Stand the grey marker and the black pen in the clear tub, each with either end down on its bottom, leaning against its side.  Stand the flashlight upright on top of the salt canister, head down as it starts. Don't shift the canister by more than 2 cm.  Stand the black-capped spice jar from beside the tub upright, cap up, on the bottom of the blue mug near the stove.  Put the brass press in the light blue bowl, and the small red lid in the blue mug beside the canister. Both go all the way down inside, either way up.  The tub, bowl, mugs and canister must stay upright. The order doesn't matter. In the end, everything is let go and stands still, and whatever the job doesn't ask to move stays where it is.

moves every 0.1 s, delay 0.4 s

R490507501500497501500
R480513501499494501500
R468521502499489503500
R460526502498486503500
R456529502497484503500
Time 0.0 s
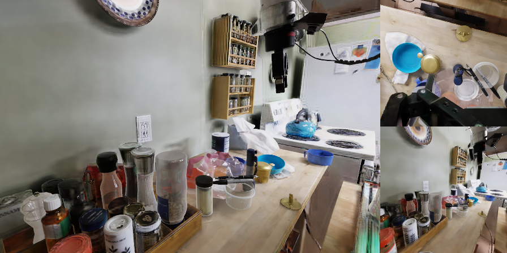C512 R568506389518598504450512414088e666431339

R466521501498487502500
R465520501498486503500
R461518502498484504500
R459518502498483504500
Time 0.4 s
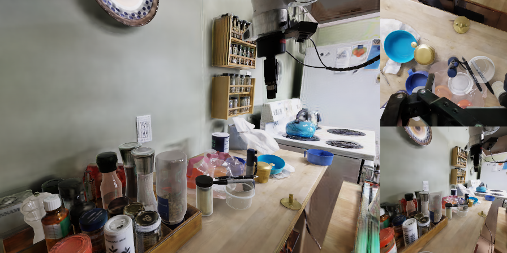C512 R560511389514599505458510410088e662429342

R456520503498481504500
R453522504497479505500
R458520504498481504500
R457521504498480504500
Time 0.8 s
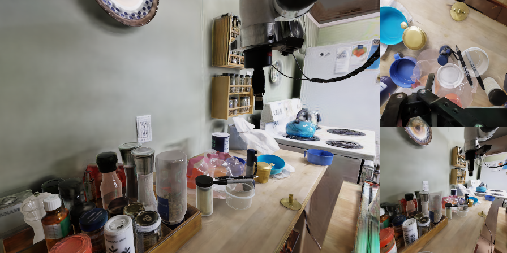C512 R551518390511599504470507405088e654426347

R455521504498478505500
R460517504498481504500
R459519505498480504500
R457521505498479505500
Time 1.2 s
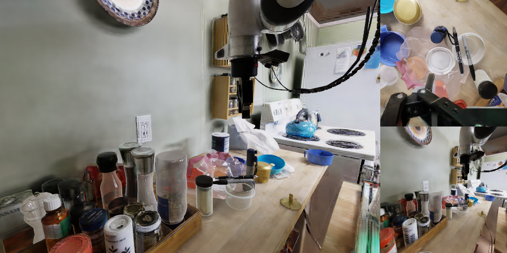C512 R540525390505600503488503401088e646425353

R461518505498481505500
R460521505498480505500
R458523504498479505500
R462520504498482505500
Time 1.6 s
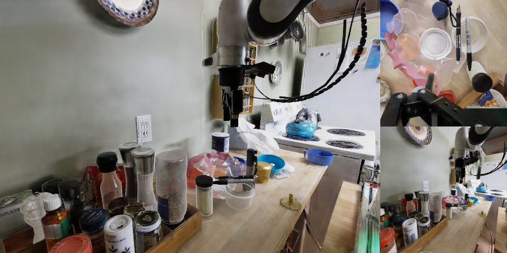C512 R529532390501600501507501400088e638425358

R460523503497481505500
R458525503497480505500
R460523502497482505500
R458527500496482505500
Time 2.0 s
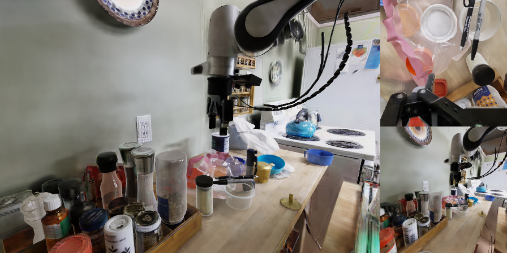C512 R521537391497600499523500403088e630426363

R457529499496482505500
R457530499496482506500
R458533498496482506500
R459535497496483506500
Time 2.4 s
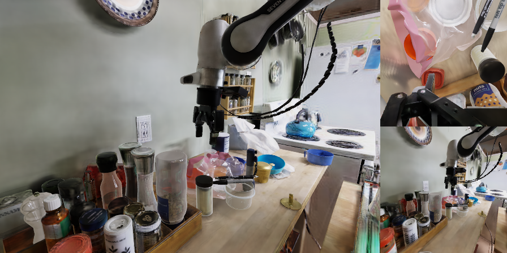C512 R511546392493600496543499410088e620429369

R461533496496485505500
R469524497497489504500
R472520497497492504500
R476516498498493504500
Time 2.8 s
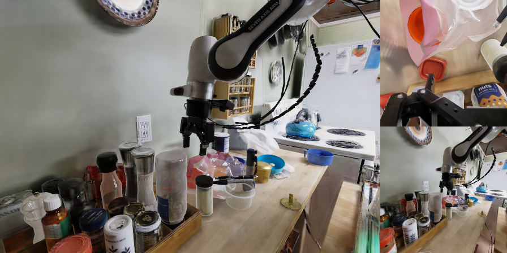C512 R501555392490599492558499419088e610434374

R478515498498494503500
R481513498499495503500
R483511499499496503500
R485509499499497503500
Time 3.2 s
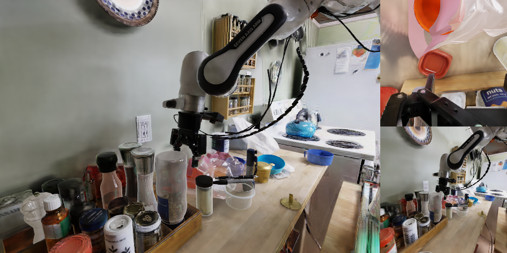C512 R495564392489599489567499425088e602439379

R486508499500498502500
R487507499
R487507500
R487507500
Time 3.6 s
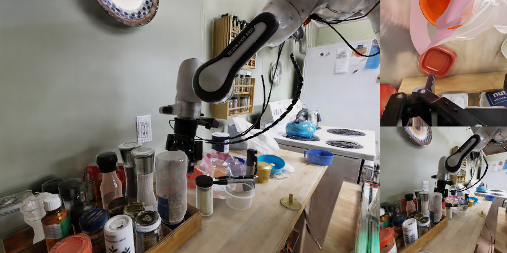C512 R491569391488598487569499428088e598442381

R489505501
R490503502
R492501502
R492499503
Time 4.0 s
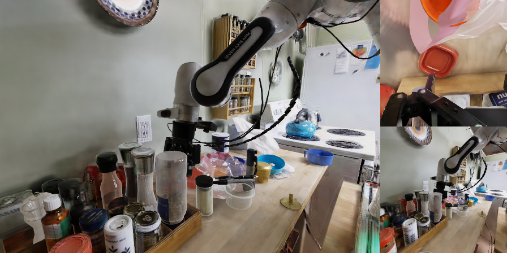C512 R490571390488598486570498428088e596444381

R493499503
R493499502
R494499502
R496500502
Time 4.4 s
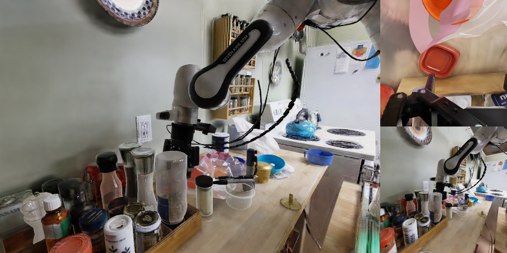C512 R489573390488598486570498428088e595445382

R498500502
hold
hold
hold
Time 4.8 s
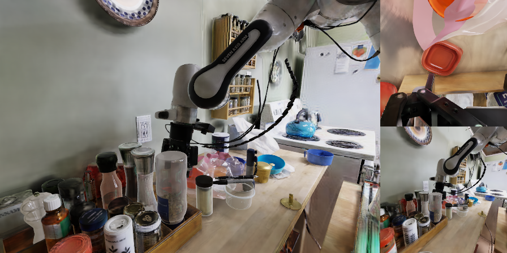C512 R487572390487598486570499429088e595445382

hold
hold
R494501507500504500500
R487502514500507500500
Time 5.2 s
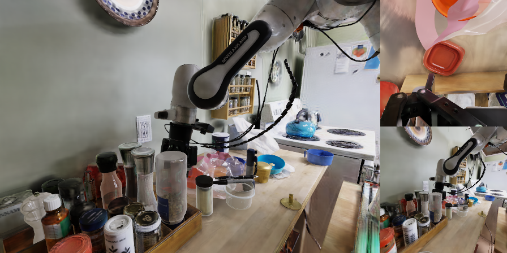C512 R487572391487598487571500429088e594445382

R482515515499513500500
R480527512499518500500
R482539505499516500500
R485545499499512500500
R488541496499508499500
R490534496500505499500
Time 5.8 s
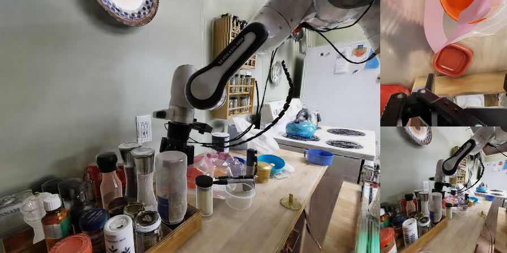C512 R485572394486598488567501426088e593446383

R492525498500504500500
R493519499
R496511500
R497505501
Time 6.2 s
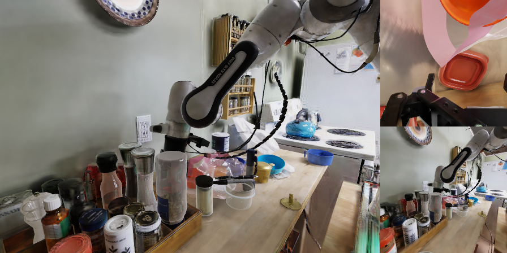C512 R481585394485598489558500418088e586454384

R498501501
R498499500
hold
hold
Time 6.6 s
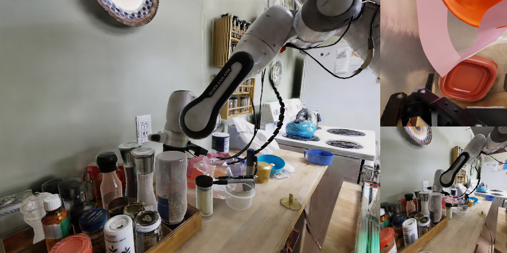C512 R480591394484598489557500418088e583458384

hold
hold
R501501500500500499460
R501501500500500499460
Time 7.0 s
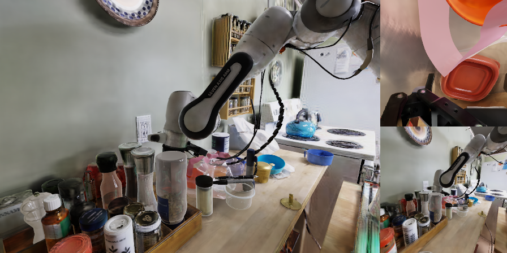C512 R479592394484598489556500417088e583458385

R500501500500500500460
R501501500500500500460
R505499495500500500460
R510497491500500500460
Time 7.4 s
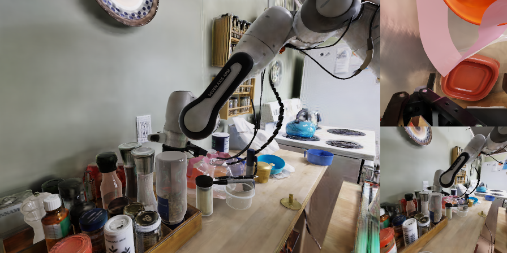C512 R479592394484598490555500417080e583458384

R511487490500500500460
R513478489
R512465489
R511453490500499500490
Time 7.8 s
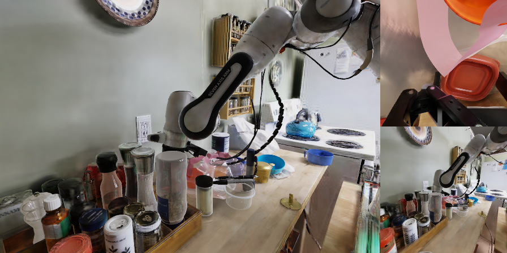C512 R479592394484598490555500417073e583458384

R515441494500497499490
R519433497499495498490
R529428505500493497490
R539426513500490497490
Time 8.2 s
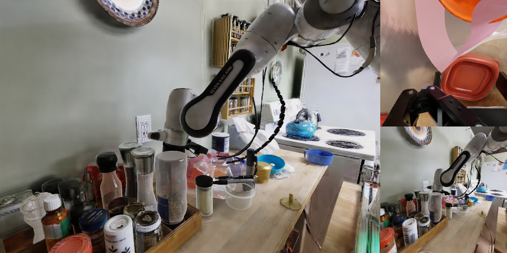C512 R479588394483598490555501416073e584456384

R552431524500488497490
R560437529500487497490
R561450527500488497490
R558461522499488497490
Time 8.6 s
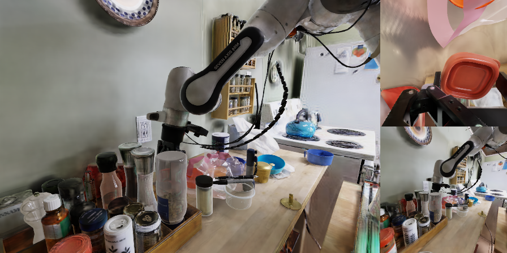C512 R480571395484598491558502418072e591448381

R555470517499489497490
R543480507498491498490
R542484509498491499490
R543485511498491499490
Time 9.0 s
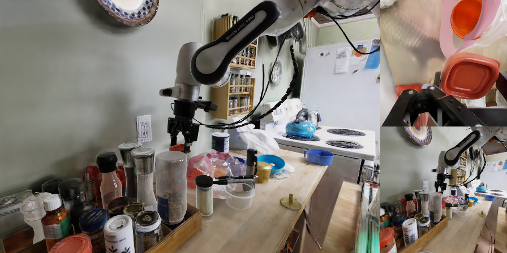C512 R492554406487599493566503425072e603438380

R547485517498490498490
R541486512498492499490
R542489513498492499490
R544492514498491499490
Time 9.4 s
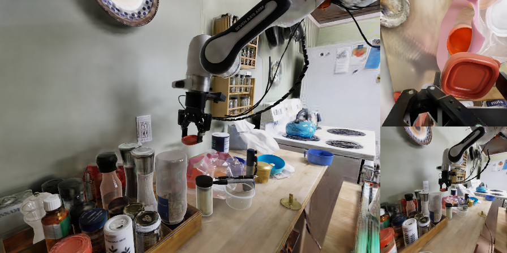C512 R501549412490599494571503429072e610434379

R548494517498490499490
R540494512498492499490
R541497512498492499490
R542500512498491500490
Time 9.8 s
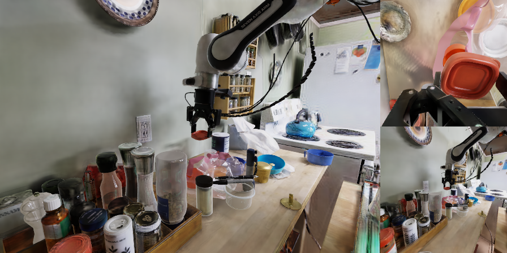C512 R511546420492600495576502435072e616432378

R546503516498490499490
R538502511498492500490
R537506512498493500490
R537510512498492501490
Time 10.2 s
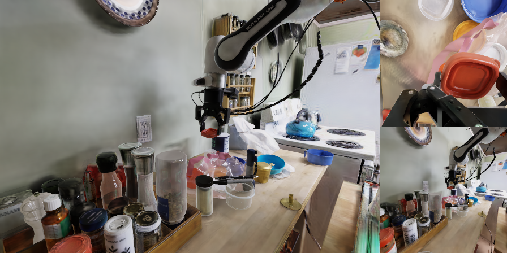C512 R521546427494600495580502440072e619430377

R540514515499492501490
R533511511499493502490
R531515511500493502490
R530520511500493502490
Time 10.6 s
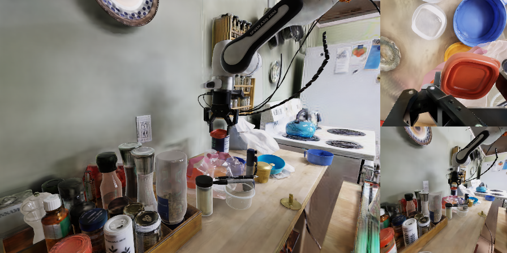C512 R531549433497600495584500446072e622430377

R532525512501492502490
R525520509500494502490
R521525507500495501490
R516527505500495501490
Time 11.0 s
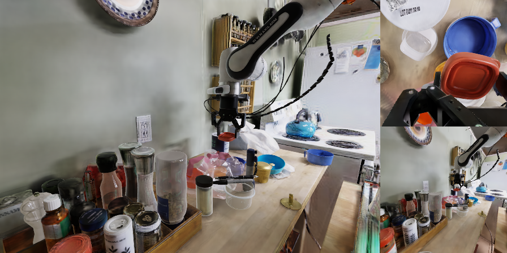C512 R540554439499600494587498451072e623430379

R514530504501495501490
R512524503501495501490
R509521500501496501490
R506517498500497502490
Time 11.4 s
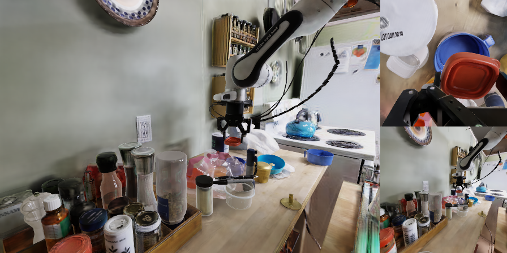C512 R546560442499600494589499454072e623430380

R504515496500497502490
R504514496500497502490
R503512496
R502511495
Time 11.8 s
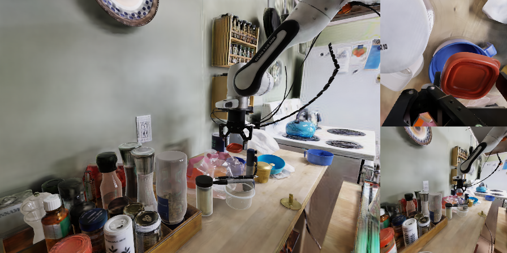C512 R549568443499600495590498456072e621431383

R501510494
R500510493
R500509492
R500506493
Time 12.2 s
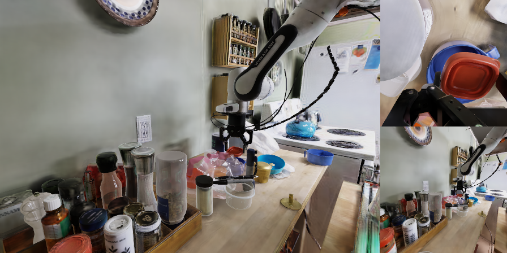C512 R549571443499600495590499456072e619432385

R501503494
R501501495
R502500496
R502500496
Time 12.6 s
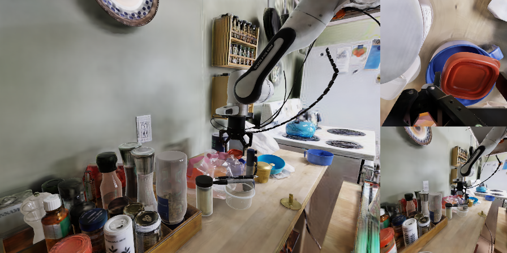C512 R549574442499600495590499457072e618433386

R502500496
R502500496
R502499497
R502498498
R502497499
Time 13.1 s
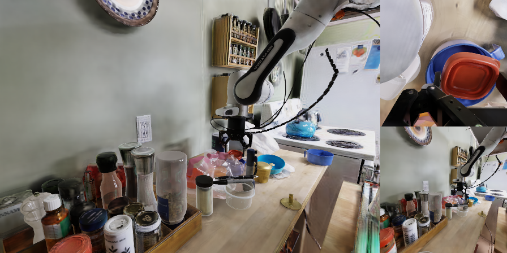C512 R548575441499600495590499457072e618433386

R502497500
R501497500
R500498499
hold
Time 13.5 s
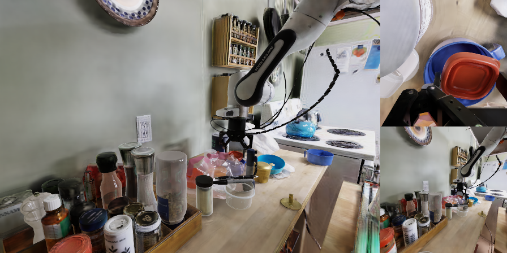C512 R548575441498600495591500458072e618433386

hold
hold
hold
hold
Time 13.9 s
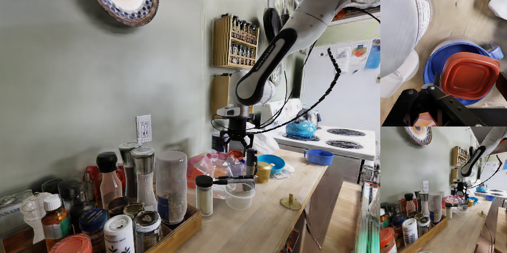C512 R549575441498600495591500458072e619433386

R496505498
R493509497
R491515496
R489520496
R490525498
R491528499
R493527500
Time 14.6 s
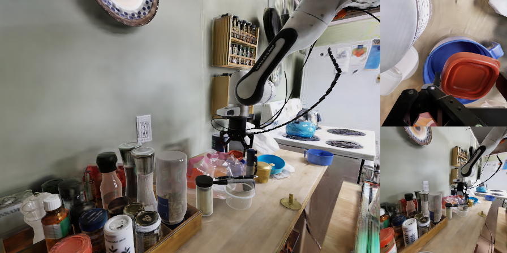C512 R548575440497600495591500459072e618433386

R493525501
R493519501
R493513502
R493509502
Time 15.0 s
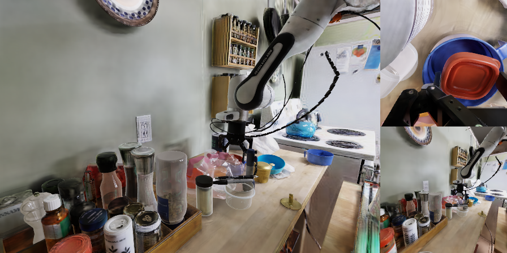C512 R547580439497600495591501459072e616435388

R493507502
R493506503501501499514
R493506503
R494506503
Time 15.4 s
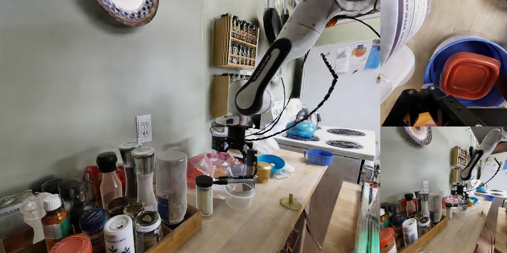C512 R547583438497600494591501459072e614436390

R496505503501501499496
R499505503
R500505502
R501505502
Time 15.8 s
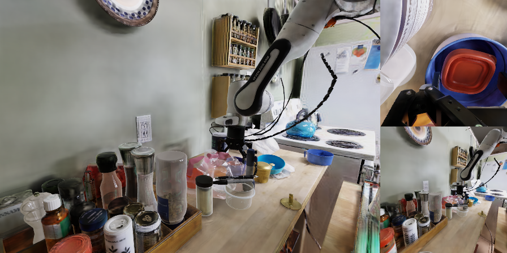C512 R546584438497600494591501458076e614436390

R501503502
R501499502
R501496501
R500500500
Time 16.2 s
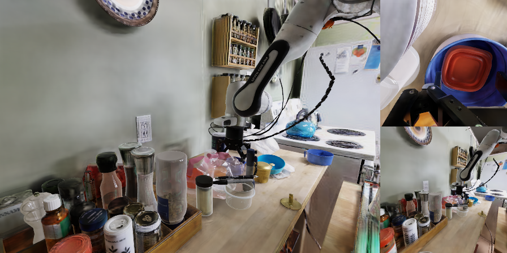C512 R545585438497600495591500458071e613437391

R500500500
hold
hold
R500490500500500500485
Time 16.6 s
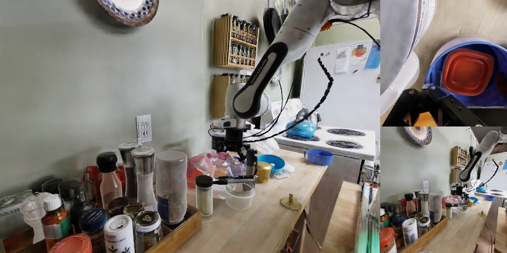C512 R545586439498600495591500458071e612438392

R500479500500500500485
R505467498500504499488
R512458495500508498500
R525456489500515496484
R537458483500519494484
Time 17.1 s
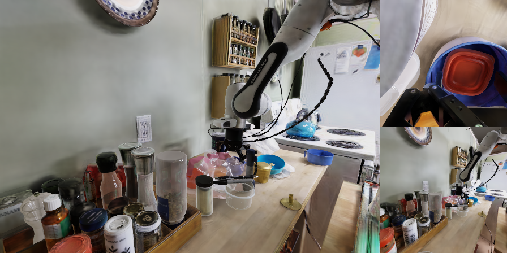C512 R545586439498600495591500458069e612438392

R545465476500523493487
R547470472500524493500
R546474469501525493500
R544477468501525493500
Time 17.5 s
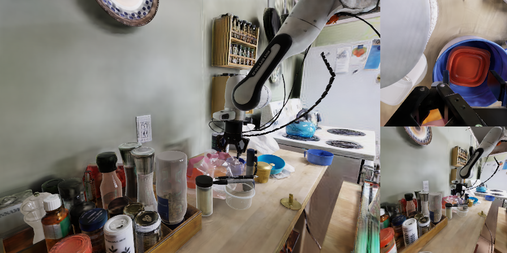C512 R545577441497600497586501449049e616435387

R541479467501526493500
R539480467501526493500
R536482466501526493500
R534483465501526493500
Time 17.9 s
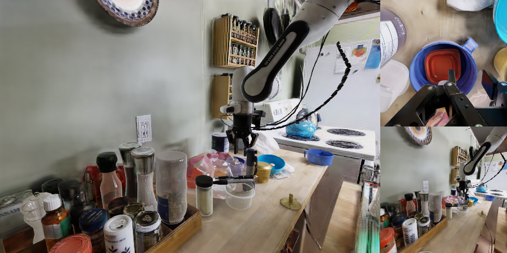C512 R555570436502600498571497430040e623430379

R531484463501526493500
R529485463501525493500
R527486462501525493500
R526487461501526493500
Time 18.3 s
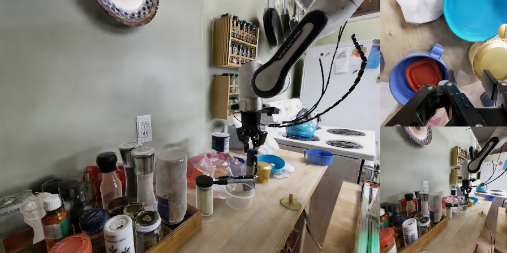C512 R562567429507600498552494415040e629427373

R524488459501526493500
R522489457501526493500
R519490455501527493500
R517492453500527494500
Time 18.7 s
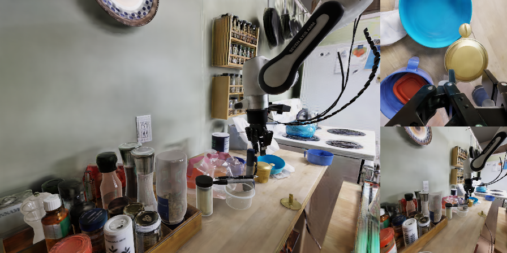C512 R568564420513599496525493403040e635425366

R515494452500527494500
R514496451500527494500
R513499450500527494500
R512501451500525494500
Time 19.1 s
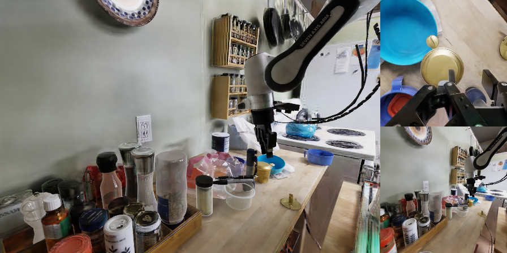C512 R571562410518598495498495400040e638425361

R511501460500519495500
R512504466499515496500
R512505471499513497500
R512506474499511497500
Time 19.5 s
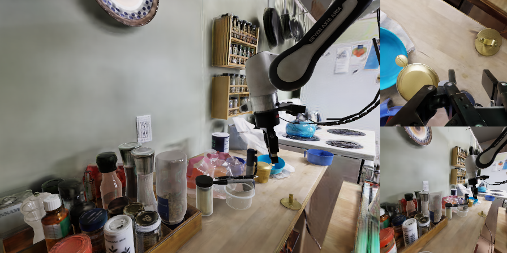C512 R572563398521597491472498404040e640425357

R511505477499509498500
R509505480499507498500
R508505483498505499500
R508506485498504500500
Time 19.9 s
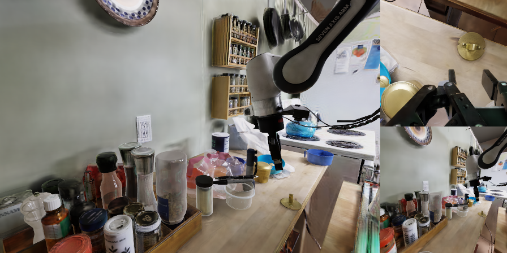C512 R573565390523597489458500409040e640425355

R508508486498503500500
R507509486
R506509487
R505507488
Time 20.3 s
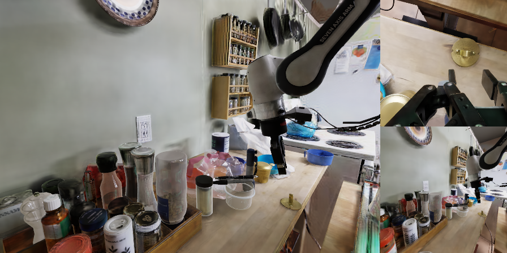C512 R574566387525596488453501412040e640425355

R504505490
R504504491
R503503492
R504503492
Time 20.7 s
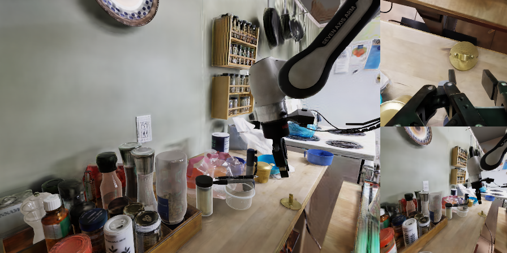C512 R575568385525596488452501412040e640425355

R503502494
R503501497
hold
hold
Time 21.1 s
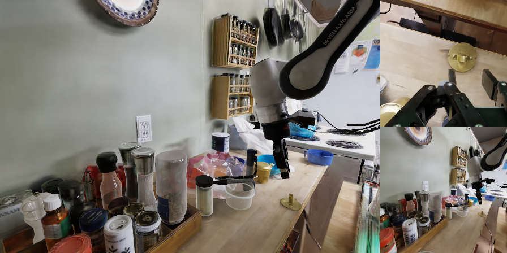C512 R575568384525596487451501413040e640425355

R501498502
R501498502
R501498502
R501498502
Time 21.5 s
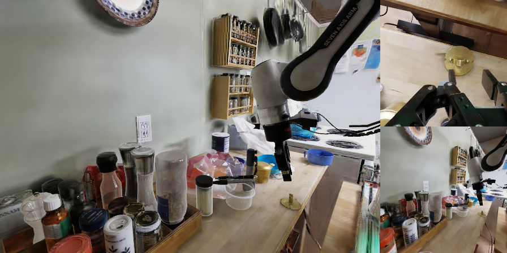C512 R576569382525596486450500413040e640425354

R501499501
hold
hold
hold
hold
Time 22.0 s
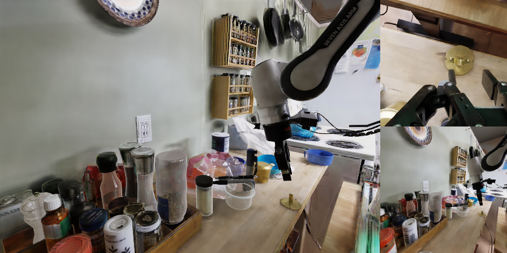C512 R576569383524596486450500413040e640425354

hold
R502510498500501500500
R505519497500503500500
R507531495500504500500
R508539494500505500500
R507539493500504499500
R505536493499504498500
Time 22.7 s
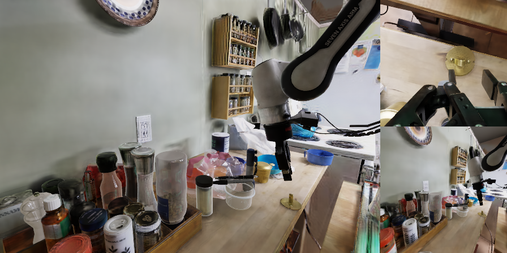C512 R576569383524596486451500413040e640425354

R503530494499503498500
R501525495
R500518497
R499512498
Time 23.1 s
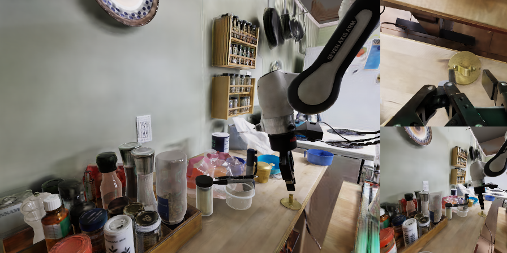C512 R580578382522597486449500414040e636425357

R498508499
R498506500
R498505500
R498505500
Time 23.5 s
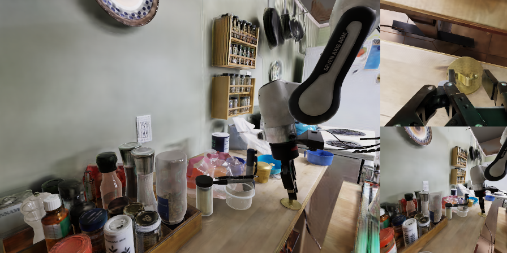C512 R581583380522596485448499415040e631426361

R498505500501500499460
R498505500500500499460
R498503500500500500463
R498502500500500500473
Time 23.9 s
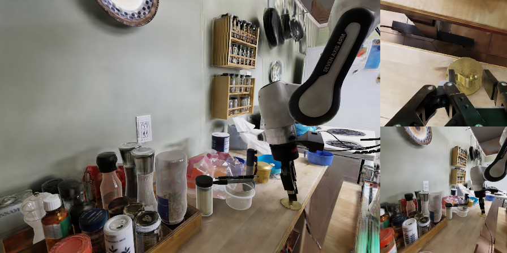C512 R581584380523596485447499415040e630426362

R498491501500500500482
R499481501500500500486
R502466512501504500486
R505451523502508499486
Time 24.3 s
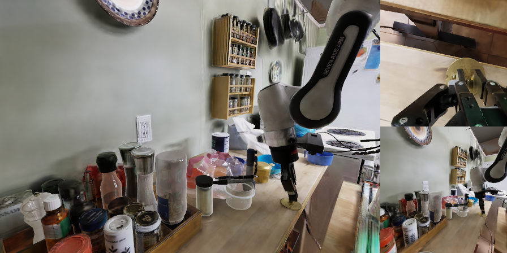C512 R581586380523596485447500415016e628426364

R508443541503513500490
R510440553504516500490
R512448554504516500490
R513457550504515499490
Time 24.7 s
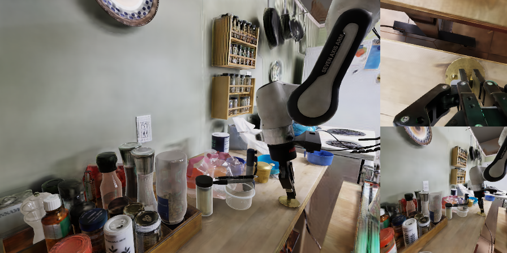C512 R579583381523596485446501416014e630426362

R512465544503515499490
R509475528502511499490
R508479528502510499490
R509480531502511498490
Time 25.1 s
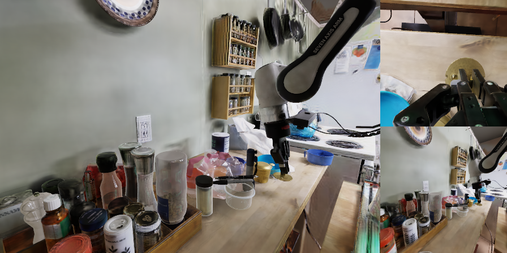C512 R580569397520597486433504425014e639425356

R509479538502512498490
R508482530500510499490
R507488531500510499490
R507495534500510498490
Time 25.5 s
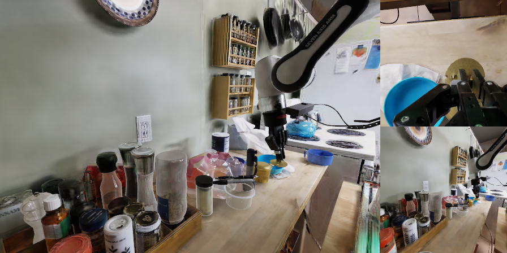C512 R582563409519598488424506435014e641425355

R507499539500511498490
R505512538500511498490
R503523535500511499490
R501527527500508500490
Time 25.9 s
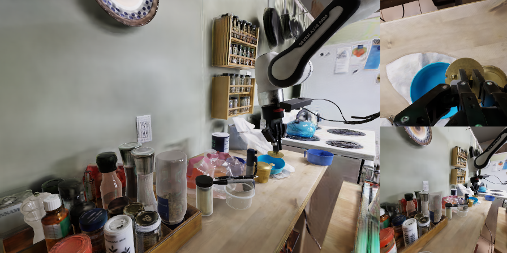C512 R584560420517598490418509444014e640425357

R499531517500506500490
R498529510499504500490
R498525506
R498521504
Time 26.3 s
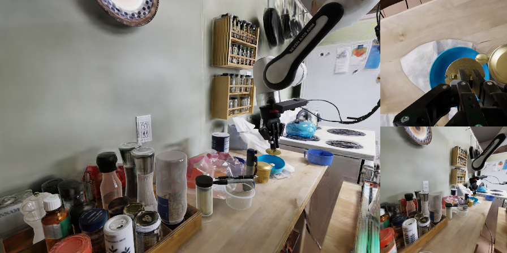C512 R587563431518598490412511454014e636425365

R499517503
R500513503
R500510502
R501508502
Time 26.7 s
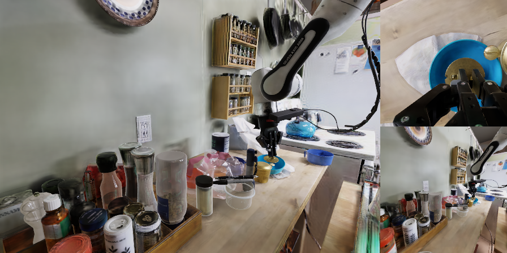C512 R587572434517598489410511458014e632427374

R501507502
R501507503
R501506503
R501503502
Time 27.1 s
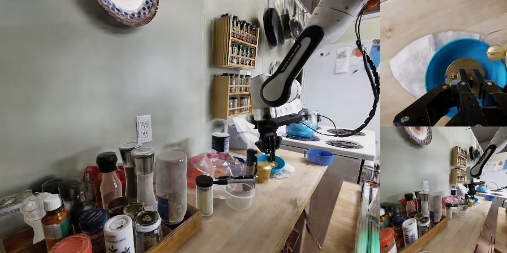C512 R586577434517598488410511458014e629428379

R501501502
R501499502
R501497502
R501497502
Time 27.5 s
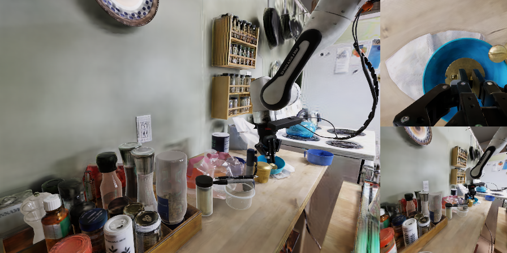C512 R586580434517598488410511458014e628429381

R501497502
R502497502
R501497501
R501498500
R500498499
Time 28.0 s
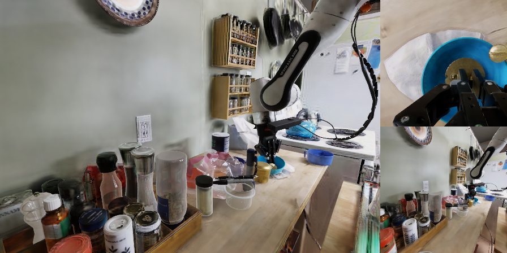C512 R586580434517598488410511458014e628429382

R500498499
R500498499
R500498499
R500498499
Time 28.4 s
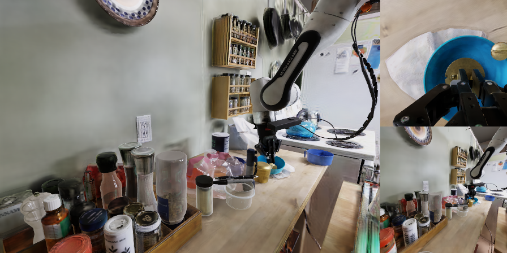C512 R586580435517598488410511459014e628429382

R500498499
R501498499
R501499498
R502500498
R502500498
R502500498
R502501498500501500517
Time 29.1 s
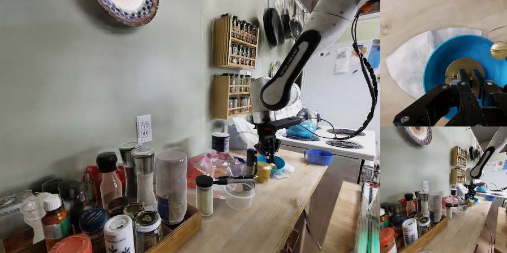C512 R586580435517598489410511458014e628429381

R502501498500501500517
R501501498500500500517
R500501499500500500508
R498490500
R496480502
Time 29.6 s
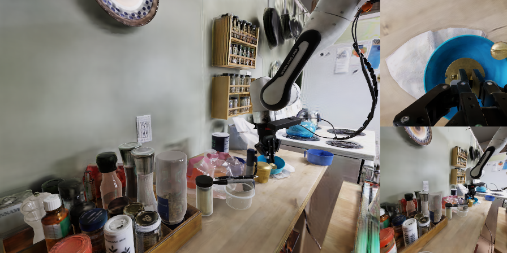C512 R586580435517598488410511458018e628429381

R490462500501498501522
R484448497501496503522
R474438486501492505519
R467435475501490507511
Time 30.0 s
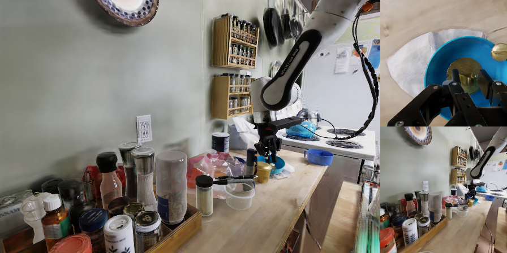C512 R587579435517598489410511458030e629429380

R461439462502487508500
R459444454502486508500
R464456454502487507500
R469467456502489507500
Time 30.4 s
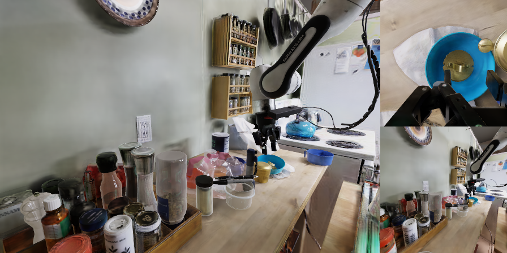C512 R583566435515598492412510454051e634426370

R474474460501490506500
R483484472500493504500
R481487472499494504500
R479489472499494504500
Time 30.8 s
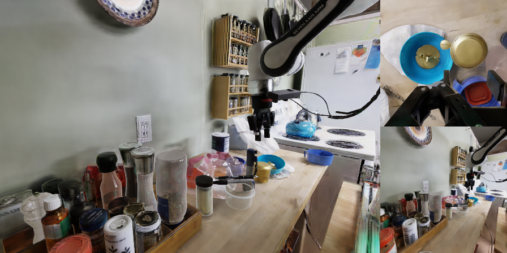C512 R570550423509600497419505442052e642425356

R477490470499494504500
R483493476499496502500
R484496479499497502500
R486500481
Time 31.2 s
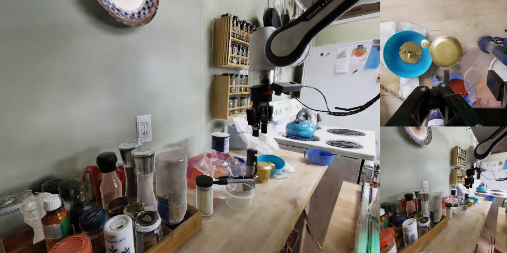C512 R564543414504600500423503436052e647426349

R486502482499499502500
R486502483
R487502486
R488504489
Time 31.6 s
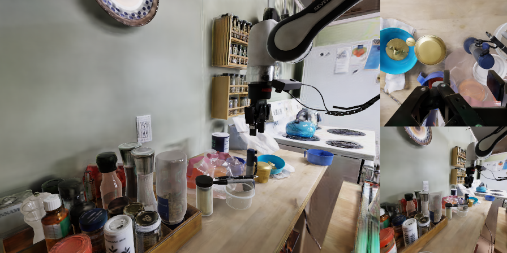C512 R559541408502600501427502431052e649426347

R488506491
R488508492
R488510493499502502500
R487511494
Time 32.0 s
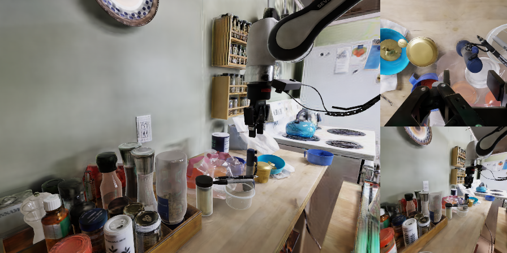C512 R557541404502600500429502430052e649426347

R488510495
R488508496
R488507497
R488506498499502502500
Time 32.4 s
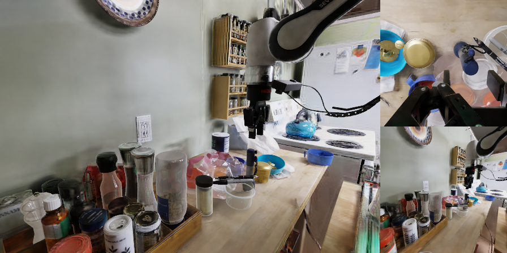C512 R556542402502600501429502429052e649426346

R488506498499502502500
R489506497
R491506498
R493504499
R496502501
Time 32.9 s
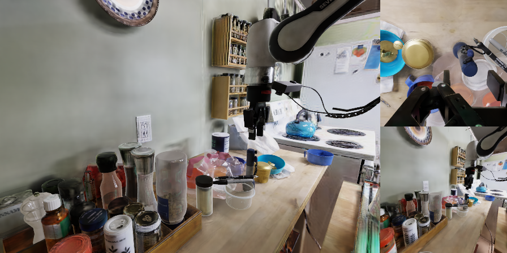C512 R556543402502600501429502429052e649426347

R498499502
R498497502
R499497502
R500498502
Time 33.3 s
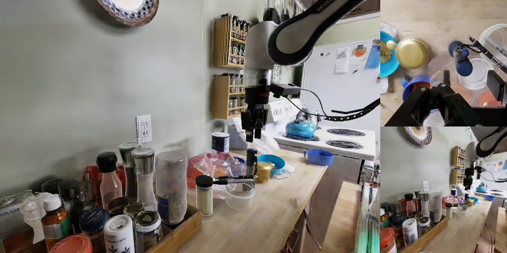C512 R553545401500600500428500430052e647426348

R502499501
R502500501
hold
hold
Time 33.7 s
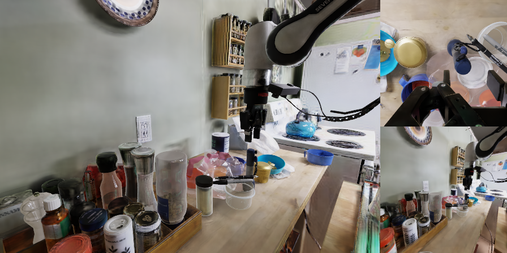C512 R552545401500600500428500430052e646426348

hold
hold
hold
hold
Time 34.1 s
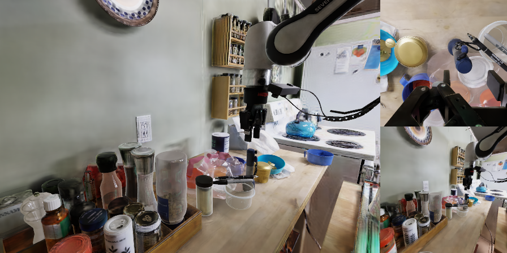C512 R553545401500600500428500431052e646426348

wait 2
R501508499
R500516499
R499524499
R498530501
R498530502
R499528503
R499524503
R499520503
R499514503503500502500
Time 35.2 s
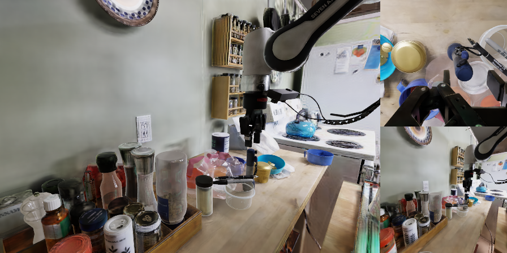C512 R553549400501600499428500430052e644425350

R499509503503500502500
R500505504503500502500
R500503504503500501500
R500503504503500501500
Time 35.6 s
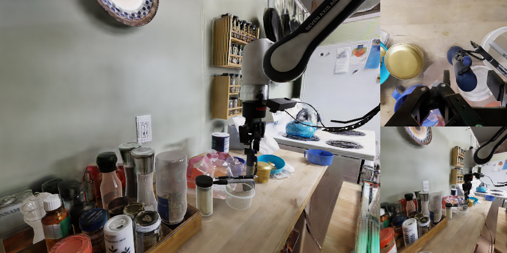C512 R553556400502600497428499430052e640425354

R500503504503500501500
R501503504503500501460
R501503503503500501460
R501502501502500500460
R501501500501500500460
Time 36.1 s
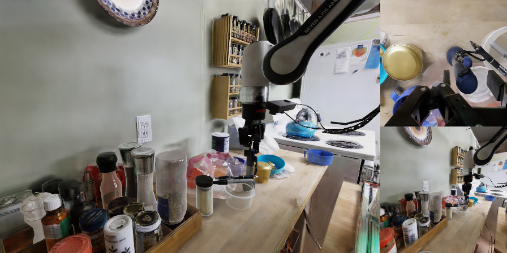C512 R552557400501600497428499430052e639425355

R500498508500500500469
R499496518500500500473
R499493527500500500473
R498490532500500500473
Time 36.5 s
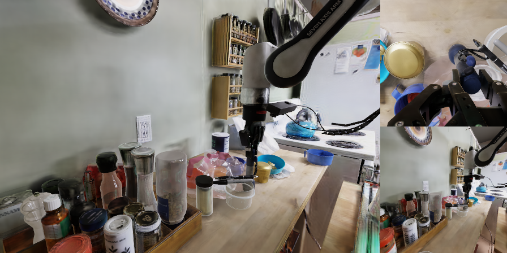C512 R553558401500600500429500430029e638425355

R496478526
R495467518
R496456510
R499447505498499499490
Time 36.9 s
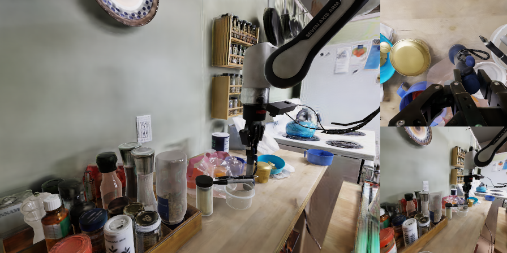C512 R554558405501600501428501431027e638425355

R500434507
R501425509498501500490
R498420519498502500490
R495420528497502500490
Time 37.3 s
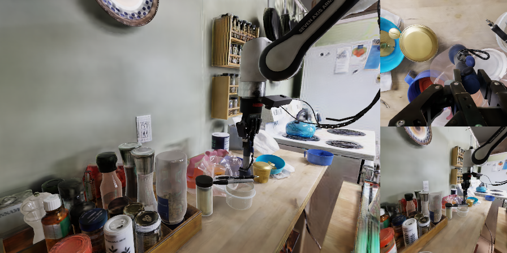C512 R552552410500600502427501432027e639425355

R493435535497502499490
R491451540497502499490
R490464541497501498490
R491478531496500498490
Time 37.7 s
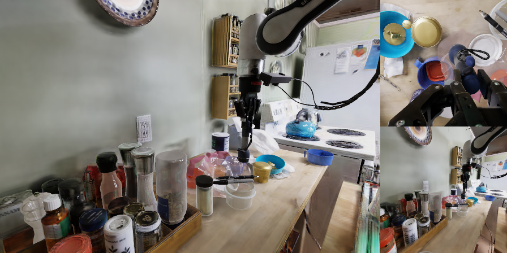C512 R551533415500600502425501434027e644425351

R489484533495499498490
R488487536495500498490
R487487543496500498490
R489488535496499498490
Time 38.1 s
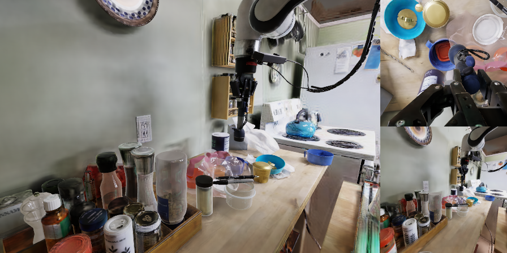C512 R549518426498600504422501438027e643425352

R488491537496499498490
R487494538496499498490
R486494543496500498490
R489495535496499498490
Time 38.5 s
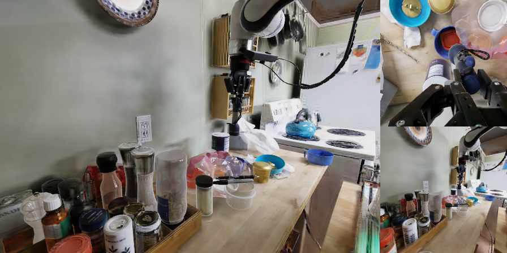C512 R546516437499600503420501440027e638425359

R489497537496499498490
R488499538496499498490
R489499536497499498490
R490501535497499498490
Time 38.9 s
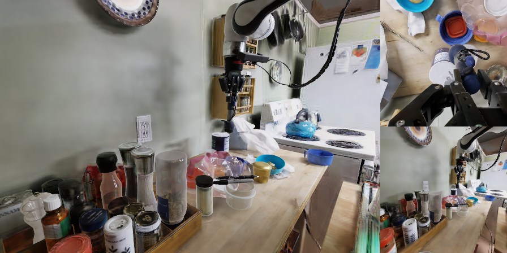C512 R543515448499600503418501442027e633426368

R491502530496498498490
R492502526496498498490
R494500517497498499490
R496501512497497499490
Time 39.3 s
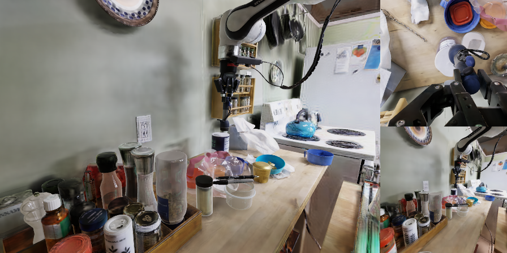C512 R541516458499600503417501444027e628428375

R498503507497497499490
R499503506498497498490
R500503505498497499490
R500503504498497499490
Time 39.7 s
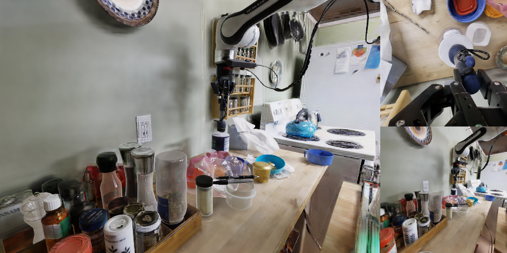C512 R538519466499600502417500445027e624430383

R499504503498497499490
R499504503499497500490
R499504503499497500490
R499502503499497500490
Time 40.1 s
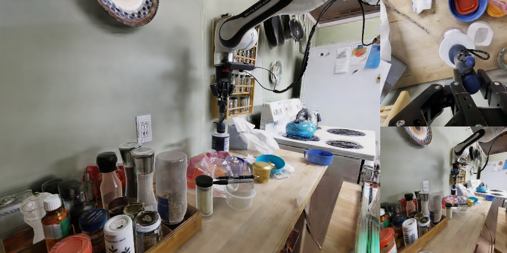C512 R538521467500600501417501445027e623431384

R499500503499497500490
R499499503499497500490
R499499503499497500490
R499499503499497500490
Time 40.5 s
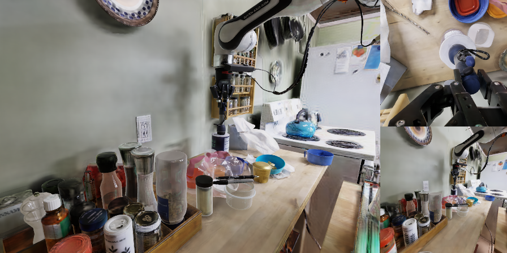C512 R538523467501600500417501445027e622432385

R499499503499497500490
R499499503
R499499502
hold
R499499498
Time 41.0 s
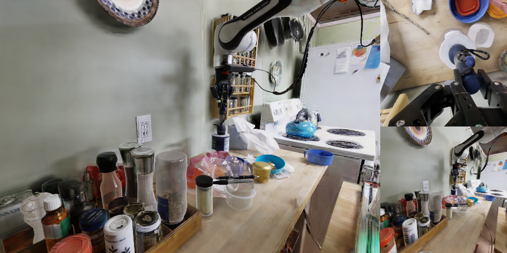C512 R538524468501600500417501444027e622432385

R499499496
R500499496
R500499496
R500499497
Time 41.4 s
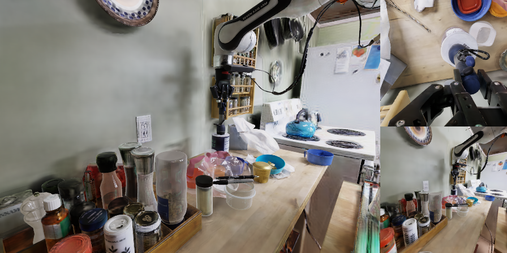C512 R538524469500600500418500443027e622432386

R500499498
hold
hold
hold
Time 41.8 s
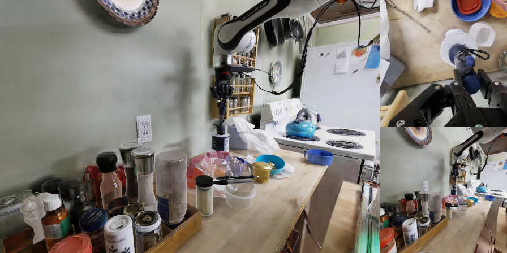C512 R538524469501600500418501442027e622432386

hold
R500500499500501501523
R500501499500500501523
R500501499500500501523
R500501499500500500516
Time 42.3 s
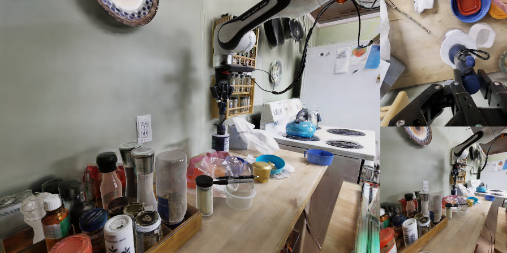C512 R538523468501600500418501442027e622432386

R501491500501500500507
R501481500
R501472497500499500500
R502467493500498500500
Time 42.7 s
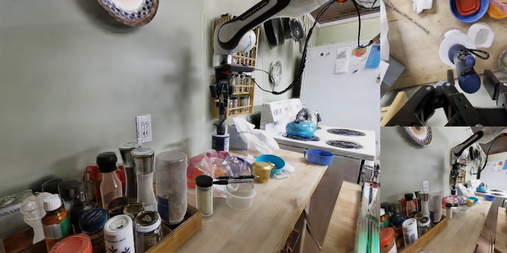C512 R538523468500600499418500443047e622432386

R503475477500494500495
R504485463500490500495
R505494462500490499500
R507505456500488499500
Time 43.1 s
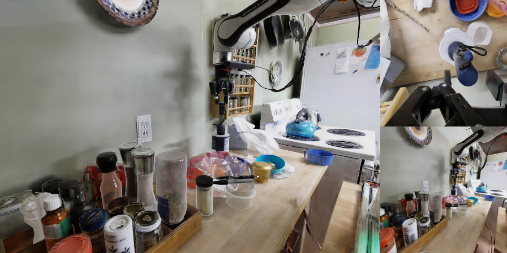C512 R537519469500600500418500443050e622432385

R509511453500486499500
R510515449501484499500
R509512462502488500500
R508513463503487501500
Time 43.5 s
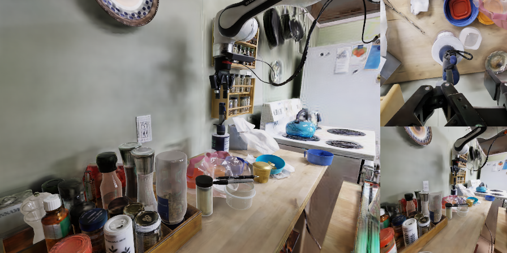C512 R536513461499600499423499437045e624430381

R508515462502485502500
R508517461502484502500
R507520457502482502500
R507521456503481502500
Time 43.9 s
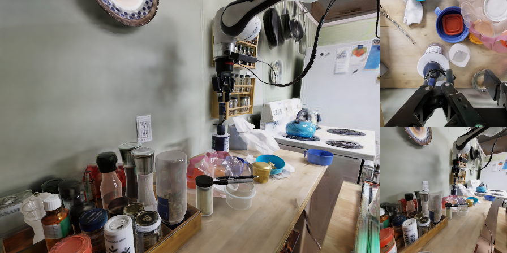C512 R536516448502600498432500427045e627428375

R507520459503482502500
R508521459503482502500
R508521459503481503500
R507520463503483503500
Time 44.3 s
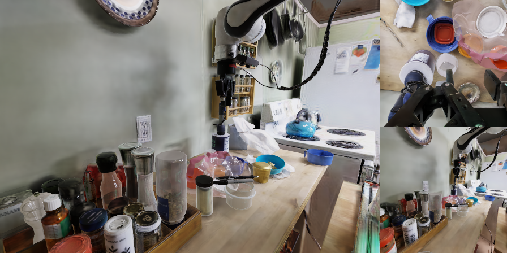C512 R536520437502600497444499417045e630426370

R507522462503482503500
R507523461503482502500
R507523462503482502500
R507525461503482502500
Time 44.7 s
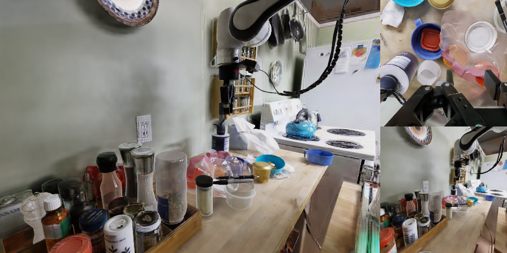C512 R536525426502600497458498409045e632426365

R507526461503482503500
R507527462503483503500
R507530463503484503500
R507530466502485503500
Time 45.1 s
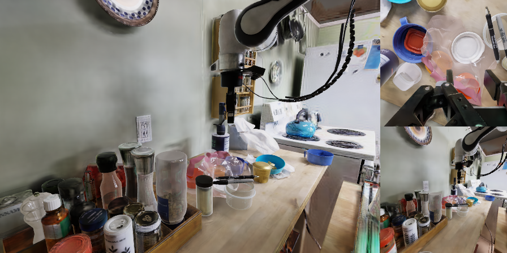C512 R537532413503600497477498403045e635425361

R506528470502487503500
R506519482502491503500
R504517487503493503500
R503515490502494503500
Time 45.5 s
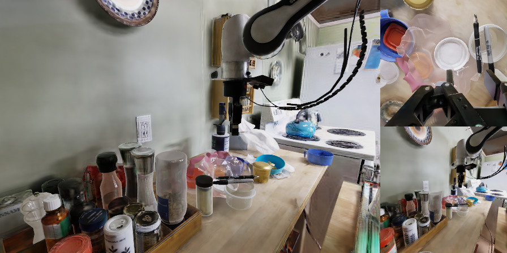C512 R537540401502600498493498400045e636425358

R503516490502495502500
R502516490502495502500
R501515492502496502500
R500514494502497502500
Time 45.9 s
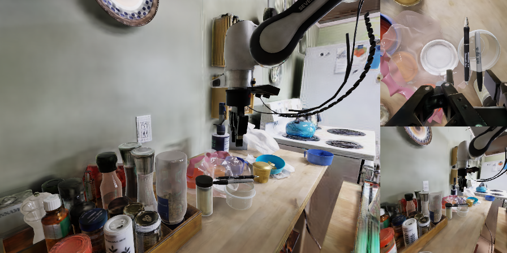C512 R538546394502600498502498400045e636425358

R500514495502498502500
R500514496502498502500
R500515496
R500514497
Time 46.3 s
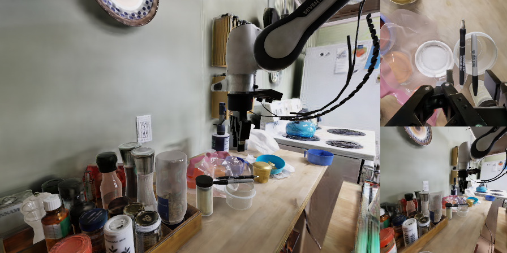C512 R538549391502600499505498400045e636425358

R500511498
R500508499
R500506500
R500505500
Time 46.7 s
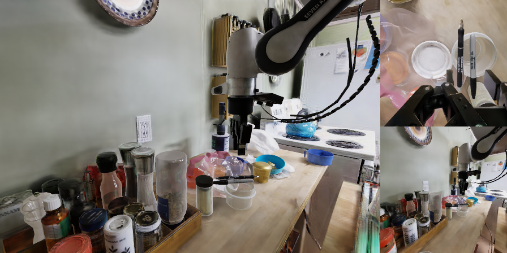C512 R539552390502600498506498400045e635425358

R501504500
R501503501
R501501502
R501500503
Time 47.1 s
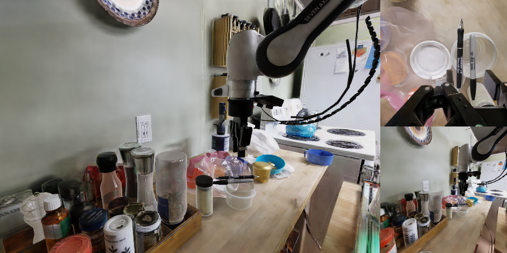C512 R538553390501600499506499400045e634425358

R501499503
R501499503
R501499502
R500499502
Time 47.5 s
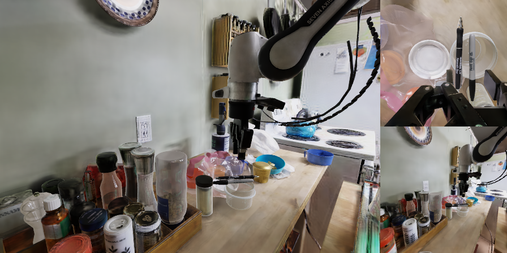C512 R538554389500600499507499400045e634425358

hold
hold
hold
hold
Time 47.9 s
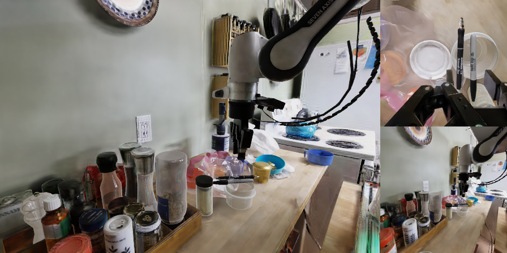C512 R538554389500600500507500400045e634425358

hold
R510499501500500500479
R521499502500500500479
R534503503499500500482
R543507503499499500491
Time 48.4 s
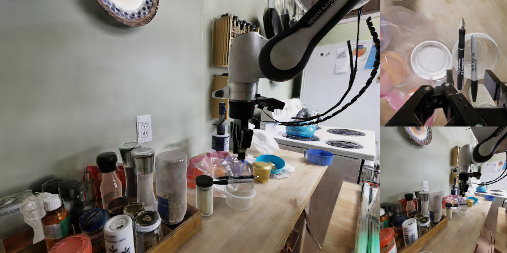C512 R539554390500600500507500400045e634425358

R539518501
R531528499
R520535497498499502500
R512537497497499502500
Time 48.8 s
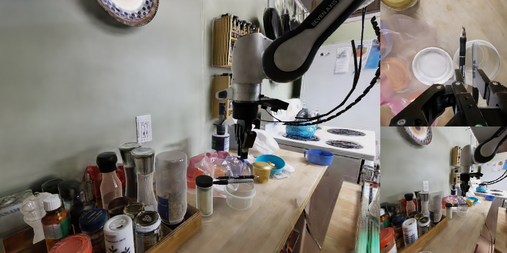C512 R543555391502600501506501400024e636425357

R505533497497499501500
R501528497497499501500
R499521498497498500500
R498517499
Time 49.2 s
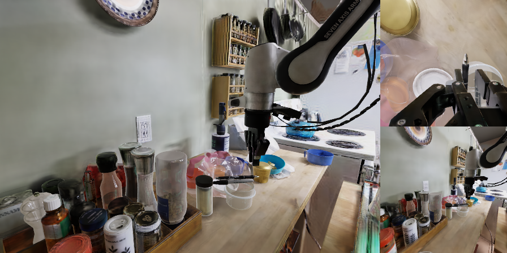C512 R552562391501600503506502400024e639425355

R499514499
R499513500
R499512500
R499513500
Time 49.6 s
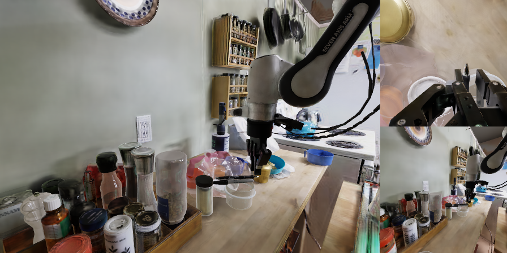C512 R553569391500600501506501400024e635425358

R500511500
R500509500
R500506500
R500505500
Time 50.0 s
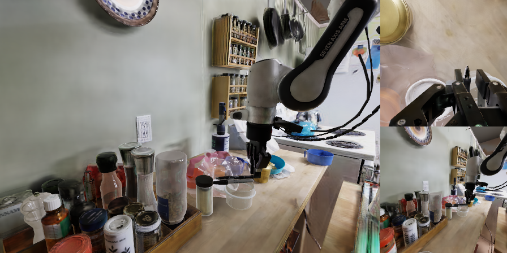C512 R553571391500600501506501400024e633426360

R500504500
R500504500
R500503500
R499502500
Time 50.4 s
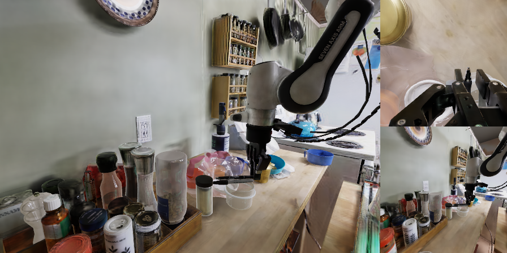C512 R553573391500600500507500400024e631426361

R499501500500500500476
R499501501500500500476
R499500501500500500479
R499500500500500500488
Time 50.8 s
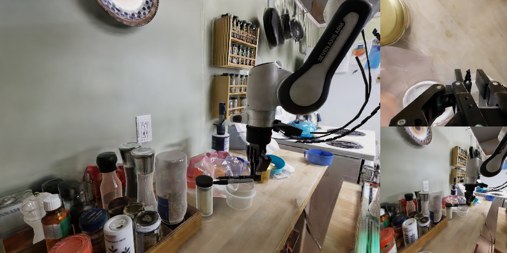C512 R553574390500600500507500400024e631426362

R502492497500501499490
R505484494499502498490
R512473485498506492490
R518463475496511486490
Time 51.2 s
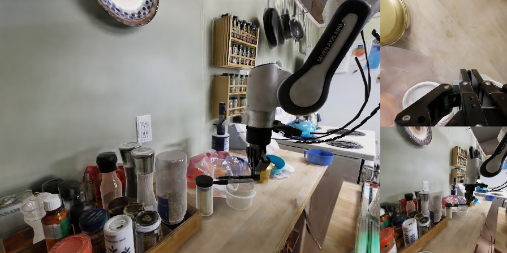C512 R553574390500600500507500400010e630426362

R519455468495515481490
R518453463494517480490
R515455461494518479490
R513458460493518478490
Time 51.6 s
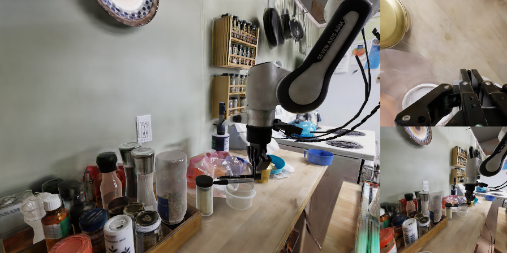C512 R555572390505600499506499400010e631426361

R510462461493519477490
R507465461492519477490
R503471462492519476490
R500477462491519476490
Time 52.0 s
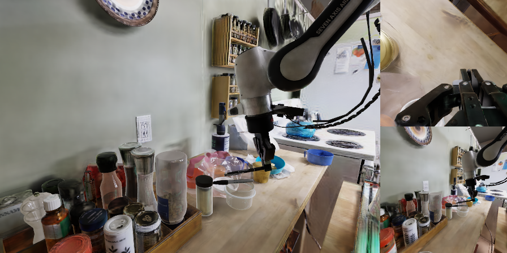C512 R560561382524597493491495401010e635425357

R493485466491519475490
R488490469490519475490
R480496474490519474490
R475499478490519474490
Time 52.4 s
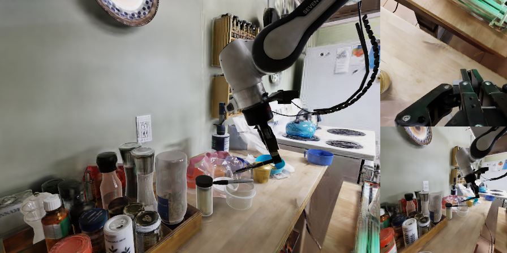C512 R563552375541589483474494404010e632426359

R471503484490519474490
R468506488491518475490
R472512492492514481490
R478515493494509487490
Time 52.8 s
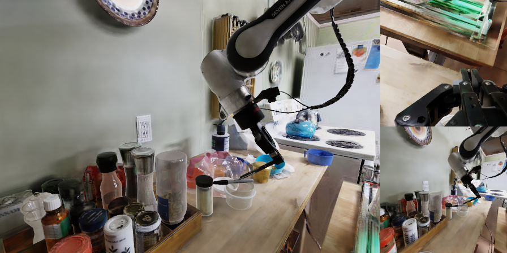C512 R561551369555578470457496410010e620429369

R485512493496505492490
R490507493498503494490
R492503494499502495490
R494501495500501496490
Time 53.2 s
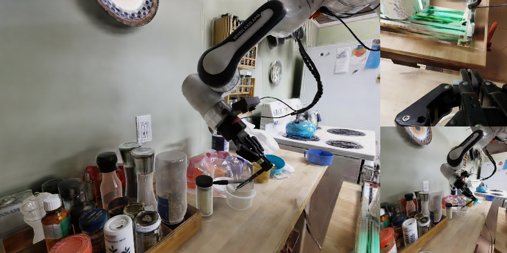C512 R554556369563565457444499417010e605438382

R495500496500501496490
R496501497501500497490
R496502497501500497490
R496503498502500497490
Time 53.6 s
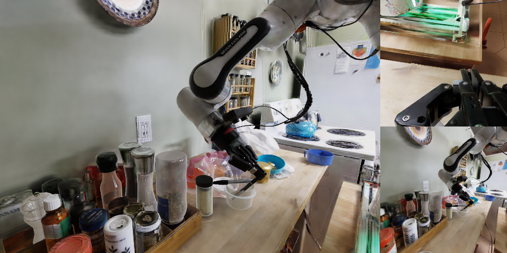C512 R551562369564561453442498419010e599444387

R497503498502500497490
R497501497502500497490
R498499496502500497490
R498498496502500498490
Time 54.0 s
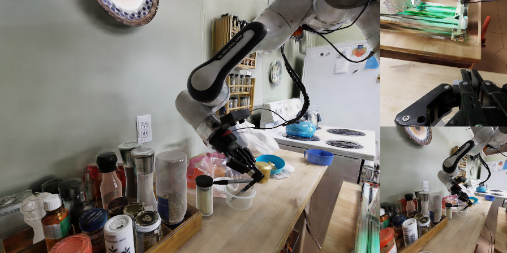C512 R550563369564560452441497419010e597446388

R498497496502500498490
R499497496502500498490
R499497496
R500497496
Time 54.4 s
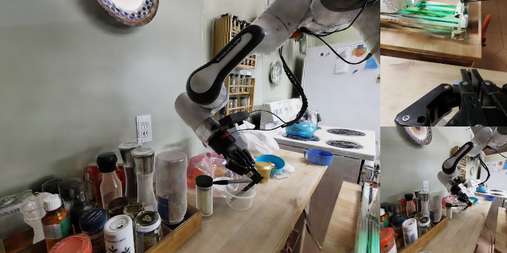C512 R549565369564560452441497419010e596447389

R501497497
R502496499
R502496500
R502497500
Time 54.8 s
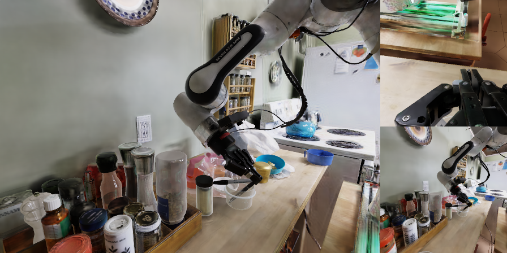C512 R548565369564560453441499419010e595447388

R501497499
R500498499
R500498498
hold
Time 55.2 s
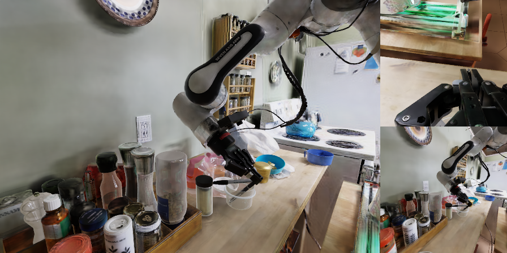C512 R549564369565560453442500419010e595447388

hold
hold
hold
hold
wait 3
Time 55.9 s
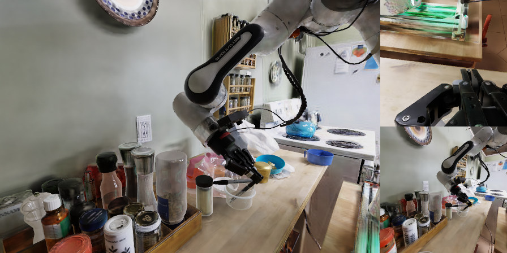C512 R549564369565560453441500419010e595447388

R501500500500500500515
R501501500500500500515
R501501500500500500515
R501501501500500500507
R495496505
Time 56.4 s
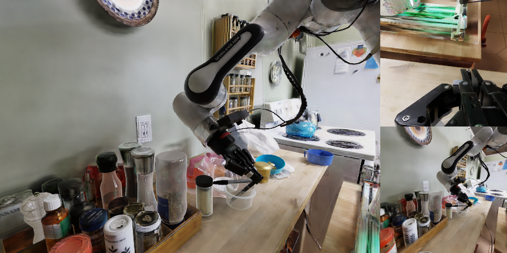C512 R549564368565559453441500419010e595447388

R489491509
R486488511501495506500
R484489513503491512500
R487492513504486517500
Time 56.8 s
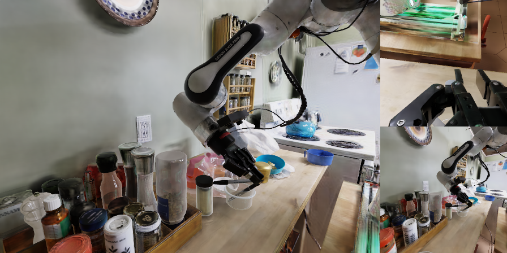C512 R549564368565559453441500419025e595447388

R490494514507482521500
R492497515508481523500
R496498515508480524500
R498499515508480524513
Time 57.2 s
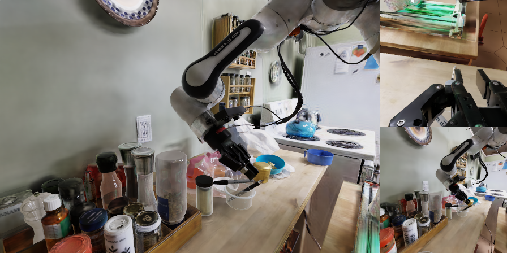C512 R545561370563562454444496418025e596446387

R499500516509480525513
R499500516509480525511
R500500517509480525500
R500499517509480525500
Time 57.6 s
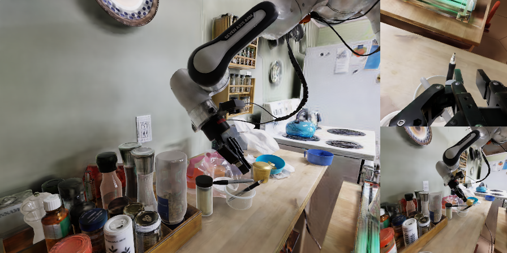C512 R540558372555576466458490410026e602440382

R499499518509480525500
R499498519509480525500
R498498518509480524500
R498498517509481523500
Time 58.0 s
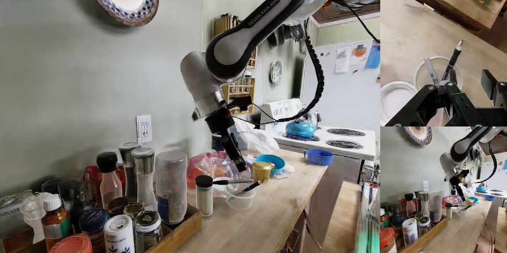C512 R537557374541589479477488404038e611433375

R497499515508483521500
R498499513507485518500
R498501511505488515500
R497503509504490512500
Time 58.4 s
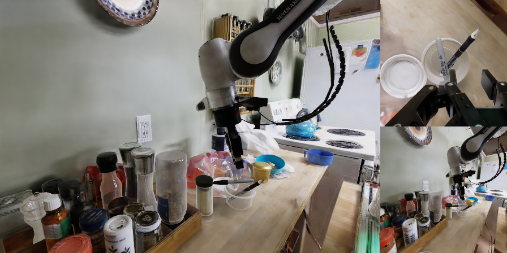C512 R535557377524596488493490401038e620429368

R496504508503492510500
R496503507502494508500
R497501505502496506500
R498499504501497505500
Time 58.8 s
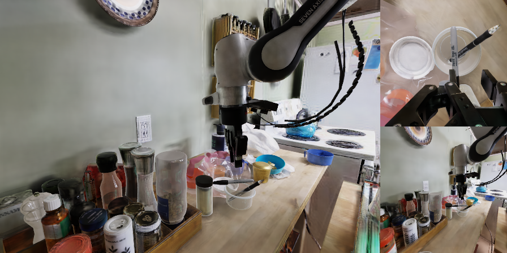C512 R534557381508600497509496400038e627427362

R498498503501497504500
R498498503501497504500
R498498503501497504500
R499499503501498503500
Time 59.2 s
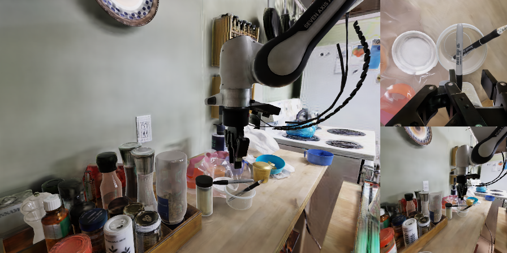C512 R534558382504600499513498401038e628426361

R500499502
hold
hold
hold
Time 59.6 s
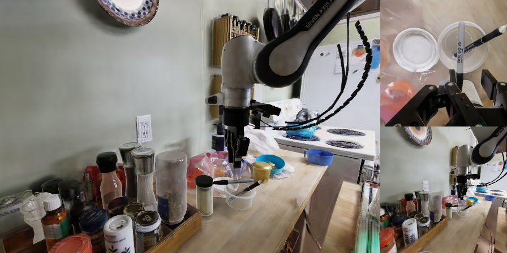C512 R533558382501600499514499401038e629426361

hold
hold
R508501501500500500485
R517502502500500500485
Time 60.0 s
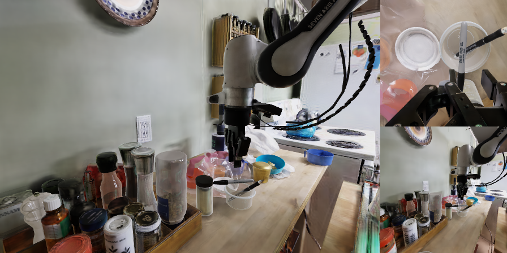C512 R534558383500600500515500401038e630426360

R521512503500500500487
R522520503
R516528501
R510533500
R504532500
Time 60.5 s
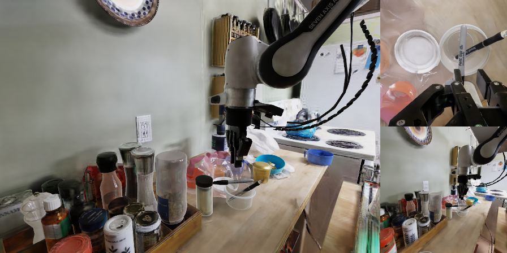C512 R536559383500600499515499401025e630426360

R500531500
R497527501
R496524501
R496518501
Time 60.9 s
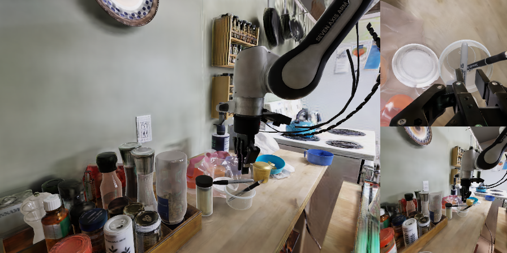C512 R541565383499600500515500401023e630426360

R496512500
R496508501
R496505501
R496505501
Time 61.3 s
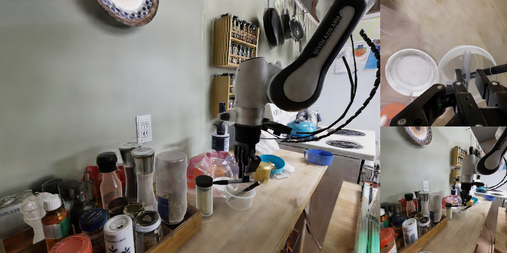C512 R542572383499600499516499401023e626427363

R496505501
R496504501
R496503500
R496502500500501499477
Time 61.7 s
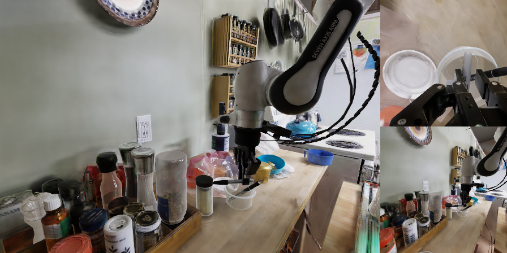C512 R542573383499600499516499401023e625427365

R497502500500500499477
R499501499500500499480
R501500499500500500489
R505493499500501498490
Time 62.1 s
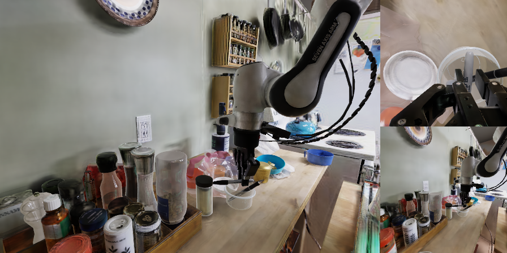C512 R541574383500600500515500401021e624428366

R508486500500501497490
R516476500500503490490
R523467500500506483490
R525462499500508478490
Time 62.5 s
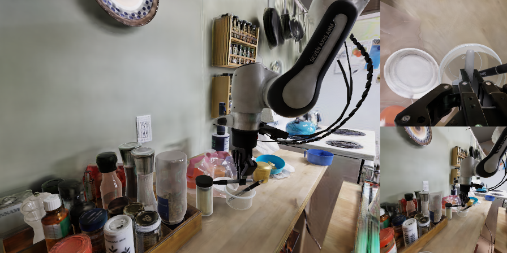C512 R540574384500600500515500401011e623428366

R523461499500508476490
R521465498500508475490
R519470498500508474490
R515476497499509473490
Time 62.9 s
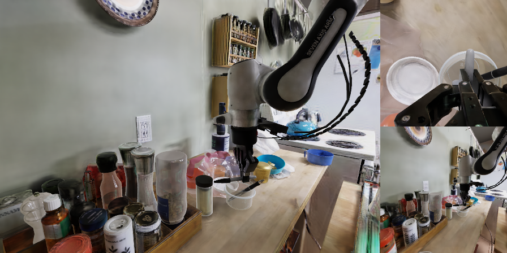C512 R544571384510599499511498401011e624427366

R511482496499509473490
R507488495498509473490
R503491494498509472490
R500495493497509472490
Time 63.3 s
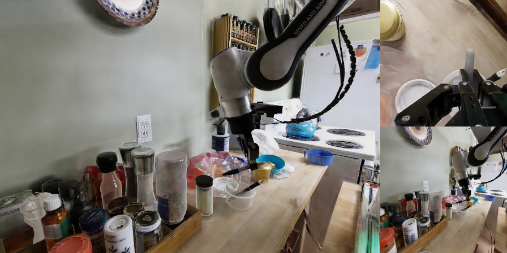C512 R550561385533594498502497400011e623428366

R496498492497509472490
R492503492497508473490
R489506492498507473490
R490514494498505480490
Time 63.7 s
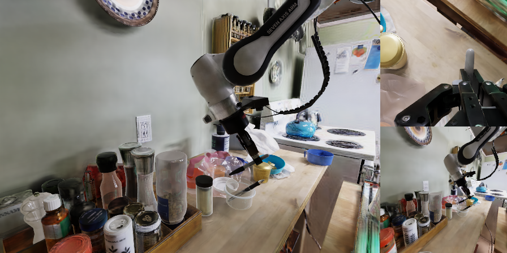C512 R553557385556583493491498400011e613432374

R492518495498503486490
R495516495499501491490
R498510495499500494490
R499504495499499496490
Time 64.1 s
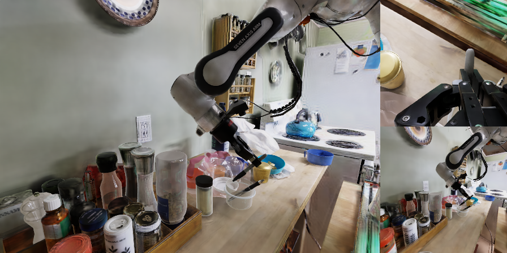C512 R553559385573567486482499402011e599442384

R499501495499498497490
R499500495500498497490
R499501494
R499502494
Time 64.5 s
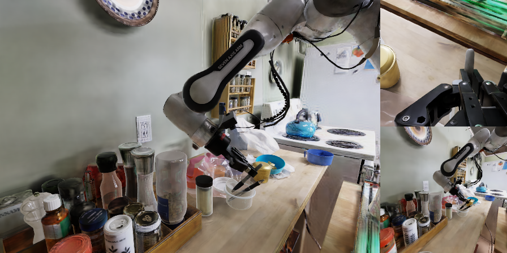C512 R551567385577561483479500402011e591451389

R499503494
R499501495
R499499495
R499497495
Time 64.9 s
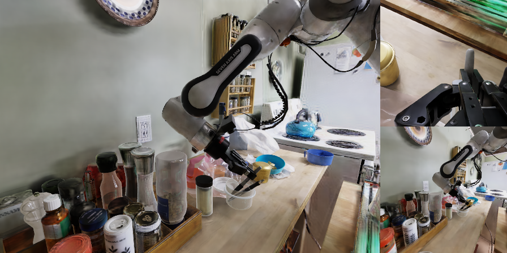C512 R551570385578561483479500402011e589453389

R500496495
R500496495
R501496495
R501496496
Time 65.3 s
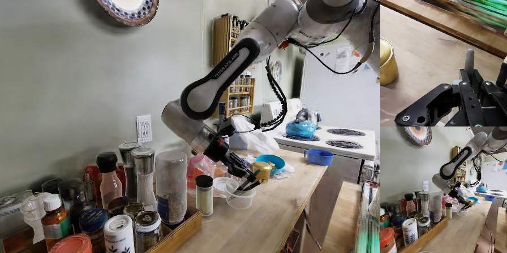C512 R551571385578560484479500402011e588454390

R502496498
R502496499
R502497499
R501497498
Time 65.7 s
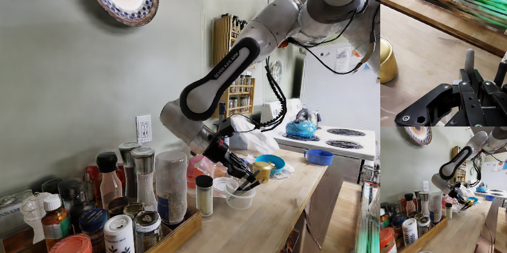C512 R550571384579560485481502402011e588455388

R501498498
R500498498
hold
hold
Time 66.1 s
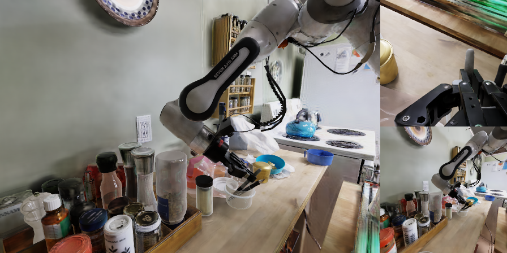C512 R550571384579559485481502402011e587455388

hold
hold
hold
hold
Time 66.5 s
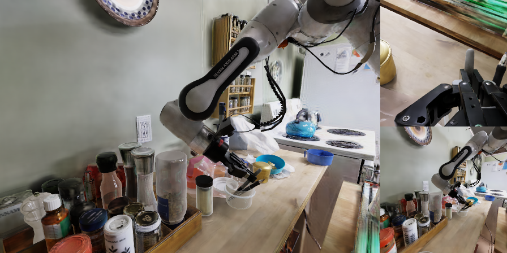C512 R550571384579559484480500402011e587455388

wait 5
R502501500499500500516
R502502500499500500516
R502502500500500500516
R501502500500500500507
R493496501
R485489502500500501500
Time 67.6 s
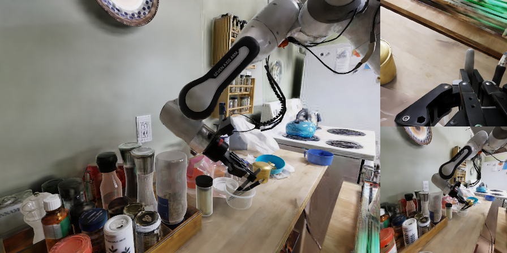C512 R550570384579559484480500402015e588454388

R474483502501498509500
R464480500501497516500
R462480496502496522540
R462482494503495526540
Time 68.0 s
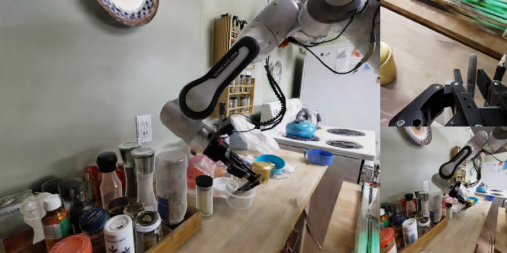C512 R550570384579559484480500402026e588454388

R467486492503495527540
R473490491503495527540
R477492491503495527531
R478494490503494527523
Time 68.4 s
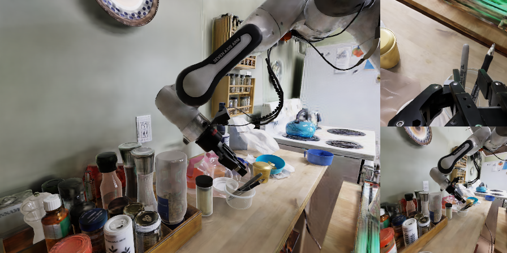C512 R541564384571569486483498402033e591450386

R478493490503494527514
R478493489503494528505
R477492488503494528500
R477492488503495527500
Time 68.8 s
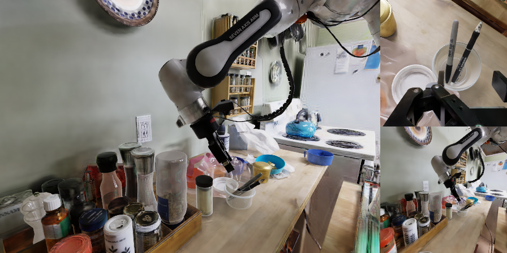C512 R530560382551586491488497401069e599441380

R485494491502496520500
R486495492502496516500
R485497493501497514500
R483498492501497513500
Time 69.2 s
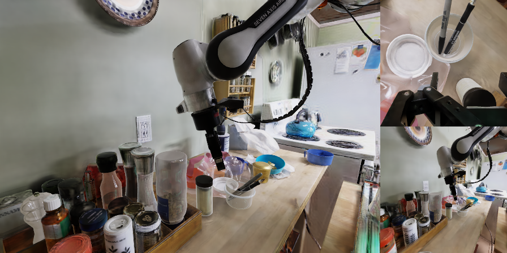C512 R522557378527596496494497400079e608434374

R484499492501497512500
R487499493501497510500
R488500493500498508500
R489501494500498506500
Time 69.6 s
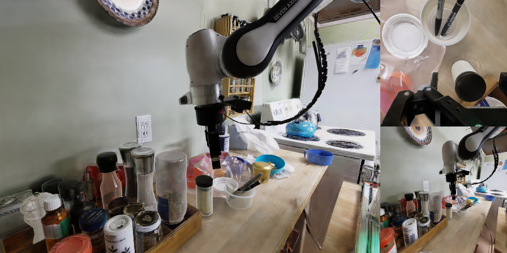C512 R518556376512599499497499400079e614431370

R488502493500498506500
R487503493500498505500
R488504493500498504500
R490503494500498504500
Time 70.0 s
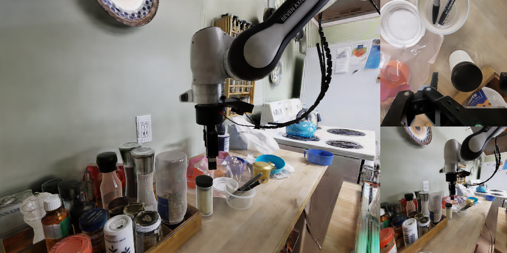C512 R515555374506600500498500400079e615430369

R491504495500499503500
R492504496500499503500
R492504496500499503500
R492504496500499503500
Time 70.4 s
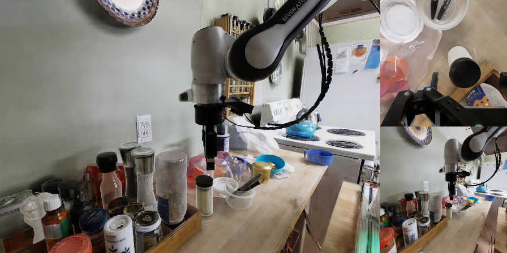C512 R513555374503600500499500400079e615430369

R493504496
R495503497
R497502499
R498501500
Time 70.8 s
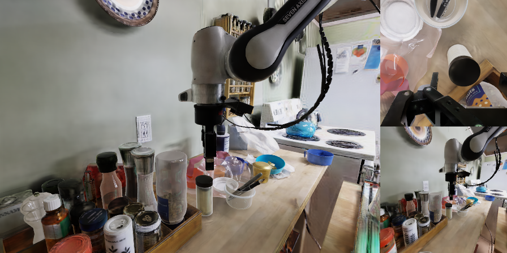C512 R513555373501600500499500400079e615430369

hold
hold
hold
hold
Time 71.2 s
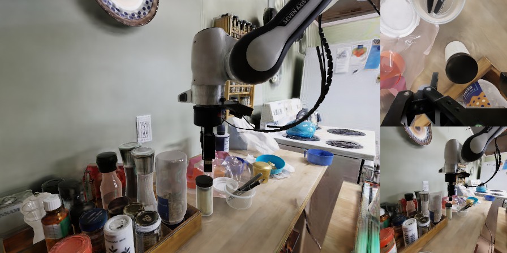C512 R511556372500600499499499400079e615431369

R497507501
R495515502
R495525501
R496532501
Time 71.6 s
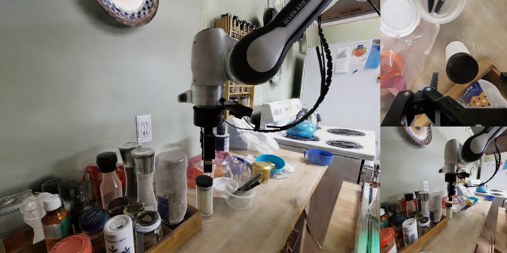C512 R511556372500600499500499400079e615431369

R498532501
R499529501
R500523502
R500518502
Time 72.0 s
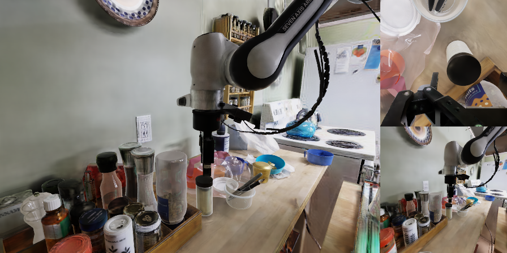C512 R511560372500600500500500400079e612432371

R501511502
R501506502
R501502502
R501500502
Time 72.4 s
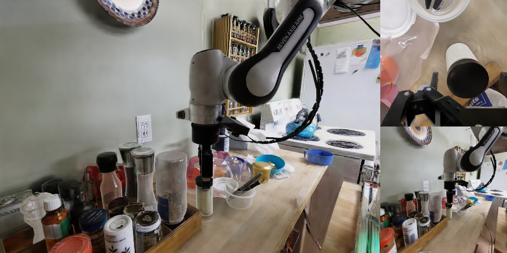C512 R510569372500600499500499400079e607435374

R501500503
R501500503
R501500502501500500460
R501500501501500500460
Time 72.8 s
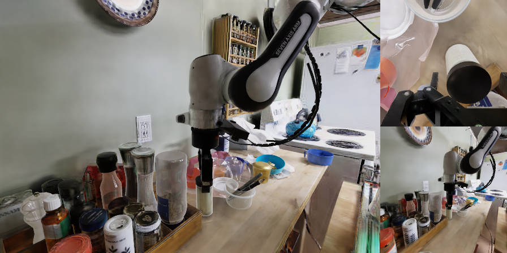C512 R510571372500600499500499400079e606436375

R501500500500500500460
R501500500500500500460
R501491500500500500460
R501481500500500500460
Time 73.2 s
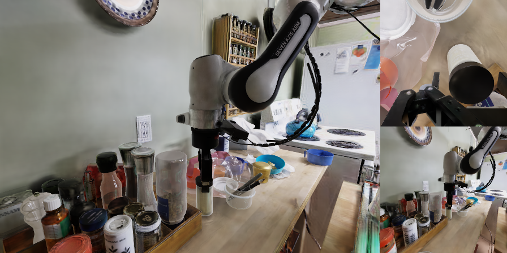C512 R510571373500600500500500400076e606436375

R504464502500502500460
R508447503500503500460
R522435510499505499490
R535428517499506498490
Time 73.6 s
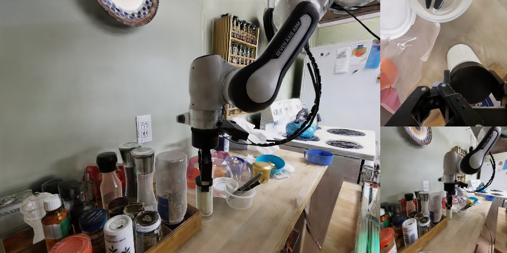C512 R510571373500600500500500400052e606436375

R545438522499506498490
R551451523500506498490
R552463521499505498490
R543475514499504498490
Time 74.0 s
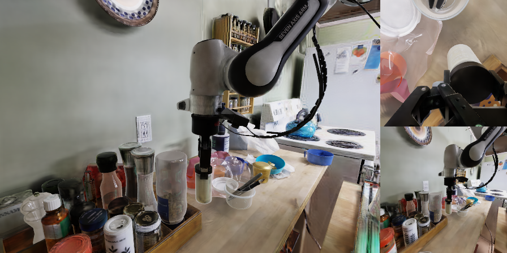C512 R510560375498600500495500400052e613432370

R542479515498504498490
R543481516498504499490
R546481519498505499490
R539483515498503499490
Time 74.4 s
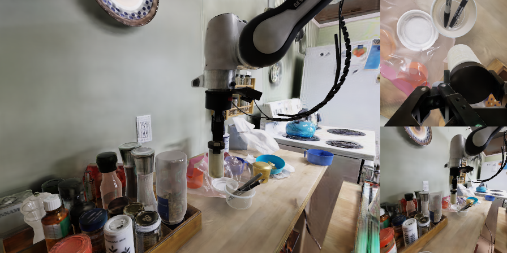C512 R521546382499600502487501401052e627427362

R541483515498504499490
R542484515498504499490
R546484518497505499490
R539486514497504499490
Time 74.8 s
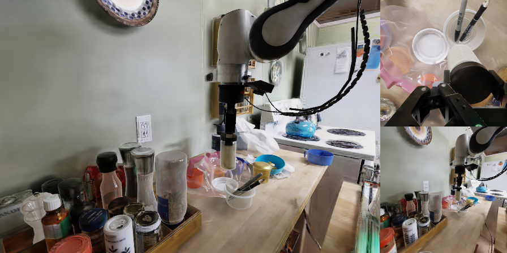C512 R531542388499600502481502402052e636425357

R540487515498504500490
R541488515498505500490
R545489517498506500490
R538490513497504500490
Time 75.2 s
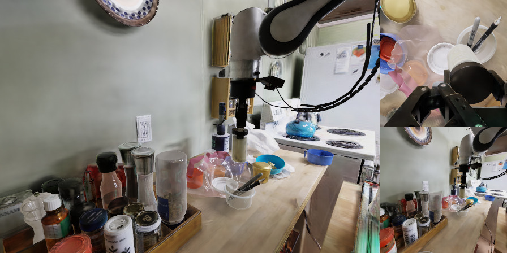C512 R541539394500600502475502403052e643425352

R538490513497505500490
R540490514497505500490
R544491517497506500490
R536491513497504500490
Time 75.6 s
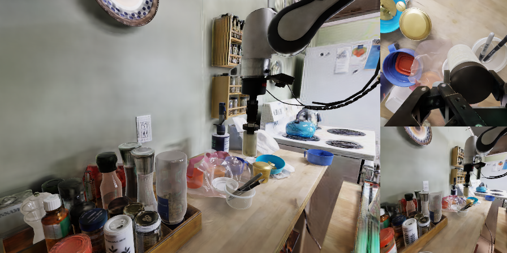C512 R551537401500600502469502405052e650426348

R537492514498504500490
R539492515498505500490
R544493519499506500490
R538493516499504500490
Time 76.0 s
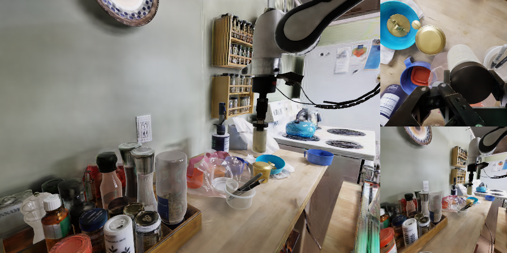C512 R560536406500600502463502407052e655427345

R540494517499504499490
R541494518500505499490
R546494522500506498490
R538494517500504499490
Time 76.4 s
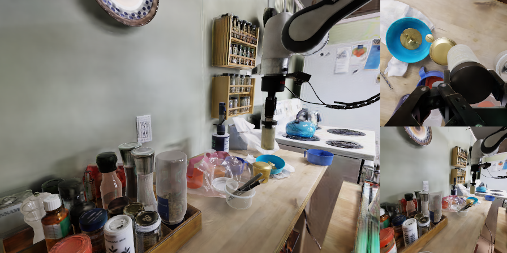C512 R571535412499600500455500411052e660429340

R539495517499504499490
R540496518499504499490
R545496522499505498490
R538496517499504498490
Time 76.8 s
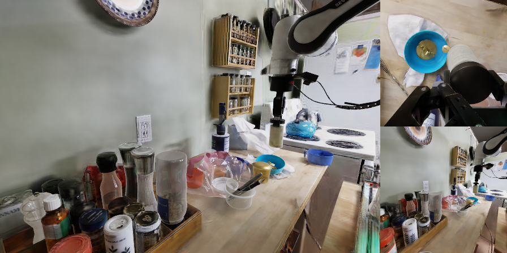C512 R582535419499600501448500415052e662430337

R539496517499504499490
R540497518499504499490
R545497521500505499490
R537497517500504499490
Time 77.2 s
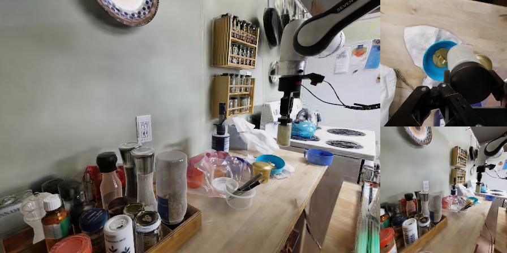C512 R592536425499600500442500418052e663431335

R537498518500504499490
R538499519500504499490
R542500523500504499490
R535500520500503499490
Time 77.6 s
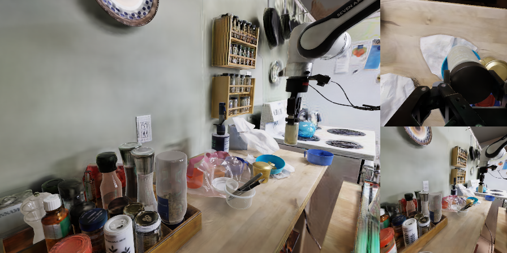C512 R603536431499600500437500423052e663432333

R535502522500503499490
R536504525500504499490
R540506529500505499490
R534504525500503499490
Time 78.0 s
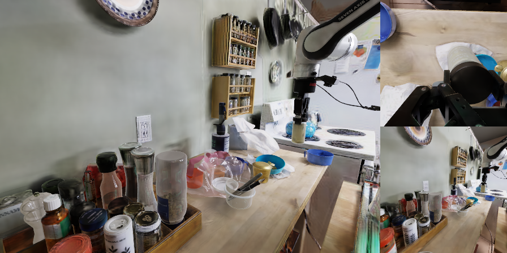C512 R613537436499600500432500427052e661432333

R535505527500503499490
R536505529500503499490
R541506532500504499490
R534504527
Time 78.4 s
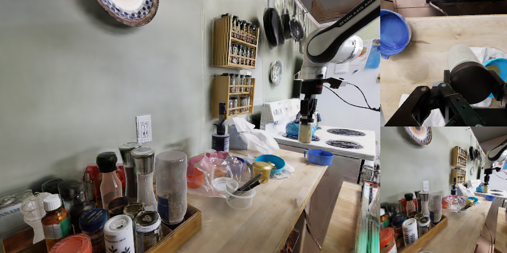C512 R623539441499600500427500432052e660431334

R535507528499503499490
R536509529499503499490
R541512532499503498490
R535510527
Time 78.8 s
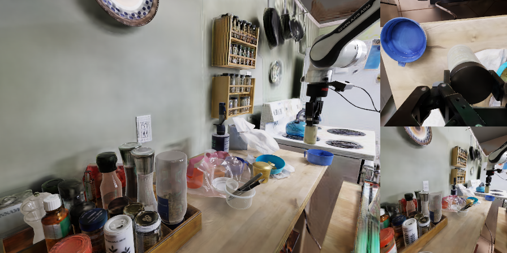C512 R633542447499600501423500436052e658429338

R536514527499502498490
R536517528499502498490
R538520529500502499490
R536528527
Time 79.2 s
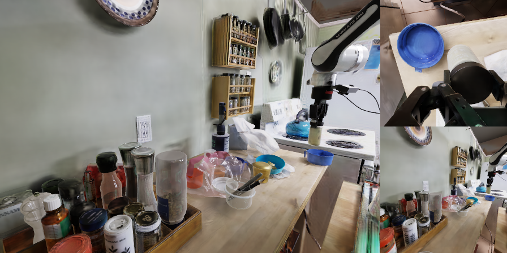C512 R640544452498600501420499440052e656427343

R532532524
R523527519
R514526515
R508523513
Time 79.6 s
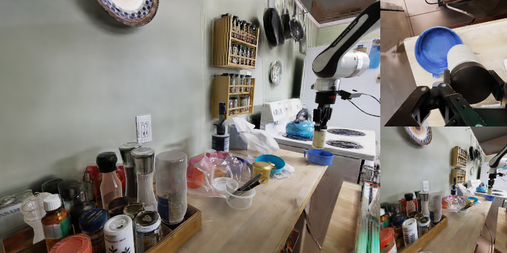C512 R651550458499600501418500443052e654426354

R505517511
R503515509
R502513508
R501512508
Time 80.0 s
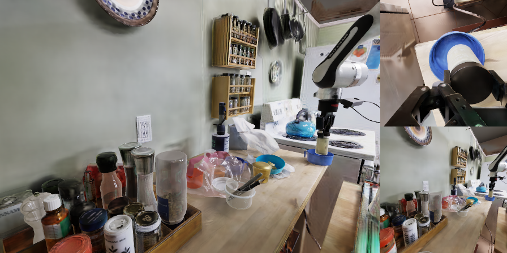C512 R657559461500600501417501444052e652425363

R501510507
R500510507
R500509506
R500509506
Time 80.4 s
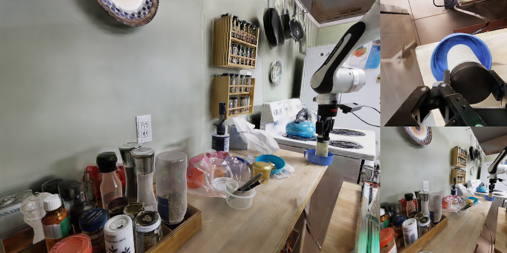C512 R658565462501600500417501444052e650425370

R500509506
R499506506
R499504505
R499501505
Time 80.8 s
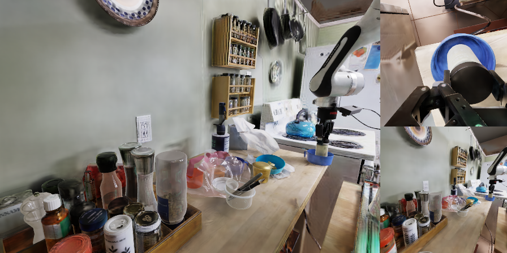C512 R658568462501600500417501444052e649426373

R500500505
R500499505
R500499505
R500499505
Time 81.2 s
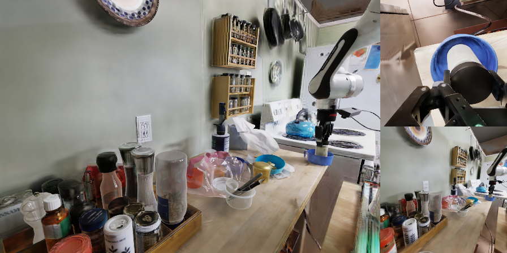C512 R658570462501600500417501443052e648426375

R501500504
R501500503
R501500502
hold
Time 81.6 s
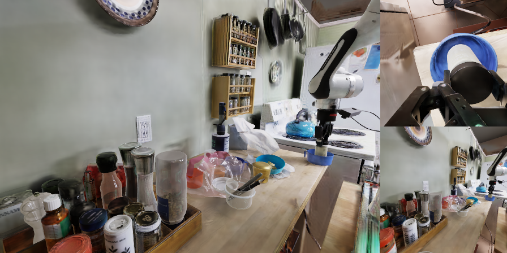C512 R658569463500600500418500443052e648426375

hold
hold
hold
hold
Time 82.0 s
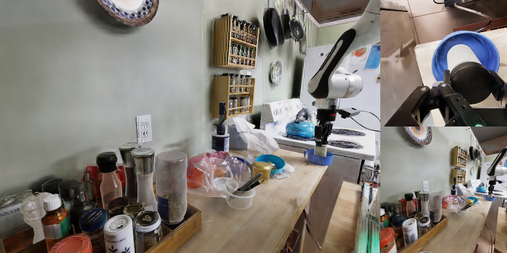C512 R658569464500600500418500443052e648426376

R500500499499500500521
R500501499499500500521
R500501499499500500521
R500501499499500500514
R499492498499500500505
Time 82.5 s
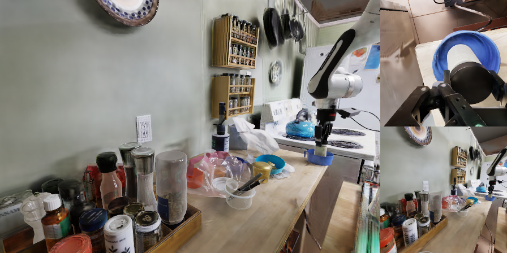C512 R658570464500600500418500443052e648426376

R499483498
R499468497499500500516
R499455497499500499516
R500448495500500499513
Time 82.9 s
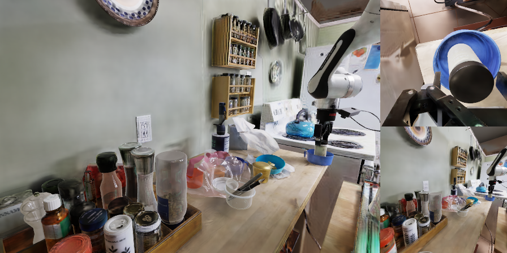C512 R658569464500600501418500443073e648426376

R502446494
R503454492
R504462491
R504476491500502497500
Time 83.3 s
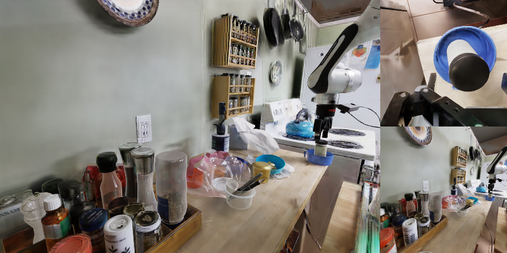C512 R657563465499600499419499442086e649426372

R504486492499502497500
R505493493499502497500
R505497493499501497500
R506497494499501497500
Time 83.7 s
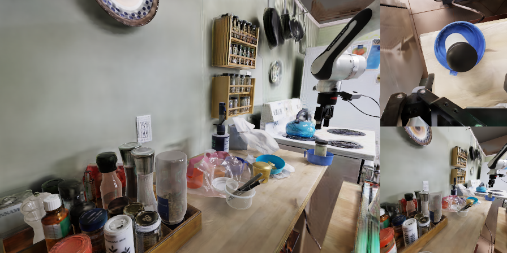C512 R657550465497600500419498442088e652425362

R505497494499501497500
R504497495500501497500
R502497496
R501498497
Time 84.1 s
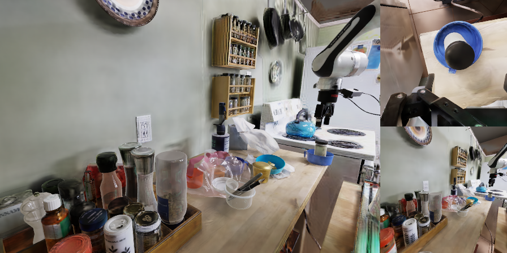C512 R657548465497600500419498442088e653425360

R500500497
R499501497
R499502498
R499502499
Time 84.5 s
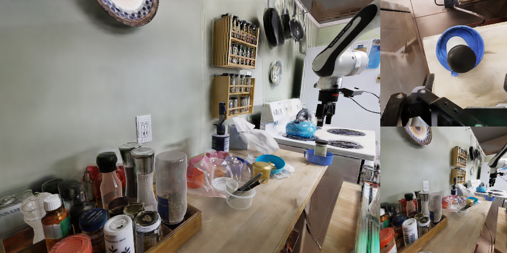C512 R658548464500600500418500442088e653425359

hold
hold
hold
R500500502
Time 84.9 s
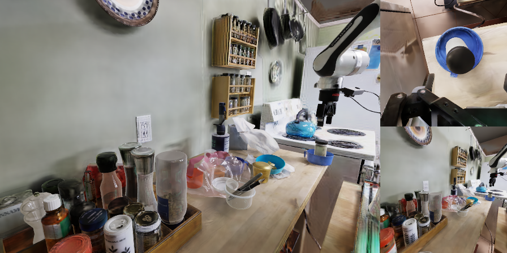C512 R658547463500600500418500443088e653425358

R500500502
R500500502
R500500502
R500500502
hold
R500500502
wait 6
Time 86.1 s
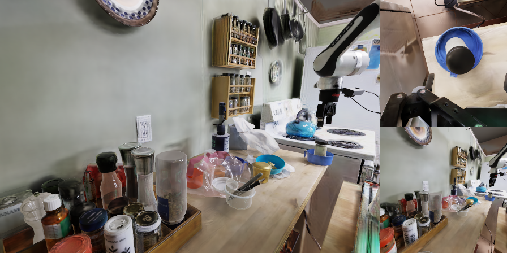C512 R658548463500600500418500443088e653425358

hold
hold
hold
hold
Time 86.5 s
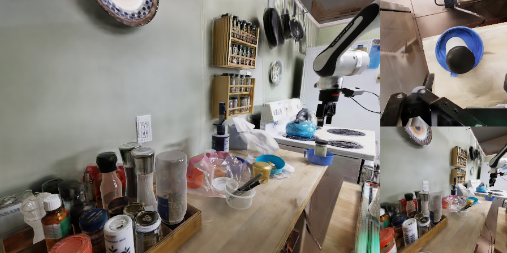C512 R658548464500600500418500443088e653425358

done
